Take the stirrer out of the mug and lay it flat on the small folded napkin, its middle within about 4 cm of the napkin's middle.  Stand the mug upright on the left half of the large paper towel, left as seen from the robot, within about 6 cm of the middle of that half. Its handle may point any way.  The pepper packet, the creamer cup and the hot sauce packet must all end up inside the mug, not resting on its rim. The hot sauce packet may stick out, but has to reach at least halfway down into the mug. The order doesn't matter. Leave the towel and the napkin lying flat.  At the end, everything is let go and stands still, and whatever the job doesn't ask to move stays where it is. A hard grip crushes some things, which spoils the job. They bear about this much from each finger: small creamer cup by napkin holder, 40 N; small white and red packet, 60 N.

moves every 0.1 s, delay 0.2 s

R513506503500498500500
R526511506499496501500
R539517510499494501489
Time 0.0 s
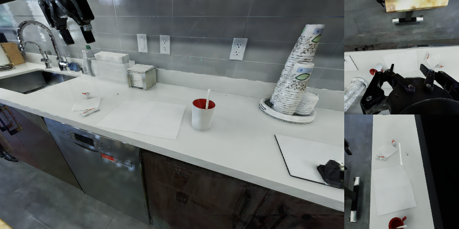C532 R440517358516599505413512548087e373451249

R547519512498492501489
R551519515498492500493
R541513514498493500500
R541512515499493500494
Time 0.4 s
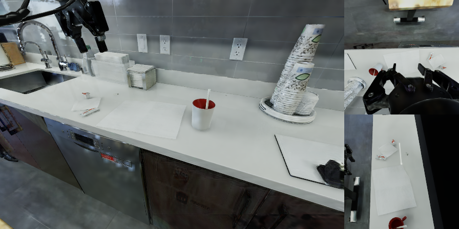C532 R450523360514599505410511543076e376450254

R543512515499492500493
R547513515499492500495
R540510513499494501500
R541512515499493501494
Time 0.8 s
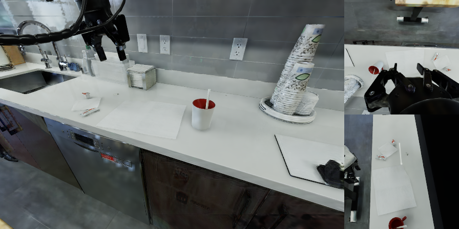C532 R461527362514599504408512537070e382450261

R542513516500493501494
R546514517500492501500
R540512515500493501500
R541512515500493501494
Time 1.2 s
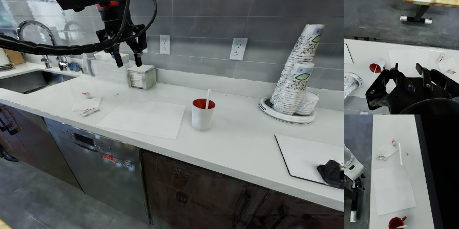C532 R472532364514599503406512531064e387451269

R543513517500493501494
R547514517500492502495
R541512515500494501500
R543513516499493501493
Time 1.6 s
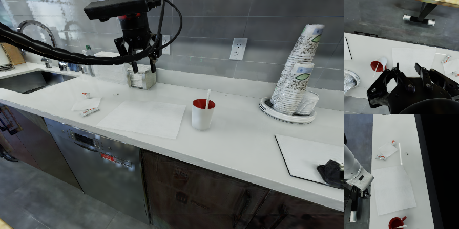C532 R482537367512599502404511525057e393453277

R544514517499493501494
R548515518500492501500
R541512515500493501500
R543513515500493502493
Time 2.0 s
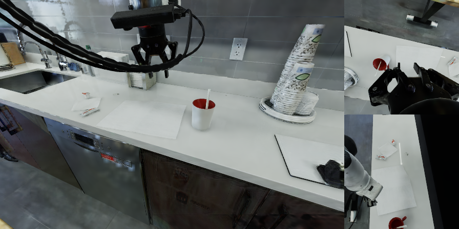C532 R493541370512599502402511519051e400457285

R544514515499493502493
R547515516499492502500
R539512513499493502500
R540514514499493502494
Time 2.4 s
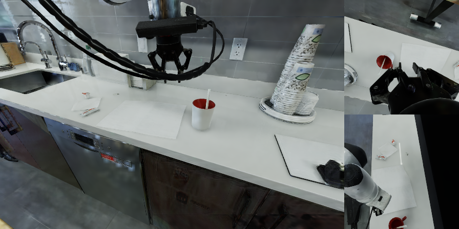C532 R505546372511599502401511513044e407463293

R538514514499493502494
R537513514499493502500
R534512513499494503500
R527509511499495503500
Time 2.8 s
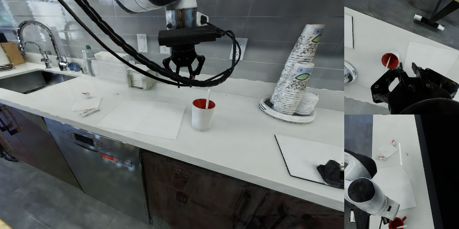C532 R514551374511599501401511508038e413469298

R521509510500495503500
R516509510500495502500
R512508508501496502500
R510507507501496502500
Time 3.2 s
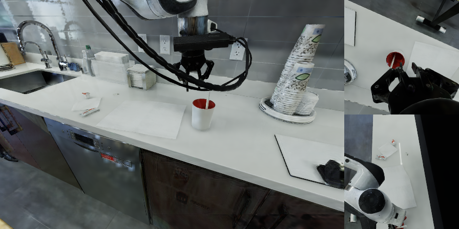C532 R521555376510599499401510504038e420475303

R508506506501496502500
R508505505501497502500
R507505505501497503500
R507505505501497503500
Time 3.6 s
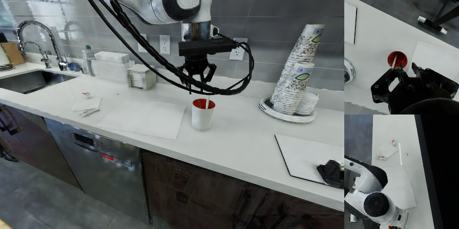C532 R524558377510599499401510501038e422479304

R505503504501497503500
R504501504501498502500
R502499504502498502500
R501498503502498502500
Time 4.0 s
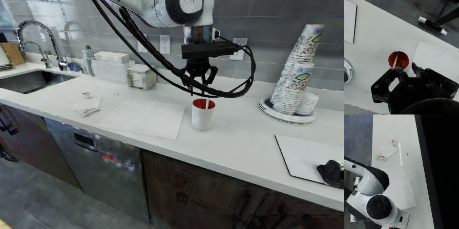C532 R525560377510599499400510500038e424481305

R501497503502499502500
R501497503
R501498502
hold
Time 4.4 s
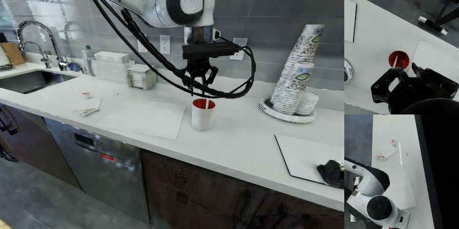C532 R525559378509600500400509499038e424481305

hold
hold
hold
hold
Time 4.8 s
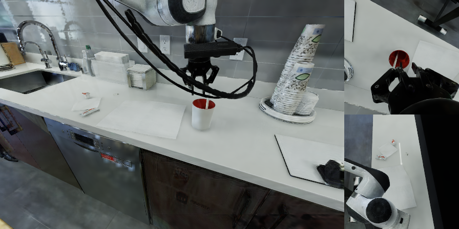C532 R526559378508600500400508499038e425482305

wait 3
R498508499
R496516500
R495527500
R494535500
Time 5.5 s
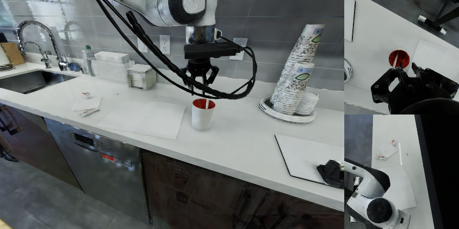C532 R526560378508600500400508499038e425482305

R494536501
R494534501
R495526501
R496519500
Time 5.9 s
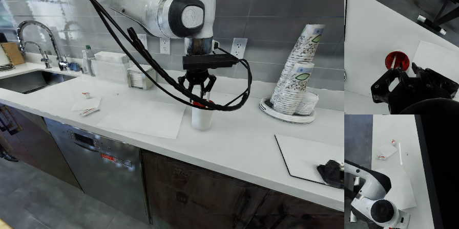C532 R524569378507600499400507498038e426483306

R497511500501500498490
R498506500501500498490
R498503500501500498465
R498502501501500498472
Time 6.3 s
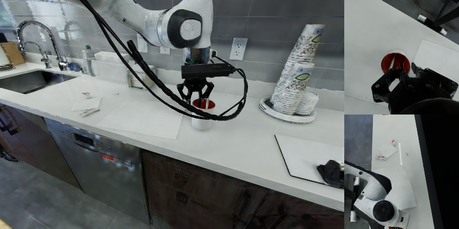C532 R524574378506600499400506498027e426484307

R498502500501500498474
R498502500501500498484
R498502499501501498493
R498501498500501499493
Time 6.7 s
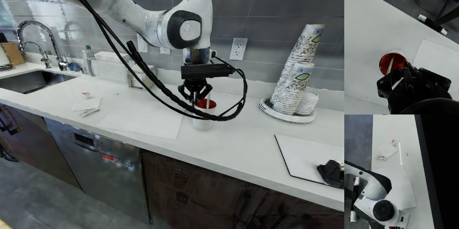C532 R524574379507600500400507498006e426484307

R498501498500501499493
R498501498
R498501498
R498501498
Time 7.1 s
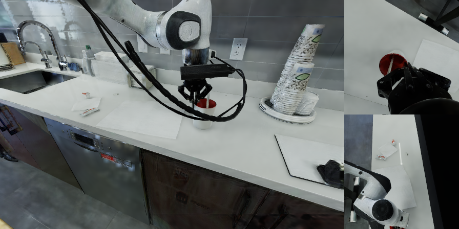C532 R524575379508600501400508498006e425483307

R499501498
R496487499
R494474500
R481468505
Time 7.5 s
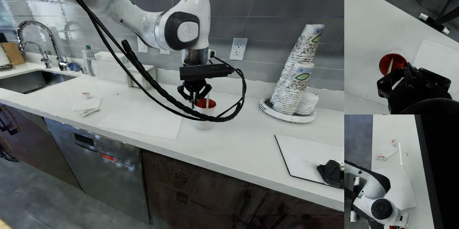C532 R524575379509600501400509498006e424483307

R469463509499502500493
R460462511499503500494
R468468506
R466474504
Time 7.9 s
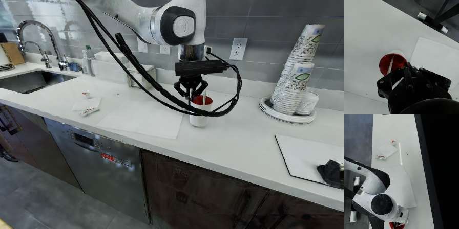C532 R517570383508600501400508500006e421480306

R466480502498503499494
R461483504498503499494
R469484504499503499493
R468483507500502498494
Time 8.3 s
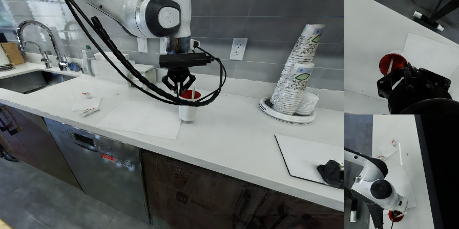C532 R507568385507600500400507502006e416475306

R467483509500503497494
R463482510500503497494
R470482509500502497494
R469482510501502497494
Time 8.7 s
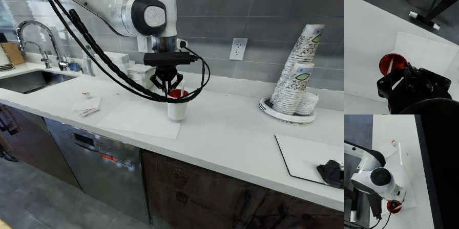C532 R495568388505600499400505506006e411471305

R468482511501502497494
R464482512501503497494
R472483510501502497494
R470482512501502497494
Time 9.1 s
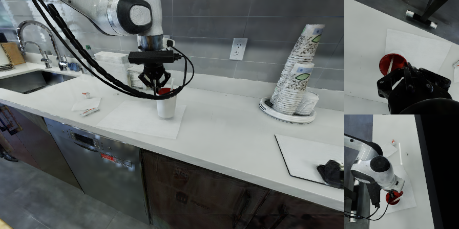C532 R483567392505600499400505508006e406468303

R469482512501502497494
R465482514501503497494
R473482512501502496494
R472482513501502496494
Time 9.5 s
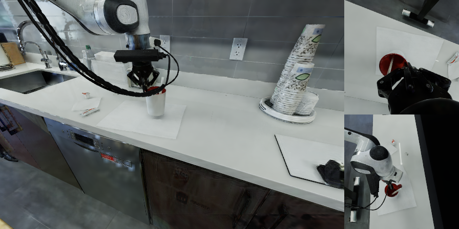C532 R470567396505600498401505511006e401466302

R470482513501503496494
R466482515501503497494
R474482513501502497494
R472483513501502497494
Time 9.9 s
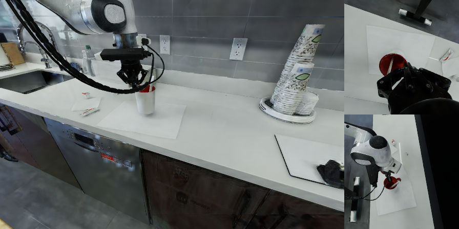C532 R460567399506600498401506513006e398464302

R472485513501503497494
R471486514501503497494
R477486513501502497494
R484491511501502497494
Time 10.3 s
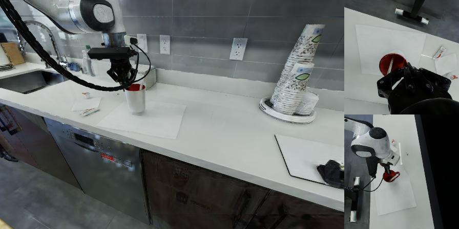C532 R447567403505600497402506516006e395463301

R491495509501502497494
R495498508501501496494
R499497508501501496494
R502497508502500497494
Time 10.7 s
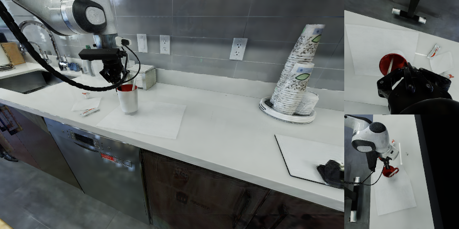C532 R440569405505600497402506518006e393463302

R505497508502500497494
R507497508502500497494
R508497508501500497494
R508497509
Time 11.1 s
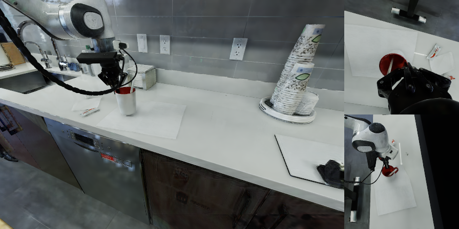C532 R438572405506600497402506519006e393463302

R507498510
R508496511501500497494
R508494511501500497494
R508494511
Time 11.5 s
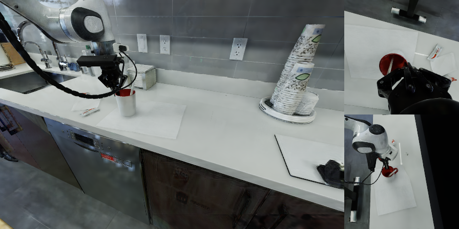C532 R438574404506600497402506519006e393463302

R508494511
R508494511
R508494511
R508494510
R507494509
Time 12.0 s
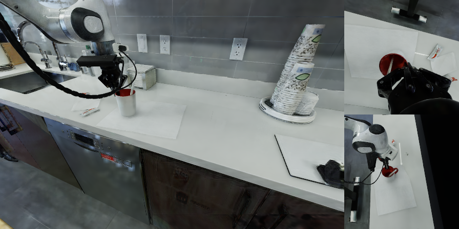C532 R438574405507600498402507519006e393463302

R506494506
R504496503
R502497500
R500499498
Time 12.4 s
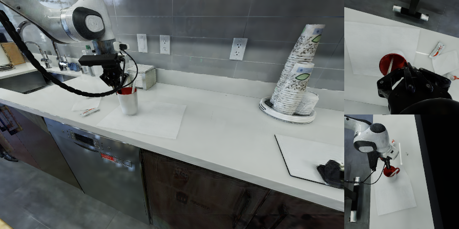C532 R440573407509600499402509519006e393464303

R498499497
R498500497
R498500497
R499499498
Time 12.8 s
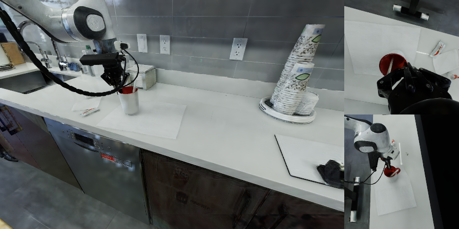C532 R441572408509600499402509519006e393464304

hold
hold
hold
hold
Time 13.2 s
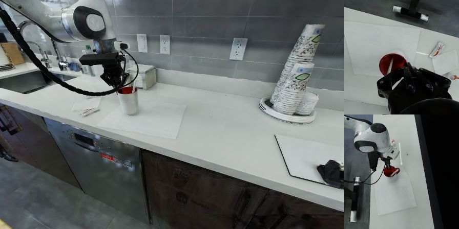C532 R440572407508600498402509519006e393464304

hold
R500503499
R500507499
R500507499500499500522
R500506499500499500522
R500505499501500500521
R499506499501500500511
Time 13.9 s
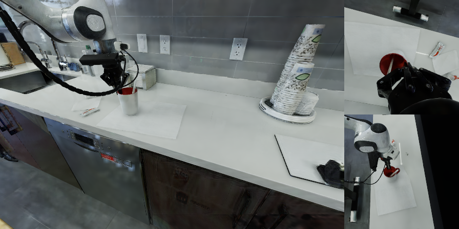C532 R440573407508600498402509519016e393464304

R499506499
R499506499
R499506499
R499506499
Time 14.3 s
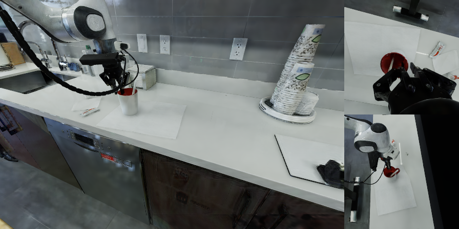C532 R440572407509600498402509519027e393464304

R499506499
R499504499
hold
hold
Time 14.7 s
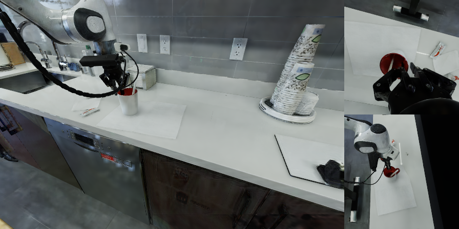C532 R440574407509600498402509519027e393464304

R500487500
R500474500
R501454501501500501500
R502437500503500501500
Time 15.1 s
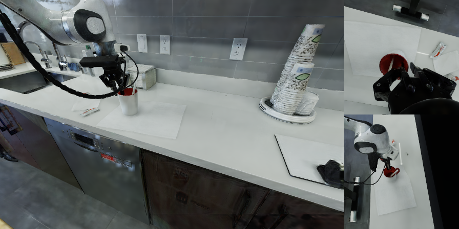C532 R440573407509600499402509519027e393464303

R514440502509501502507
R524450504515501503507
R535471505519501504510
R540489506520501504505
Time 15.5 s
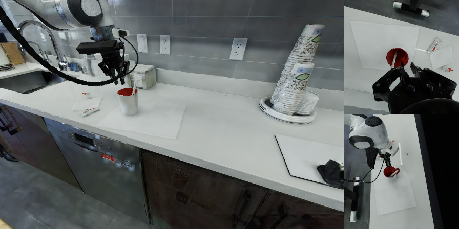C532 R444557409510599508403508521035e393461298

R535500504517500504500
R523511506515500503500
R512515509513499502500
R504518511512499502500
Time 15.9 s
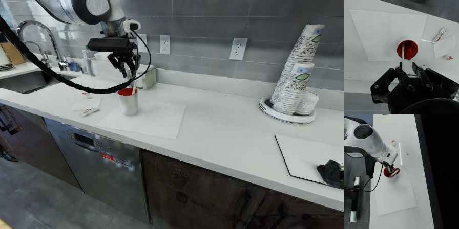C532 R455554411508597524403501525040e394459294

R501517510509499502500
R501515509508499502500
R501512509506498501500
R501510508506498501500
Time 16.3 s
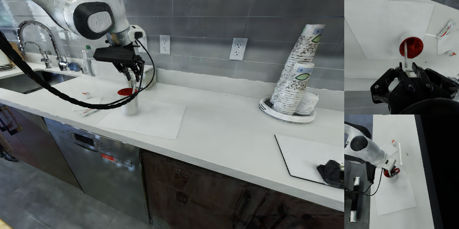C532 R458559413507593535403497526040e396460295

R500510508505498501500
R500510508505499501500
R500510508505499501500
R500508506504499501500
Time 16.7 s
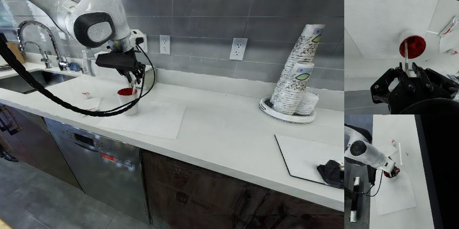C532 R458562415506591540403495526040e396460296

R500505505503498500500
R500503504
R500501503
R500501503
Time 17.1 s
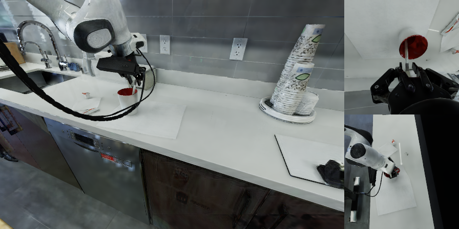C532 R458564416506590543404495526040e397461296

R500501503
R500501502
R500501502
R500501502
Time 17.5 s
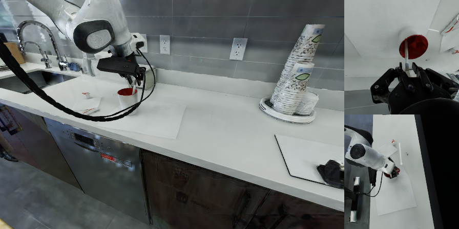C532 R458564416506590544403494525040e397461297

R500500502
hold
hold
hold
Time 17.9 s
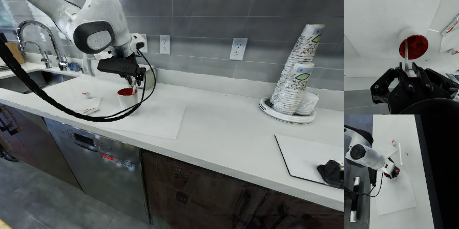C532 R458564416506590544403494524040e397461297

hold
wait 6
R501504502499502501486
R501507503499503500486
R501506503499503500463
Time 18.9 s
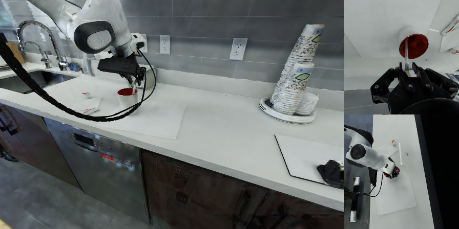C532 R458564417506590544403494524038e397461297

R501504502500503500473
R500502502500503500474
R500500501500502500483
R499499501500502500491
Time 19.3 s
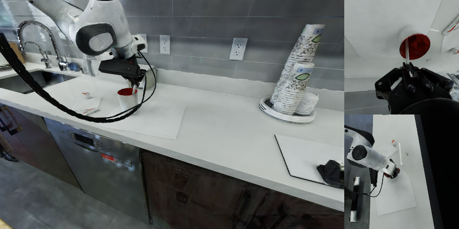C532 R459566417506590544403494525009e398462298

R499499501500502500491
R499499501500502500491
hold
hold
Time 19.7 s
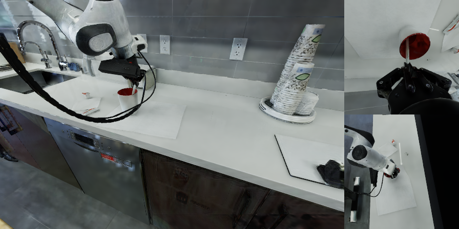C532 R458566418506590544404493527009e398462298

R501501498
R502501498
R503488502498500499491
R504476506497500500491
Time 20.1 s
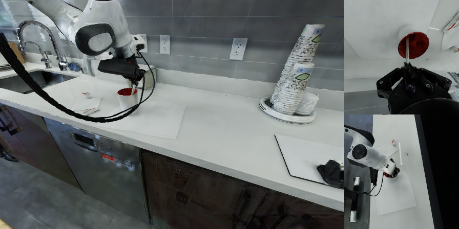C532 R458565418506590544404493527009e397462298

R504456512495499502491
R504440515492499504491
R504429516489499506491
R503424516486500507491
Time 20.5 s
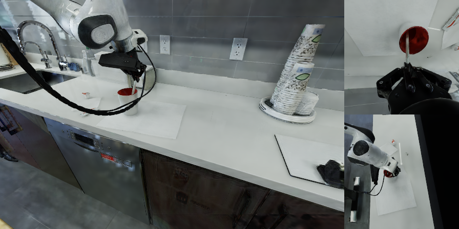C532 R460557421507591541404495528009e397462298

R490444514485505509491
R478468514484510510491
R467500513485514510491
R461520512485515510491
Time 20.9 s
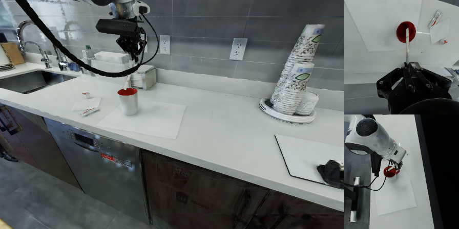C532 R459538423502595530405492531009e398463300

R469523509489512508491
R470525506489513509491
R470525502489514509491
R475519500490512508491
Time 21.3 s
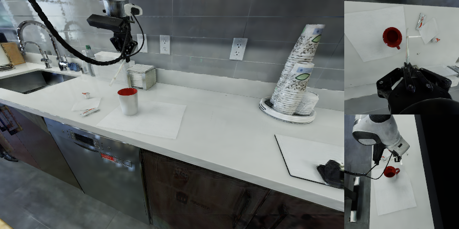C532 R447542427496598518413488547009e397467306

R471521501490513509491
R468524501489514510491
R471521501491512509491
R468524502490513510491
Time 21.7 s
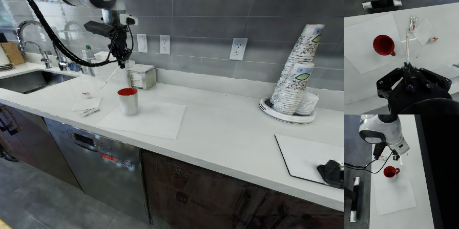C532 R441549427492599510420487559009e397470310

R465526503490514511491
R468521502491512511491
R466523503491513511491
R464525504491514512491
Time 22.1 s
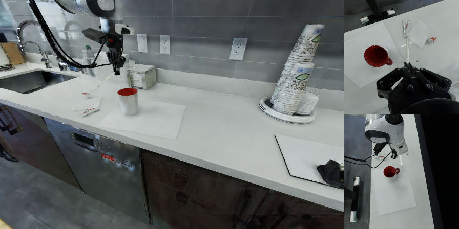C532 R433557428487599502430489571009e397474315

R467520503492512511491
R465523504491513512491
R462524503490514512491
R466520503492512512491
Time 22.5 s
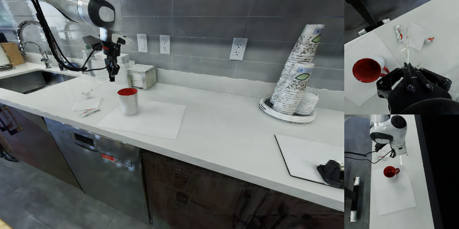C532 R424566428479598496443491581009e397479319

R464522504491513512491
R462523504491514513491
R466519503492513512491
R466521504491513512491
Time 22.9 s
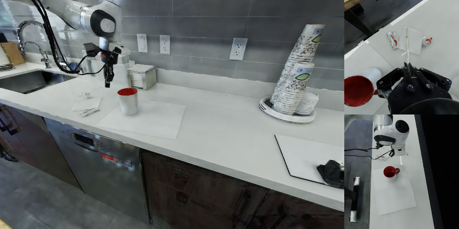C532 R416575429471595491456495589009e397483323

R468521503491513512491
R471518503492512511491
R476517503494508510491
R480514503496505508491
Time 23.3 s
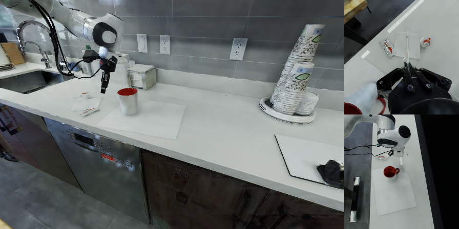C532 R408583429463592488468500595009e397488326

R482511502498503507491
R485505502499502507491
R487503503500502506491
R488503504500501505491
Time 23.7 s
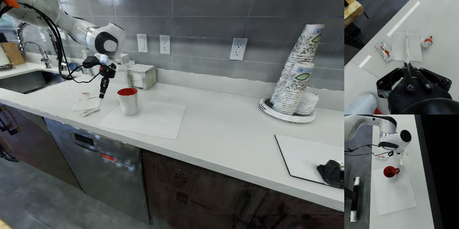C532 R406589429460591486472502596009e397492329

R489503504501501505491
R489505504501501505491
R490506505501501505491
R490506504501501505491
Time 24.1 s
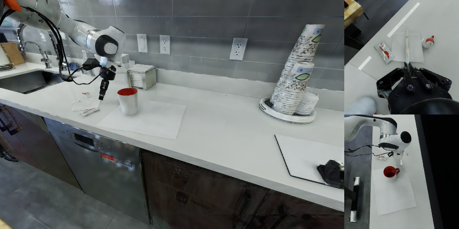C532 R405591429460590486473503596009e397493329

R490503505501501505491
R490500505502501505491
R490497505502501505491
R490496505502501505491
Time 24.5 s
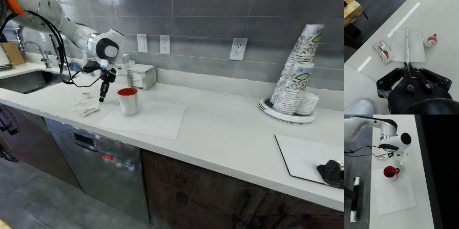C532 R405594429459590485473504596009e397494330

R490495504502501505491
R490495504502500505491
R493496503501500504491
R496497502
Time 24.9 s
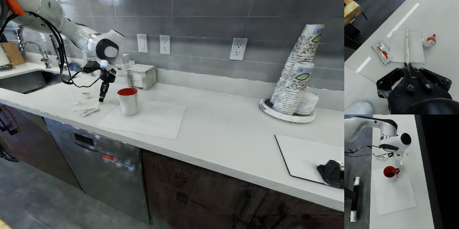C532 R404593430458590486474502596009e397494330

R499498500
hold
hold
hold
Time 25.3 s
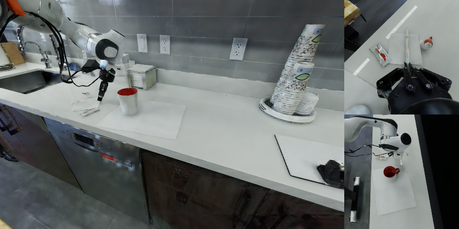C532 R402593431456589487474501597009e397494330

hold
hold
hold
hold
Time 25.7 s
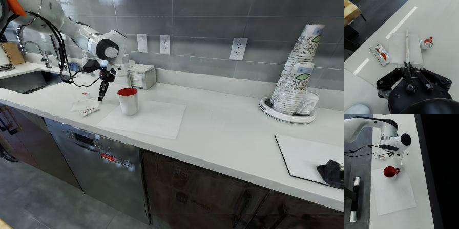C532 R402593430456589488474500596009e398494330

hold
hold
hold
R501502500
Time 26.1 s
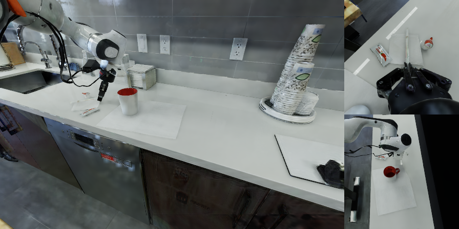C532 R402593430455588487473501596009e398494330

R501504500
R501504500500500499514
R501503500500500499513
R501502501501500499512
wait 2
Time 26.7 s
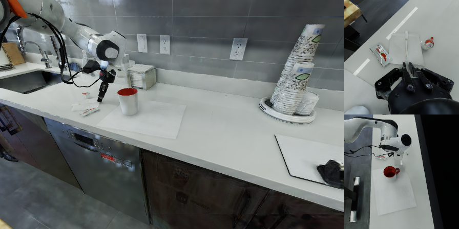C532 R402593430455588486473501596020e398494330

hold
hold
hold
hold
hold
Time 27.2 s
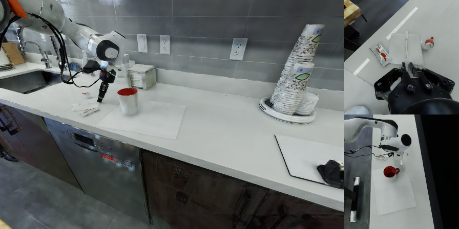C532 R402593430455588487473501596021e398494330

hold
R499489498
R499477497
R499471489500494500508
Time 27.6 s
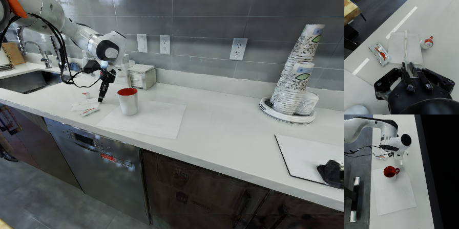C532 R402593431456589488473500596021e398494330

R499468480500488501508
R498474468499482502514
R499483460499478501508
R499490455499476501515
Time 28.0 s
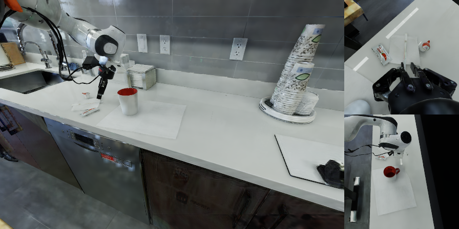C532 R402588430456589487468498595031e397492329

R499493452499474502509
R498494453499474502515
R498494457499476502509
R498494464499482502506
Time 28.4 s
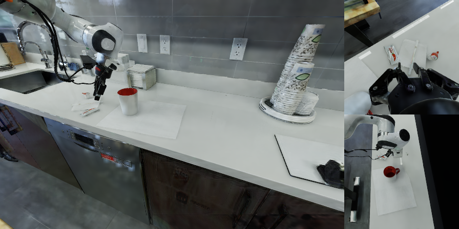C532 R402586420460589477444496583050e396487326

R499495468498484501505
R500496472498485501506
R501497474498486501500
R501497477499487501500
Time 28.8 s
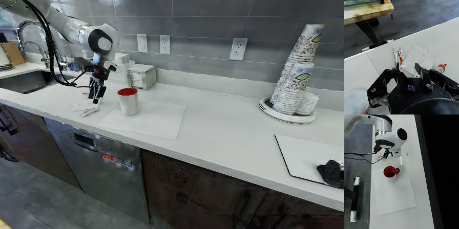C532 R401587414462588472432494573059e396485324

R501496481499491500500
R501497483499492500500
R502498486499491500500
R502500487499491500500
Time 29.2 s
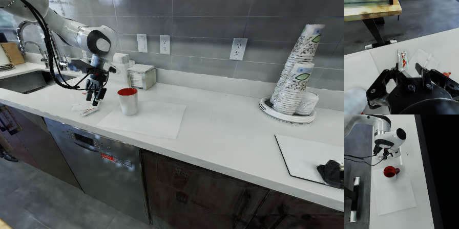C532 R401588410465588468424493564061e395484324

R502499489499493500500
R502498490498496500500
R503497492498497499500
R503496492
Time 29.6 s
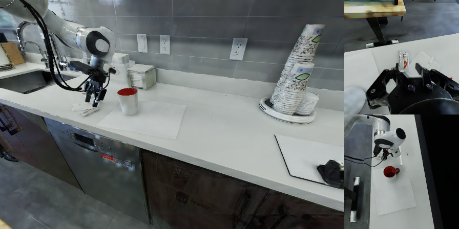C532 R401589409466588466420492559061e395484324

R503496493
R502496493
R502496493
R501496495
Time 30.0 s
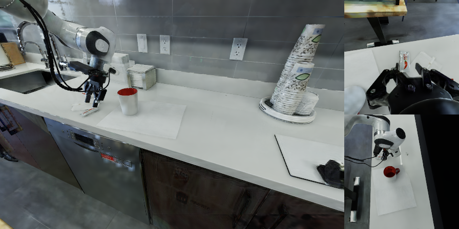C532 R401589408468588465419493558061e395484324

R501496497
R500497498
R500498499
hold
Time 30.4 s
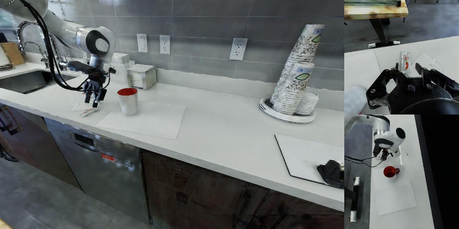C532 R401588407468587464418494557061e395483324

hold
hold
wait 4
R500505501
R500510502
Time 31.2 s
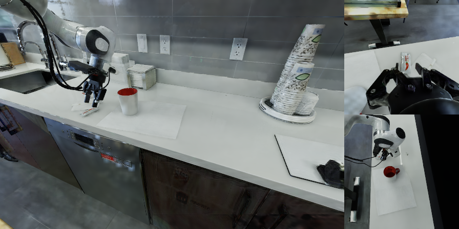C532 R401588407468587463418494557061e396483323

R500514502
R500518504
R500519506
R500520508
R500519509
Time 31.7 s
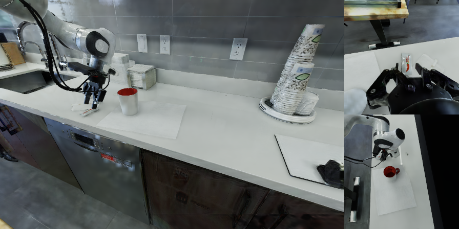C532 R401590405468587463418494557061e396483323

R501517509
R501516508
R501514508
R501514508
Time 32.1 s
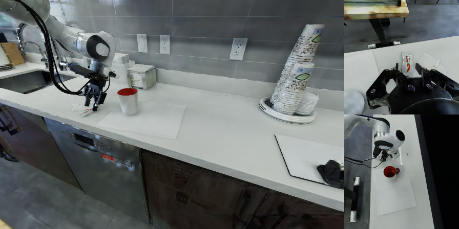C532 R401593405468587462418494558061e396485324

R501514508
R501512508502501500466
R501511508502501500466
R501509508502500500470
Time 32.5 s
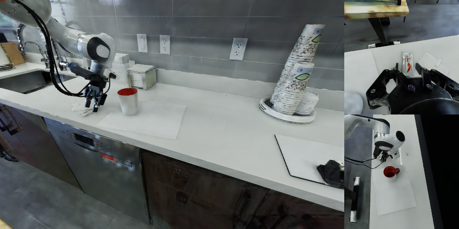C532 R401595406468587463418494558058e396485325

R501509508502500500479
R501508507502500500489
R500511507
R498514506
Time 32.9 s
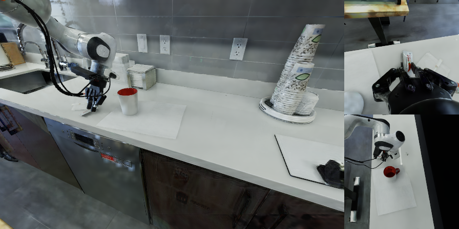C532 R401594406468587464419494558027e396485324

R499511505
R499510505
R499510505
R499510505
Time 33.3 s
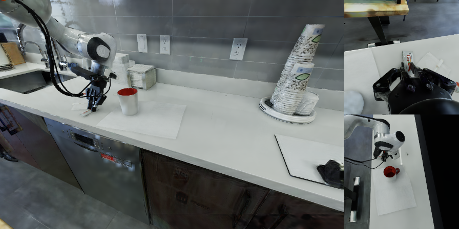C532 R401595406468587464419494558028e396485324

R499510505
R499510505
R499507505
R499504505
R499500505
R499496505
R502484505
R504473505
R515462504503505495500
R525453500506510490500
R536448497508514485500
R542448493509516482500
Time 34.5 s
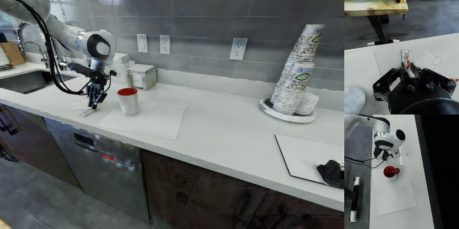C532 R404590409469589467420495560028e396482322

R543450489510517481500
R542453487510518480500
R541455487510518480500
R539456487510518480500
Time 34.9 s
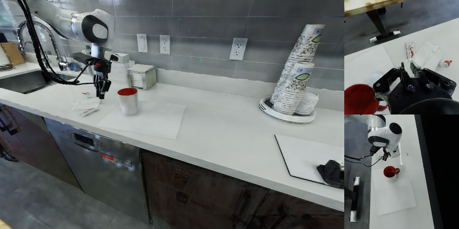C532 R418576410482597481430501572028e394473314

R539456487510518481500
R540456488510518481500
R540456488511518481500
R541457488511518481500
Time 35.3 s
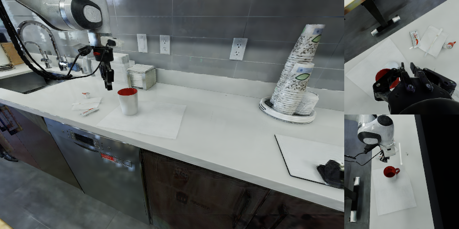C532 R431565410500600493444506583028e391465305

R540460489511518482500
R539462489511518482500
R533471490510516484500
R526479490509513487500
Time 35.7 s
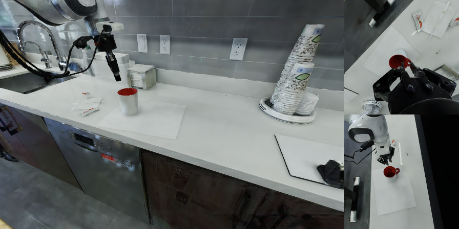C532 R443555409517599501458507591028e390461299

R520485491507511490500
R516489492506509492500
R512490493504507494500
R510493493504506495500
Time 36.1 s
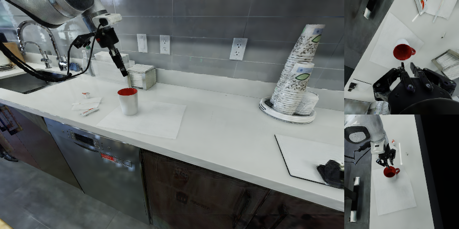C532 R451550408531595506470504595028e389459295

R508495493504506495500
R508497493504506495500
R508499493503506495500
R507498493503505496500
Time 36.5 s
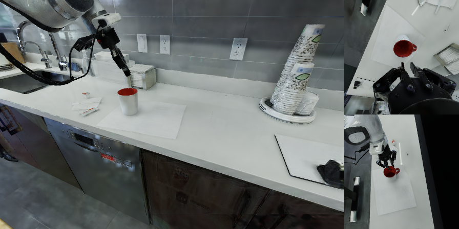C532 R454550408537593507476502597028e389458295

R506496493502503497500
R504494494502502498500
R503493494
R502493494
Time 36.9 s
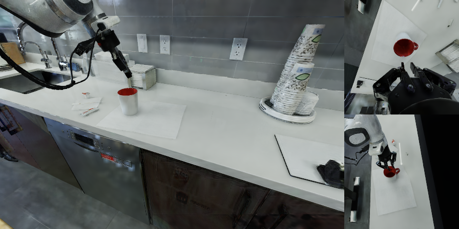C532 R455552408540591508479501598028e389458294

R502492494
R501493495
R501495496
R500498497
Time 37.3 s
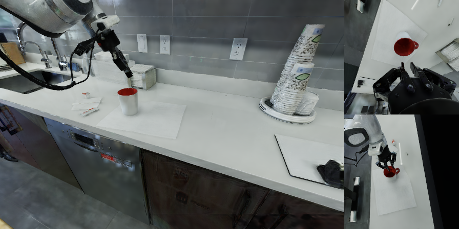C532 R456551407541591508479500598028e389458294

hold
hold
hold
hold
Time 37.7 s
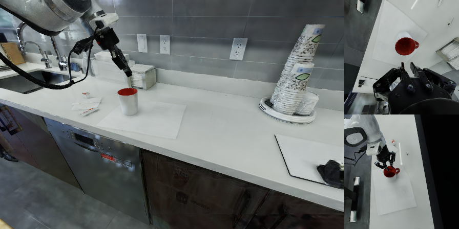C532 R456550406541591508480500598028e388457292

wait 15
R501499501
hold
hold
hold
hold
hold
R489507499500496500500
R477513498500492499500
R465521497500488499509
R455526494500486500509
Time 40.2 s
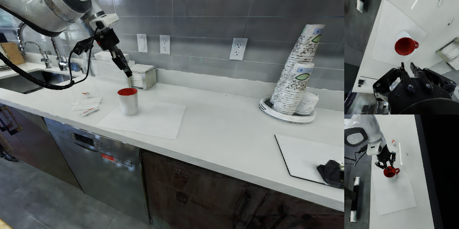C532 R456550407541591509479500598028e388458293

R450526490501485500506
R461517488501489500500
R461514485501489500505
R460514485501488501505
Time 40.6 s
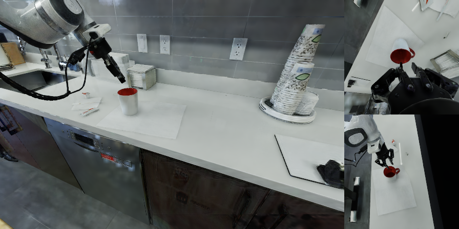C532 R444559409541590515465501594037e387457292

R454517485502486501500
R462514485501489501500
R461515484501489500506
R460516485501488500506
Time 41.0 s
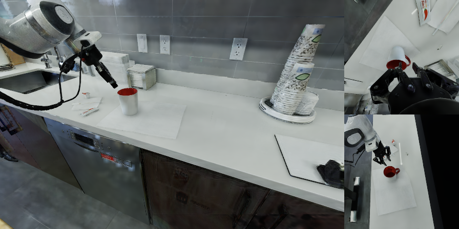C532 R434565408540590520454501589042e385456291

R455518486502486500500
R463514486501490501500
R463514486501490501506
R461515486501489500506
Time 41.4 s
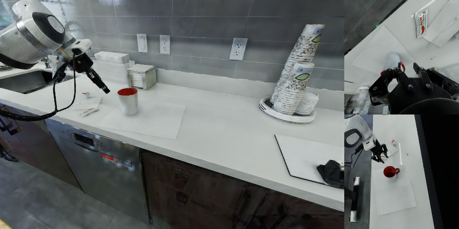C532 R424571407538589525443501582048e384456290

R456517486502486500500
R464514486501490500500
R465515486501490501506
R467515488501490500506
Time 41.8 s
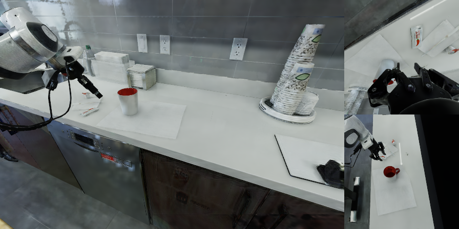C532 R413576406535589530434501575054e383456290

R467515489501489500500
R469516490501490501500
R475513491501493501500
R481513492501494501500
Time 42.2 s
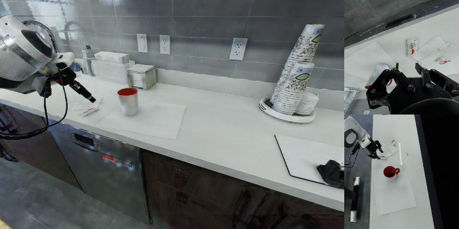C532 R406580405533588534427501568061e383456290

R485513493501495501500
R487512494500495501500
R489512494500496501500
R490510495500496501500
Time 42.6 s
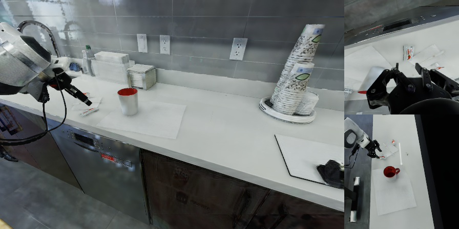C532 R401584404531588537422501563061e382457292

R491510495501497501500
R491509495501497501500
R493507495
R495505495
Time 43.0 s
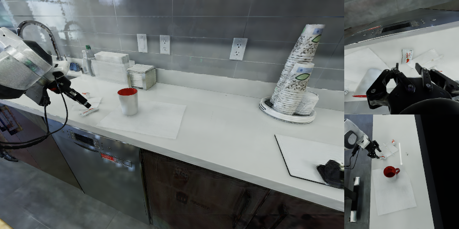C532 R399587404530588538420501560061e382457294

R496502496
R496500496
R496500497
R496500497
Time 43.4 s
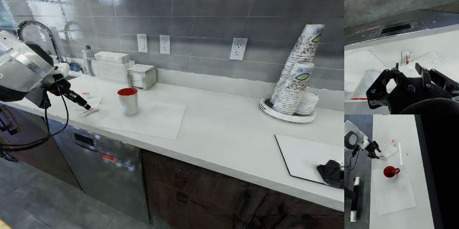C532 R398589404529588538419501559061e382458294

R497500496
R498500496
R499500496
R500499497
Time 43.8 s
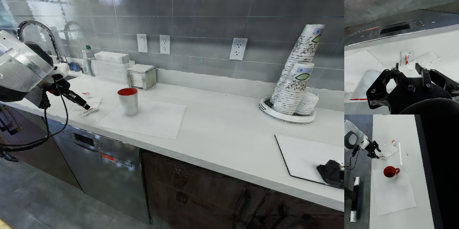C532 R397589404528588539419500559061e382458294

R500498498
R500497499
R500497499
R500497499
R500498499
hold
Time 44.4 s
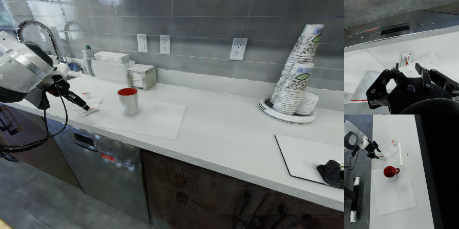C532 R397589403528588539419500559061e382458294

hold
hold
hold
hold
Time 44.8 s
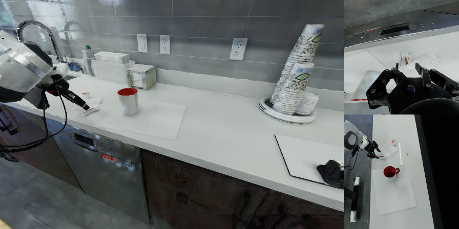C532 R397588403528588539419500559061e382457294

R501503500
R501506501500499500500
R501507501
R500509501
R500512502500499500500
R499512503
R499514504499499501495
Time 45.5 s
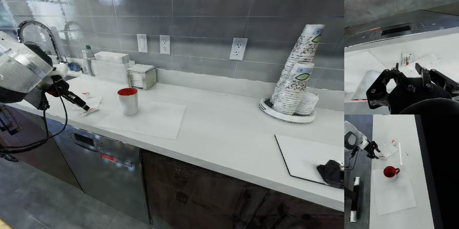C532 R398589402529587539419501558061e382458294

R499515505499499501495
R499515506
R499514507
R499512508
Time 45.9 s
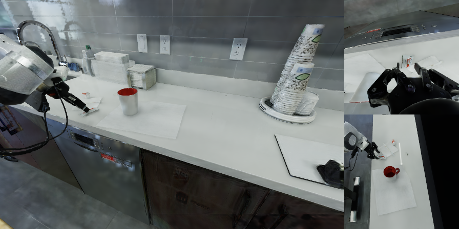C532 R397591401529588539418501557055e382458295

R500510509
R500509510
R500508510
R500508511
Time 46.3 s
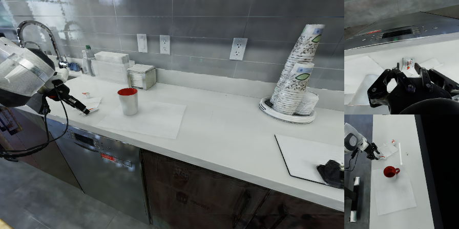C532 R397593401528588538418501557055e382459296

R500509511
R500509511
R500509510
R500509510
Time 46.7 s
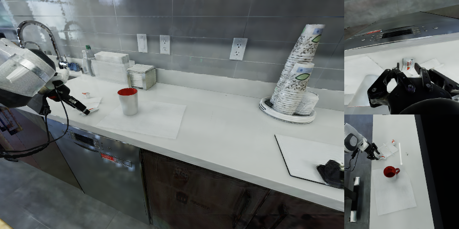C532 R397594401528588538418501557055e382459296

R500509510
R500509510
R500509510
R499509510
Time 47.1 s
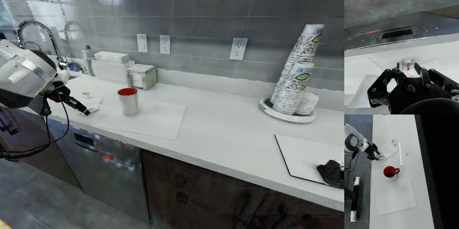C532 R397595401528588538418501557055e382459297

R499509510
R499509510
R500509510
R500509510
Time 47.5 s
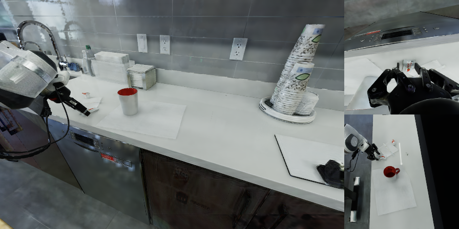C532 R397595401528588538418501557055e382460298

R500509510
R500509510
R500509510
R500509510
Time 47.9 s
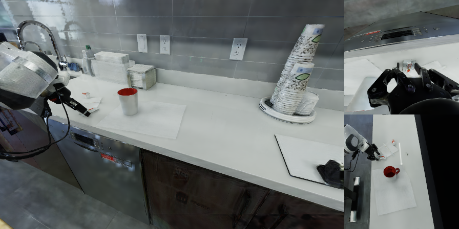C532 R397596401528588538418501557055e382460298

R500509510
R500508510
R500508510
R500508510
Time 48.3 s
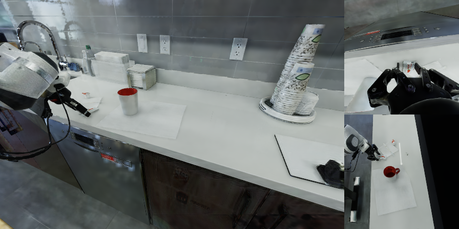C532 R397597401528588539418501557055e382460299

R499508509
R499508508
R499508505
R500500500
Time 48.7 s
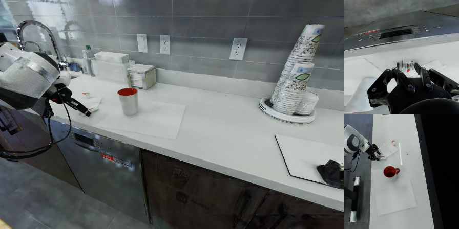C532 R397597403528588539418501557055e382461300

hold
hold
hold
R500502499
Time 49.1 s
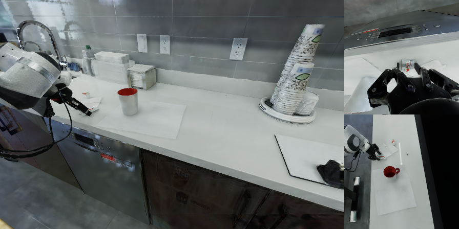C532 R397597403528587540418500557055e382461300

R500503499
R500503499500500500472
R500503499500500500472
R501504498500500500475
R500502496499500500485
R500502496499500500486
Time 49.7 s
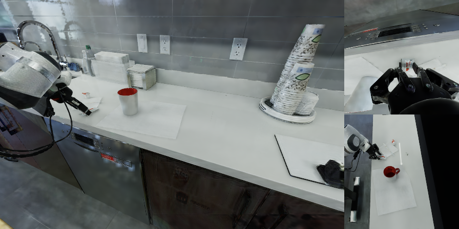C532 R397596404528587540418500557042e382461300

R500502496499500500486
R500502496
R500502496
R500502496
R500502496
R500500496
R500498496
R500494496
R500490496
R501478496
R503466495
R508456494497503503490
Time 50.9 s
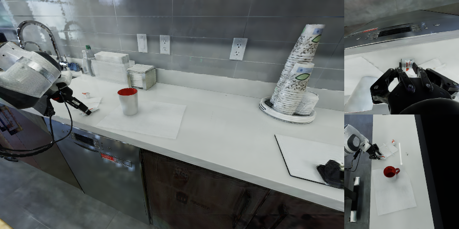C532 R398596404527588539418500557041e382461300

R511458491496504504490
R515456488493507507490
R512466485494505506490
R516460485491508509490
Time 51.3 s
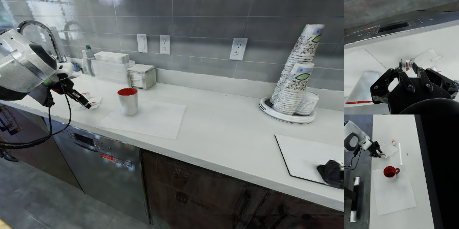C532 R400586406524590537421496561041e383458294

R519455485489510512490
R523446487487512515490
R525439491487512516490
R525439493487513517490
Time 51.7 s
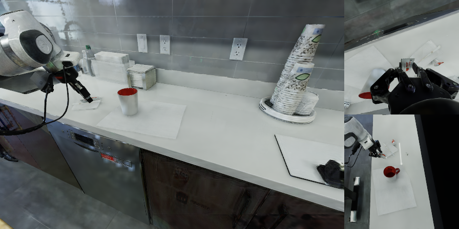C532 R405578405518594528428494569041e383455289

R524441495487513517490
R526448497487513518490
R528454499487514519490
R533463501487514519490
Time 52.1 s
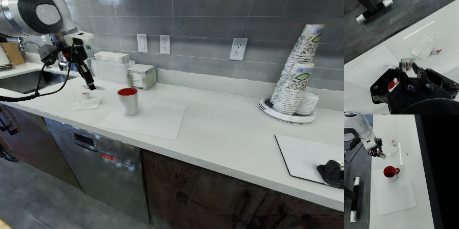C532 R413561403505599514440492580041e384454285

R536471504487514519490
R540480507487514519490
R541486509487513519490
R530492509490509514490
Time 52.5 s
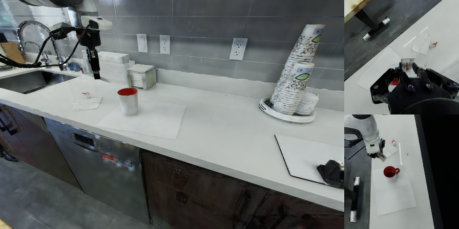C532 R425549401486599502458492590041e389457291

R527496509492507513490
R522497508493506512490
R520496506493506511490
R520495505494506510490
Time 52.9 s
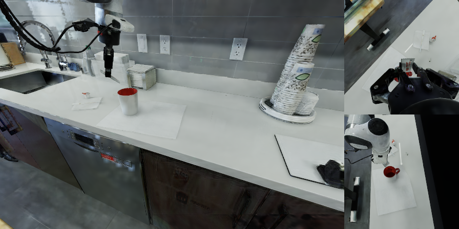C532 R435549402473596495468496595041e396463300

R514494505495504508490
R511494504496504507490
R508494504496503506490
R507493502497503505490
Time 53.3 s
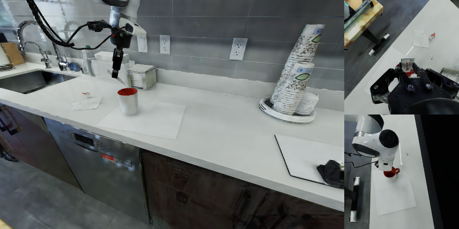C532 R441550403466594493473498596041e401468306

R507493502497504505490
R507493501497504505490
R507493501497504505490
R505493501497504505490
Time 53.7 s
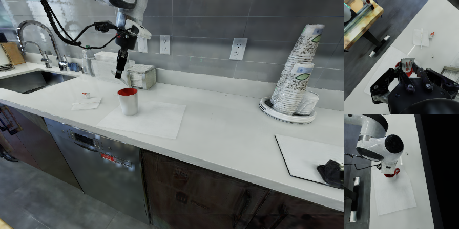C532 R444551403463593491475499597041e404472309

R502493501497503504490
R500493500498503503490
R498492500498502502490
R497491499498502502490
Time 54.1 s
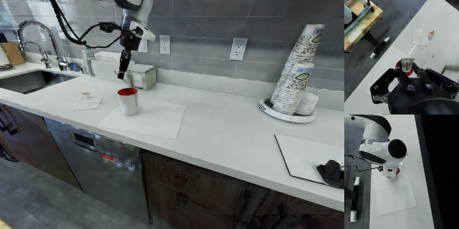C532 R446551404461592491476500597041e406474311

R497490499499502502490
R497491499499502502490
R497492499499502502490
R498495499
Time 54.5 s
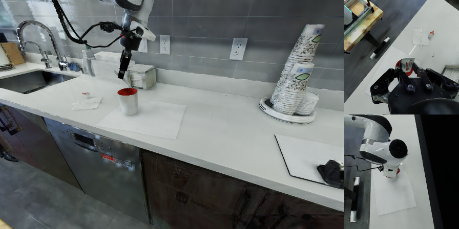C532 R446551404461592490477500597041e406474311

R499498499
hold
hold
hold
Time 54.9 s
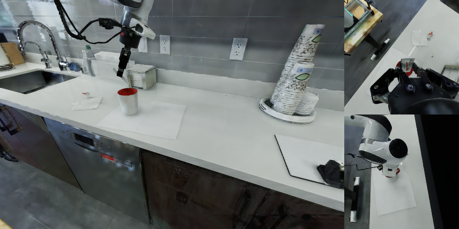C532 R445549403459591490478501598041e406474311

hold
hold
hold
hold
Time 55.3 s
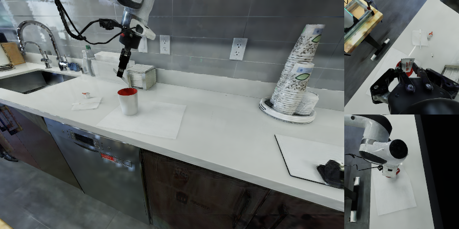C532 R445549403459591490478501598041e407475312

R502511501500500502490
R503522502499500504490
R506535502499500506490
R508543503499499507490
R510547504499498507490
R510547505500498507490
R508539505500498505490
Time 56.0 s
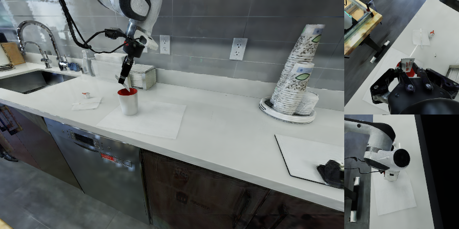C532 R446560403453588489480502598041e410480315

R506531505501498504490
R504524504502497502490
R503520504502497500490
R503513503502498499490
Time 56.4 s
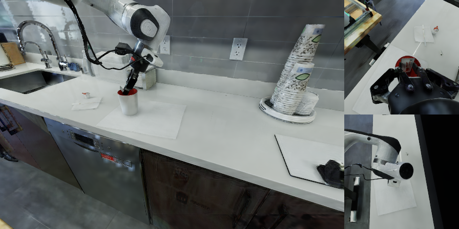C532 R448571404448585487480503598041e414486318

R503508504503498499490
R503504504503498499514
R503502503503498499509
R503502503503498499509
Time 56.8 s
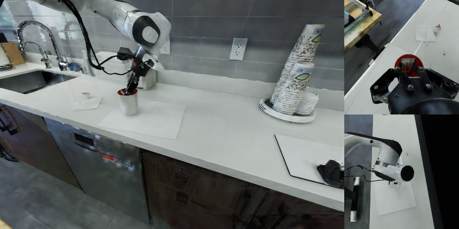C532 R447574404448584487480503598041e414488319

R504503502502498499500
R503503501
R502503501
R502502501
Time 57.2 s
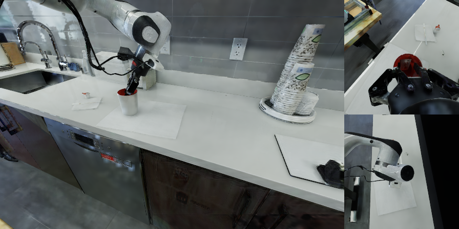C532 R448574404448585488478501598050e414488319

hold
hold
hold
R501488499
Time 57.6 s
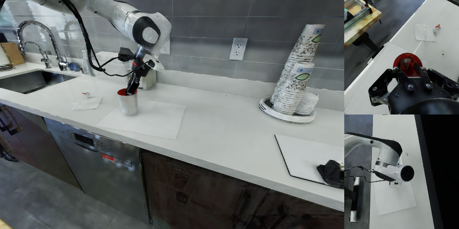C532 R448574405448585488478501598050e414488319

R501475499
R496456501500500499500
R491441501500500498500
R477453507500499496500
R465472510500499494500
R456492512499498492500
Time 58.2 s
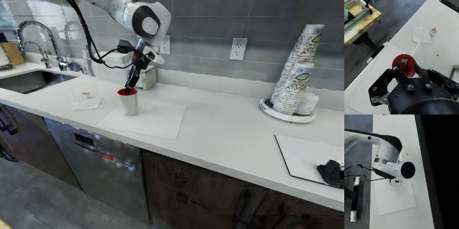C532 R448565407450586490477498597050e414487318

R452507513499498491500
R452514512499498490500
R454514510499499490500
R456511509500499490500
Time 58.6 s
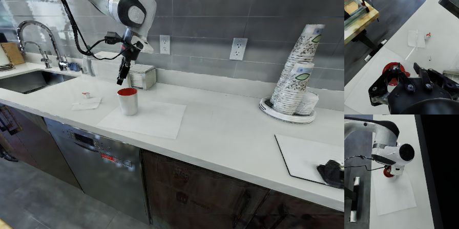C532 R436563416457590491472497596050e407483319

R457509508500499490500
R458508508501499490500
R458508508501499490500
R458509508501499490500
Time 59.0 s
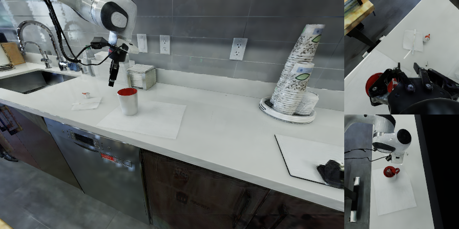C532 R423567423465593491469497595050e400481320

R459510508501499490500
R459510508501499490500
R459510509501499490500
R460510509501499490500
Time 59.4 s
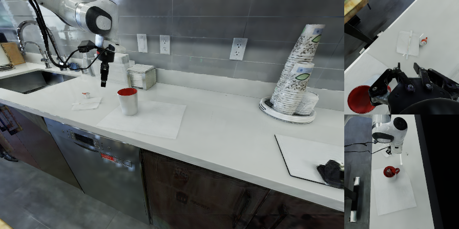C532 R412570429473596493466497594050e394480321

R461510510501499490500
R461512512502499490500
R462513514502499490500
R464515514502499490500
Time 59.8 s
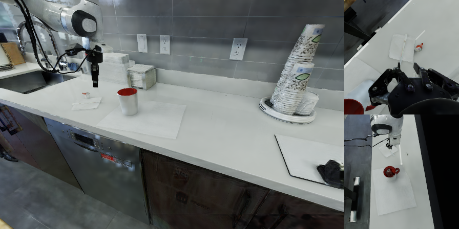C532 R398574435482598495462498592050e387480323

R468516513501500490500
R473514512501500491500
R479511512501500492500
R486508510501500493500
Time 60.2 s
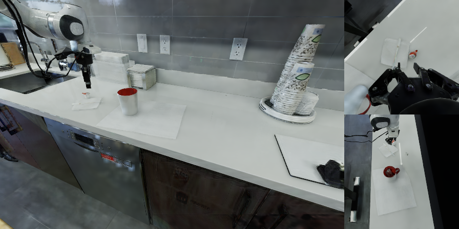C532 R386578440490599497459499591050e382482325

R492508508501501494500
R495508506501501495500
R497509504500501495500
R498509503500501495500
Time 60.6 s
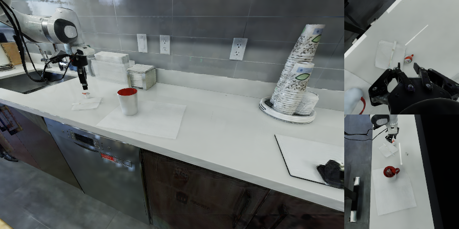C532 R381581443494600498458499591050e379484326

R498508503500501495500
R497508503501501495500
R497508503501501495500
R499505502500501495500
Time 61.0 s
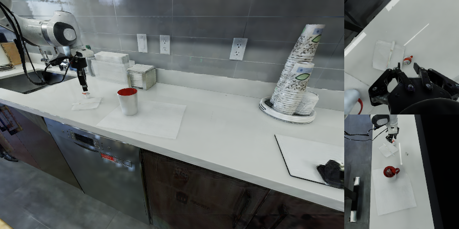C532 R380583444496600499457499590050e378486327

R501503500500502496500
R502501500500502496500
R503500500500502497500
R503499499500502497500
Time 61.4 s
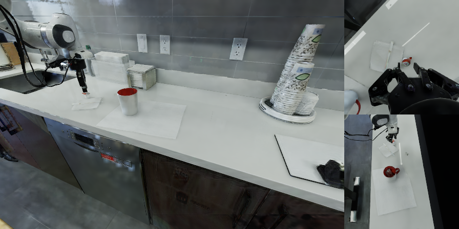C532 R379585444497600500456499590050e377487328

R503499499500502497500
R502500499500502497500
hold
hold
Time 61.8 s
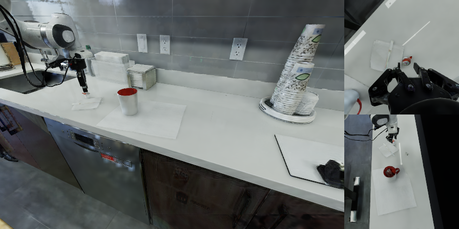C532 R380585444499600500457500590050e377487328

hold
hold
hold
hold
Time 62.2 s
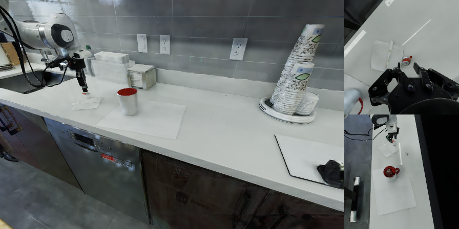C532 R380585444501600500458501591050e376487328

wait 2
R499505499
R499511499
R499517499
R498521499
R498521499
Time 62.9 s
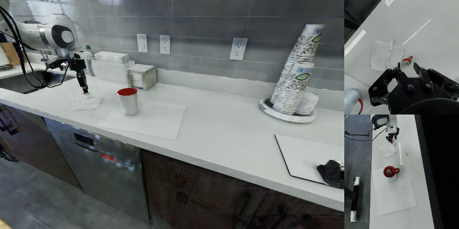C532 R380587444501600500458501591050e376487328

R497519500
R497514500
R497509500
R496504500500499501491
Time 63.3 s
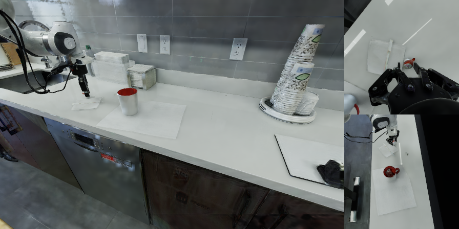C532 R380592444501600499458501591050e376489329

R496501499500499501491
R496500499500499501485
R497500499500499501492
R497500499500500501487
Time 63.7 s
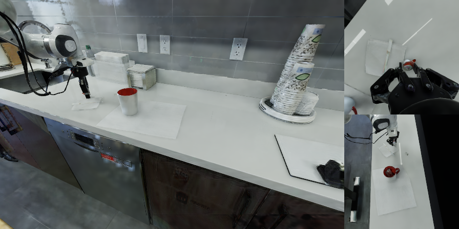C532 R380594444501600499458501591038e376490330

R497500499500500501493
R497500499500500501486
R497500499500500501490
R498500499500500501490
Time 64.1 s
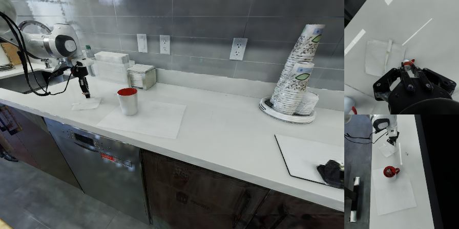C532 R380594444501600500458501591027e376490330

R499500499499500501490
hold
hold
hold
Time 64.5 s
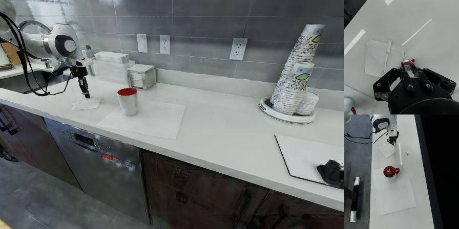C532 R379594445501600500458501591027e376490330

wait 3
R500499499
R500496499
R500493499
R503481498
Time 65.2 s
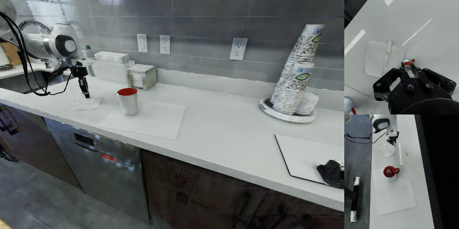C532 R379594444501600499458501591027e376490330

R506469498
R522458490
R537451481
R544454476
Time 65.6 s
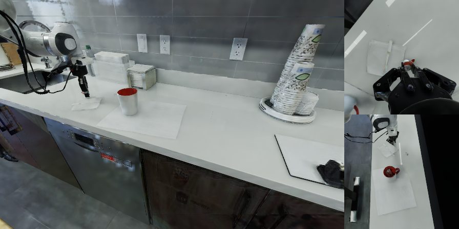C532 R381590444500600498459502591027e377488328

R546461471
R542467469
R528477475
R527479475
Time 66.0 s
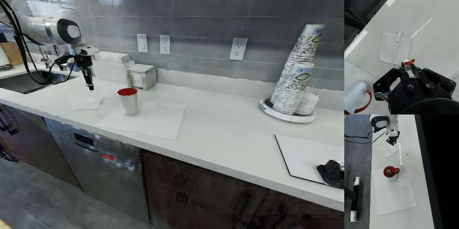C532 R394578439500600499459501591027e381481324

R528478475
R534475474
R528478478
R530476477
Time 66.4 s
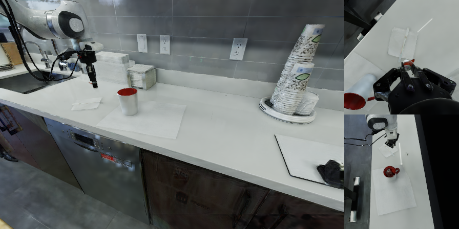C532 R402573433500600498459501591027e383476319

R530475476
R534473475
R528478479
R530478478
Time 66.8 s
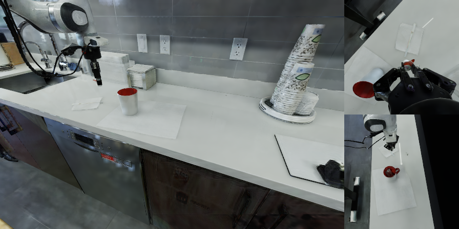C532 R412568428500600498459502591027e386472315

R531479477
R536478475
R529481479
R531483478
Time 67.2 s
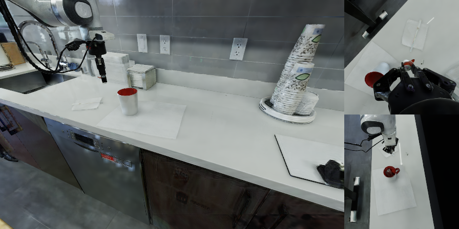C532 R421562423500600498459502591027e388469311

R532485477
R537487474
R530489479
R531492478
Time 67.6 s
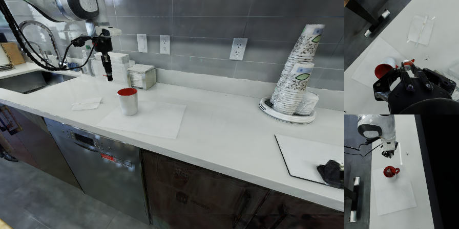C532 R429559418500600498459502591027e390467308

R530495479
R529497479
R528497481
R521496486
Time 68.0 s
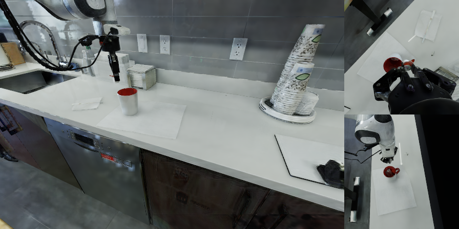C532 R440558412500600497459503591027e392465305

R516497489503499500490
R513498492503499500490
R511498493503499500490
R511498495503499500490
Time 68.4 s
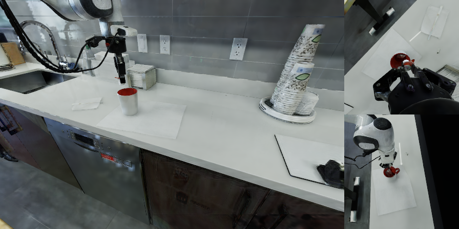C532 R446559408500600496459503591027e394465304

R511498496504499500490
R511498496504499500490
R511498496504499500490
R510498497504499500490
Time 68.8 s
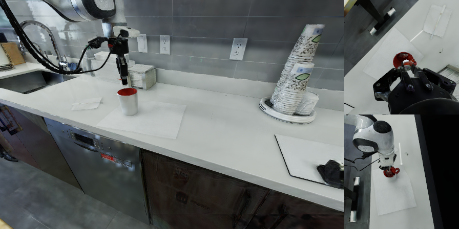C532 R449560406500600496459503591027e395465304

R508497499504499499490
R505496500504499499490
R503496501504499499490
R503496501504499499490
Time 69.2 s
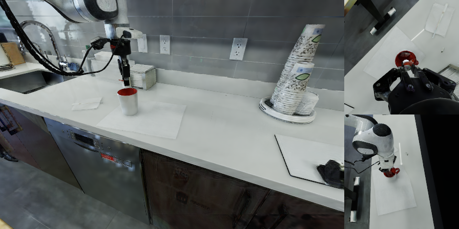C532 R450560405499600496458503591027e395465304

R503495501504499499490
R503495501504499499490
R502496500
R501497499
R499498500
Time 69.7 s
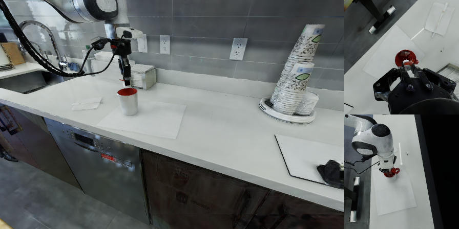C532 R451559405500600499458501591027e395464303

hold
R498501501
R499501501
R501501501
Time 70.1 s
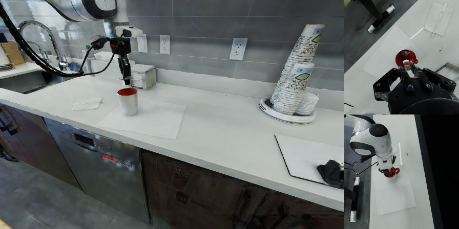C532 R451559405500600500457500590027e394463302

hold
R502500501
hold
hold
hold
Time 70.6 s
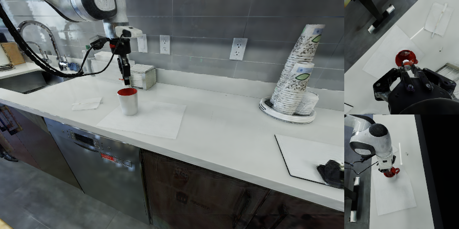C532 R451559405500600500457500590027e394464302

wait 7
R501510502
R501519502
R501530502
R500539501
R499541500
R498540499
R497533498
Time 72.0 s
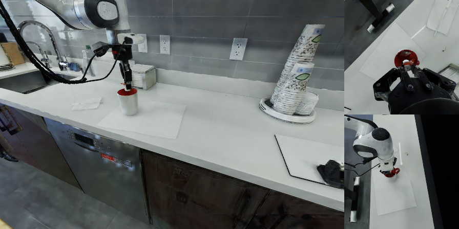C532 R452566406501600499458501591027e395465305

R497526498
R497518498
R497512498
R497507497
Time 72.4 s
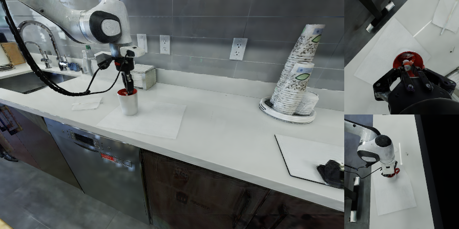C532 R452576406501600499458501591027e396468308

R496504497
R496503497500499501514
R496503497500499501509
R496503497500499501509
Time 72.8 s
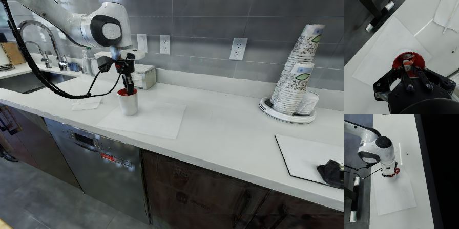C532 R452578406501600499458501591027e396468309

R497503497
R497502497
R498501497
hold
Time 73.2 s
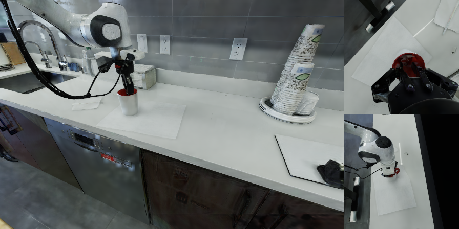C532 R451578406500600499458501591035e396468309

hold
R500498499
R499498499
R499483499
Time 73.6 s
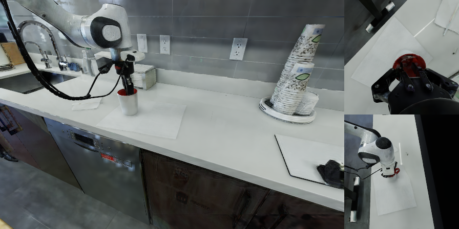C532 R452579406500600499458501591035e396468308

R499469499
R498447500
R497430500
R490441512499500499500
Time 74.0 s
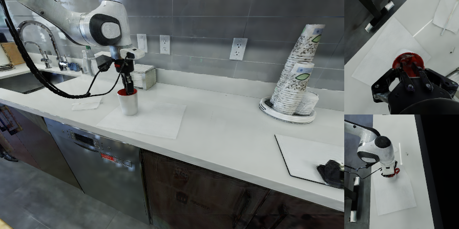C532 R451574406500600501457499591035e396467306

R484459523499500497500
R478481533499501495500
R483496528497502494500
R484503531497502494500
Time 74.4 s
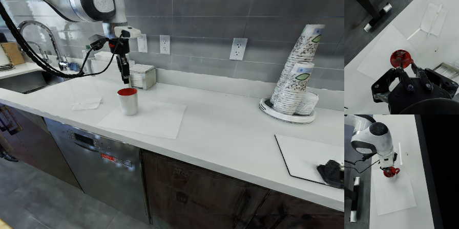C532 R447557411500600505456496590035e394464303

R486505535497502493500
R485504541498502492500
R489504536498503493500
R487505539498503493505
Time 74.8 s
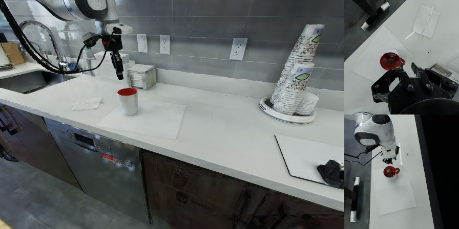C532 R439557420503600505455497589035e392466307

R487506541499503492505
R485506544499503492500
R488506537499502493500
R487511538499502492500
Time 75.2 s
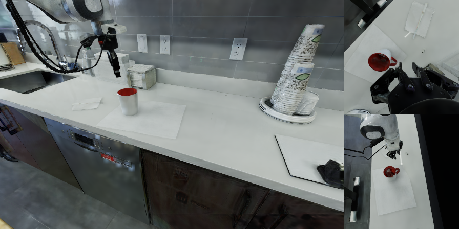C532 R434557428506600507455497589041e391470311

R487515539499503492500
R485518542499503491500
R488516537499503492500
R489523535500502492500
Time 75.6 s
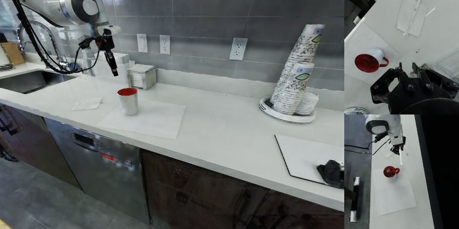C532 R427560439510599509455497589041e389475318

R490529534500502491500
R489534535501502491500
R492529531501502491500
R493533530501502491505
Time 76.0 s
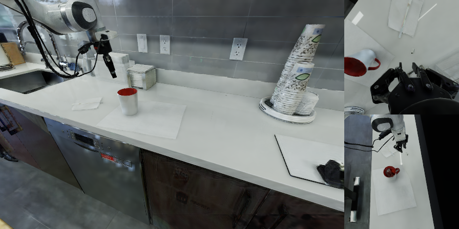C532 R422567447514599509454498589041e387482324

R495534527501502491505
R496534526502502492500
R496532524502502492500
R498525520501502492500
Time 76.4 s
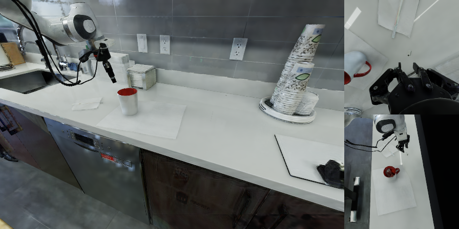C532 R419575452517598510454499589046e386488328

R500520516501502492500
R501517514501502493500
R502515512501502493500
R503514511501502493500
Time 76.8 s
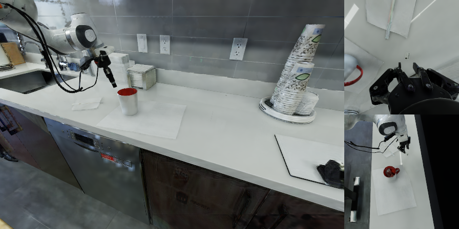C532 R417582456520597512454499589046e385493331

R503513510501502493500
R502512510501502493500
R501512510500501493500
R501512509500501494500
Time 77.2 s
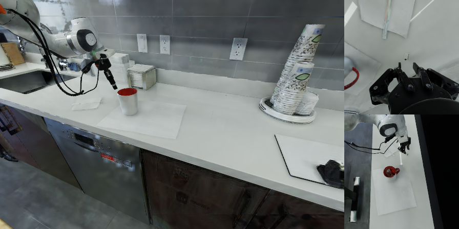C532 R417586457521597512455498589046e384495333

R502509509500501494500
R503507508501502494500
R503504508501502494500
R503503507500502494500
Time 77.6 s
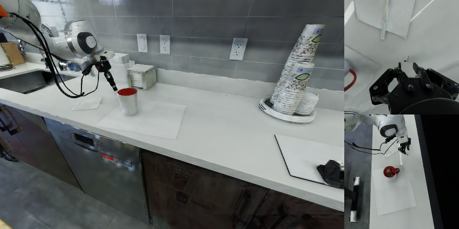C532 R416588458522597513454499589046e384497333

R502503506500501494500
R502503506500501495500
R501504505500501496500
R501503504500501497500
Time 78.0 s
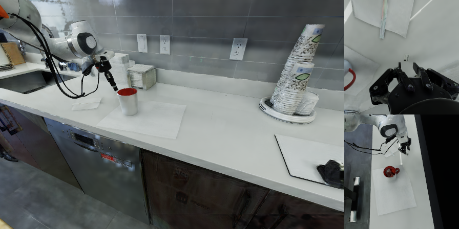C532 R417588458523596513455499589046e384497334

R502501502
hold
R501498498
R500498497
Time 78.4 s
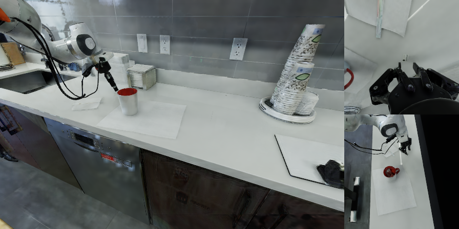C532 R417590460527595513455500589046e382500335

R499499497
R499499497
R499499497
R499499498
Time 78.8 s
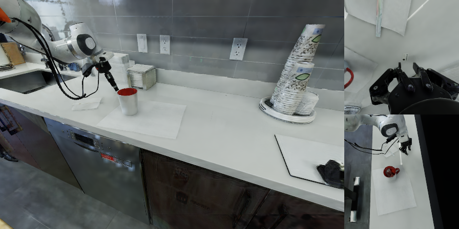C532 R417589460527595513456500590046e382500335

R499499498
R499499498
R499499498
R499499498
R499499498
R499499498
R499500498
R499500498
R499501498
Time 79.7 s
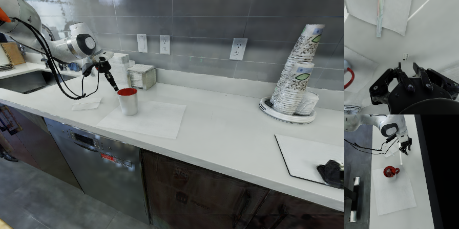C532 R417589460527595513456501590046e382500335

R499501498
R499506498
R500511499
R500515499500501500500
R501517501
R501517503
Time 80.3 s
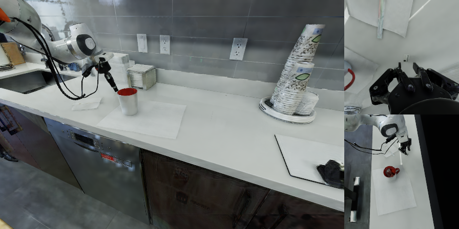C532 R417591458527596511456502590046e382500335

R501516505
R501515508
R502514509503501500500
R502513510503501500500
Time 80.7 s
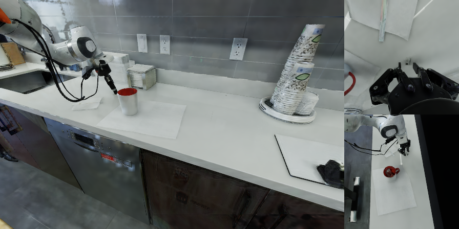C532 R417594457526596510456503590046e382500335

R502513510503501499500
R502512511503501499500
R502512511504500499500
R502510512504500499461
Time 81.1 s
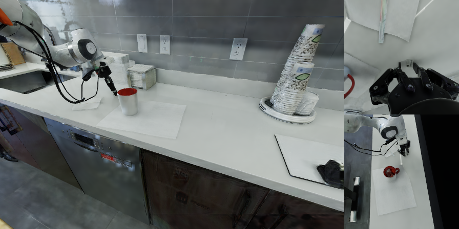C532 R417596456526596509457503590046e382501335

R502508511504500499461
R502507510503500499465
R502508508502500499475
R503509507502501499484
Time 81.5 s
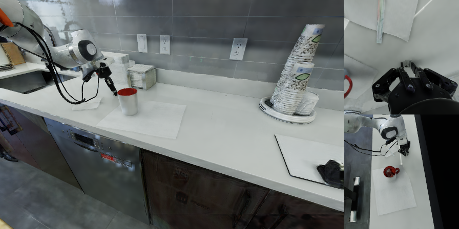C532 R417596457526596511457502590023e382501335

R503509507502501499487
R503509507502500499487
R503508507502500499487
R502508506
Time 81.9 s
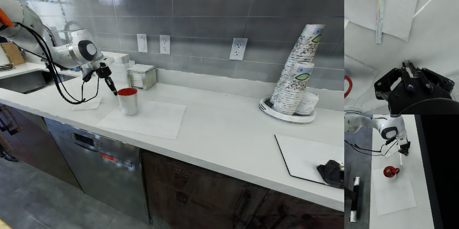C532 R417596458526596511457501590021e382501335

R502508505
R502508505
R502508505
R502506505
R502503505
R502499505
R502495505
R504484503
R505472501
R513459487499500502490
R521449473498500504490
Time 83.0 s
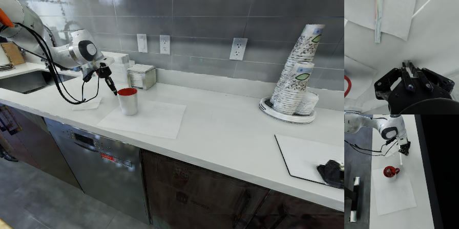C532 R417595458526596512457501590021e383500335

R528444456496499506490
R530444443494499509490
R527446435494498511490
R523448432494498512490
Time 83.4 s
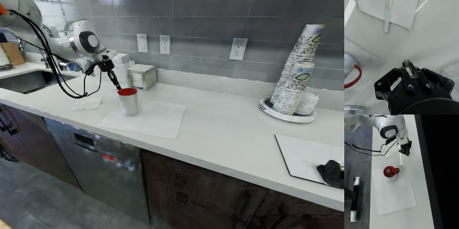C532 R427583453525596511459500591020e386492330

R520451431494497512490
R519453430494497512490
R516461435495497511490
R514468440496498510490
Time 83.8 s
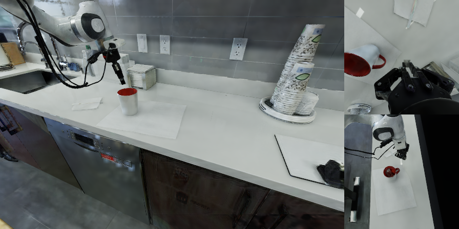C532 R438570437517598507459501591021e390479321

R512474445496498510490
R512483449496498510490
R511488453497497509490
R510491459498497508490
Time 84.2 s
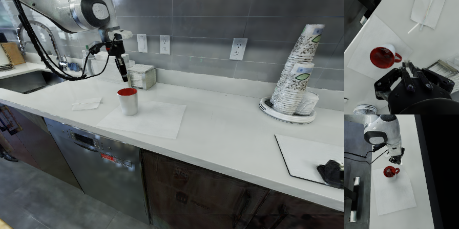C532 R444563424511599503459502591021e393471313

R506493464498498507490
R502492472499498506490
R499493476499498506490
R498494479499498505490
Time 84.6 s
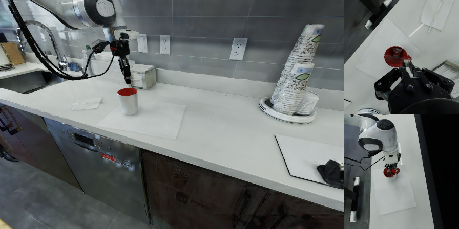C532 R450562415507600501459502591021e395468308

R498495481500498505490
R499495483500498505490
R499495484500498505490
R500494484500498504490
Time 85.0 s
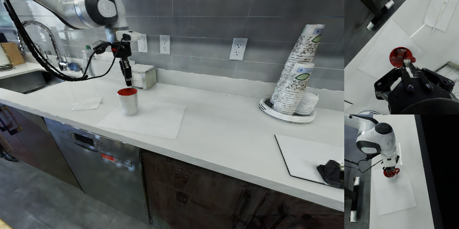C532 R452563410504600499458502591021e396467306

R499494485500498504490
R498493486500499504490
R496492489501499504490
R495491491501499504490
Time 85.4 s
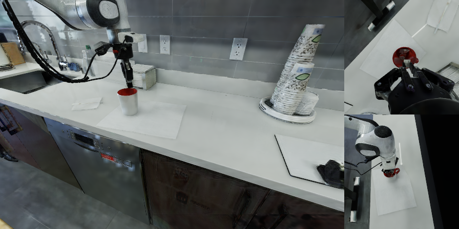C532 R453564408503600498458503591021e396466305

R495491492501498503490
R495491493501498503490
R495491493501498503490
R496492493501499503490
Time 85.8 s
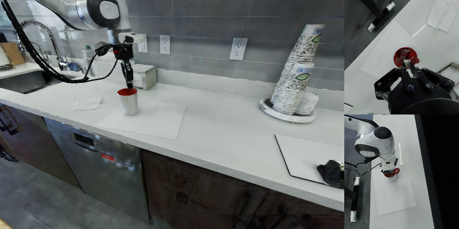C532 R453564407503600499458502591021e396466305

R497494494
R498497496
hold
hold
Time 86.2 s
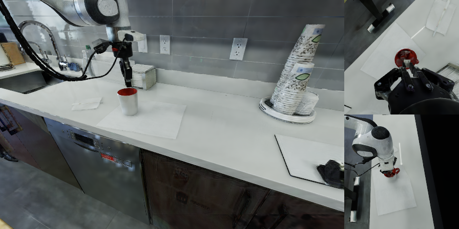C532 R452562405500600500457500590021e396464303

R501502502
R501502502
R501501503
R501501503
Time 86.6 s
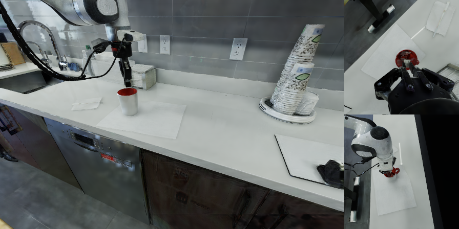C532 R452562405500600500457500590021e396464303

R501501503
R501501503
R501501503
R501501503
R501501503
R501501503
R501500503
R501499503
R501499502
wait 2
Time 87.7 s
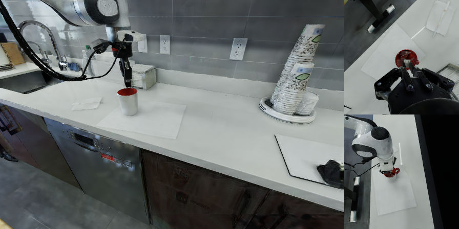C532 R452562405500600500457500590021e396464303

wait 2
R500508500
R500515500
R500525501
R500532501
R501534502
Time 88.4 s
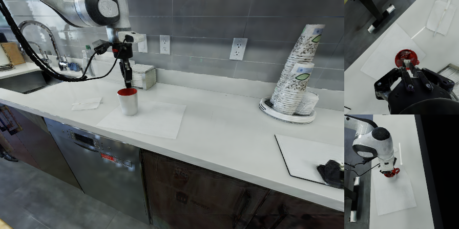C532 R452564405499600499457501590021e396465304

R500534501
R500528500
R499522499
R499515498
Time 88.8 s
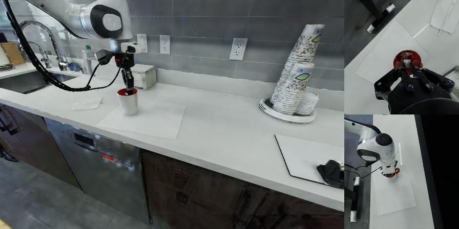C532 R452573406499600498457502590021e397468307

R499510498
R499505498
R499503498
R499502498502499499514
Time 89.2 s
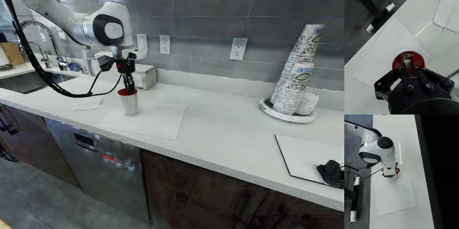C532 R453578406500600498458502591021e398469309

R499502498502499499510
R499502497501499499509
R499501496
R499499496
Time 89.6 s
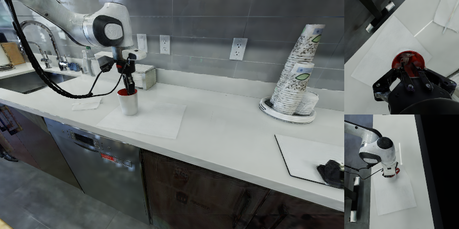C532 R453578407500600499458501591029e398469309

R499497497
R499497497
R500497497
R500497498
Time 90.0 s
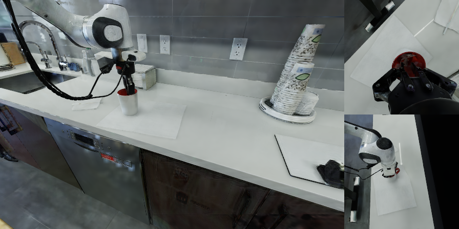C532 R452579406500600499457501590030e397469309

R501498498
hold
R502490499
R501481500
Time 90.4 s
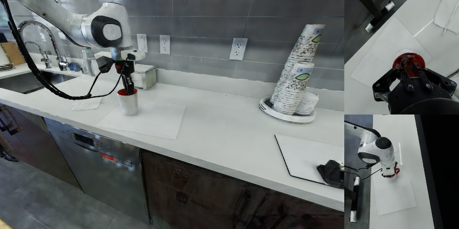C532 R452578406500600499457501590030e397468308

R501463500
R500448499
R498438499499501501516
R497433498499501501516
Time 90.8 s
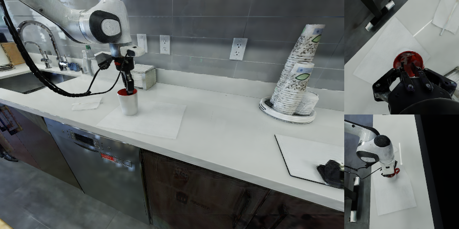C532 R452571406501600500456500590030e396466305

R496442498498501501536
R495453498498501501527
R496473499497502501520
R498488500497502500511
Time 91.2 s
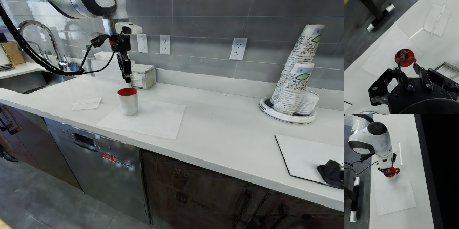C532 R451552405500600502455499590059e395462300

R499498502497502500500
R500501502497502500500
R500502502497502500500
R500502502497502500500
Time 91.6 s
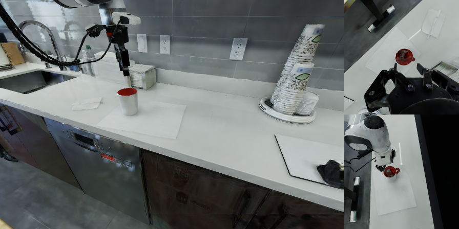C532 R451549405501600502455499589070e394461298

R501501504498502500500
R501501505
R501501505
R501501503
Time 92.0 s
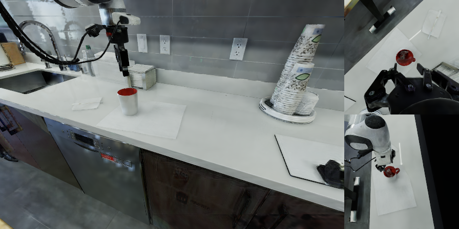C532 R450549404500600500456500590070e394462299

hold
hold
hold
hold
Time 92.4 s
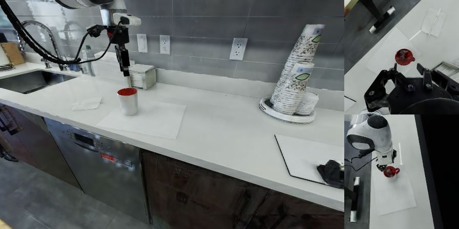C532 R451550406500600499457501590070e395463300

hold
hold
hold
hold
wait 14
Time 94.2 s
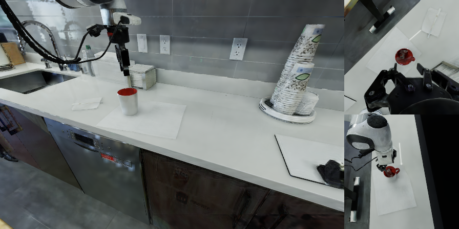C532 R451549405500600499457501590070e395462300

hold
hold
hold
hold
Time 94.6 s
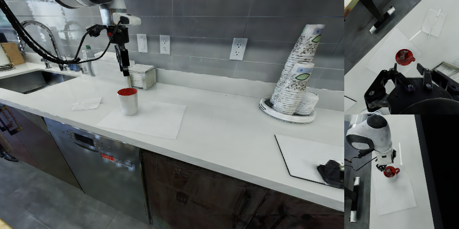C532 R451550405500600499457501590070e395462300

done
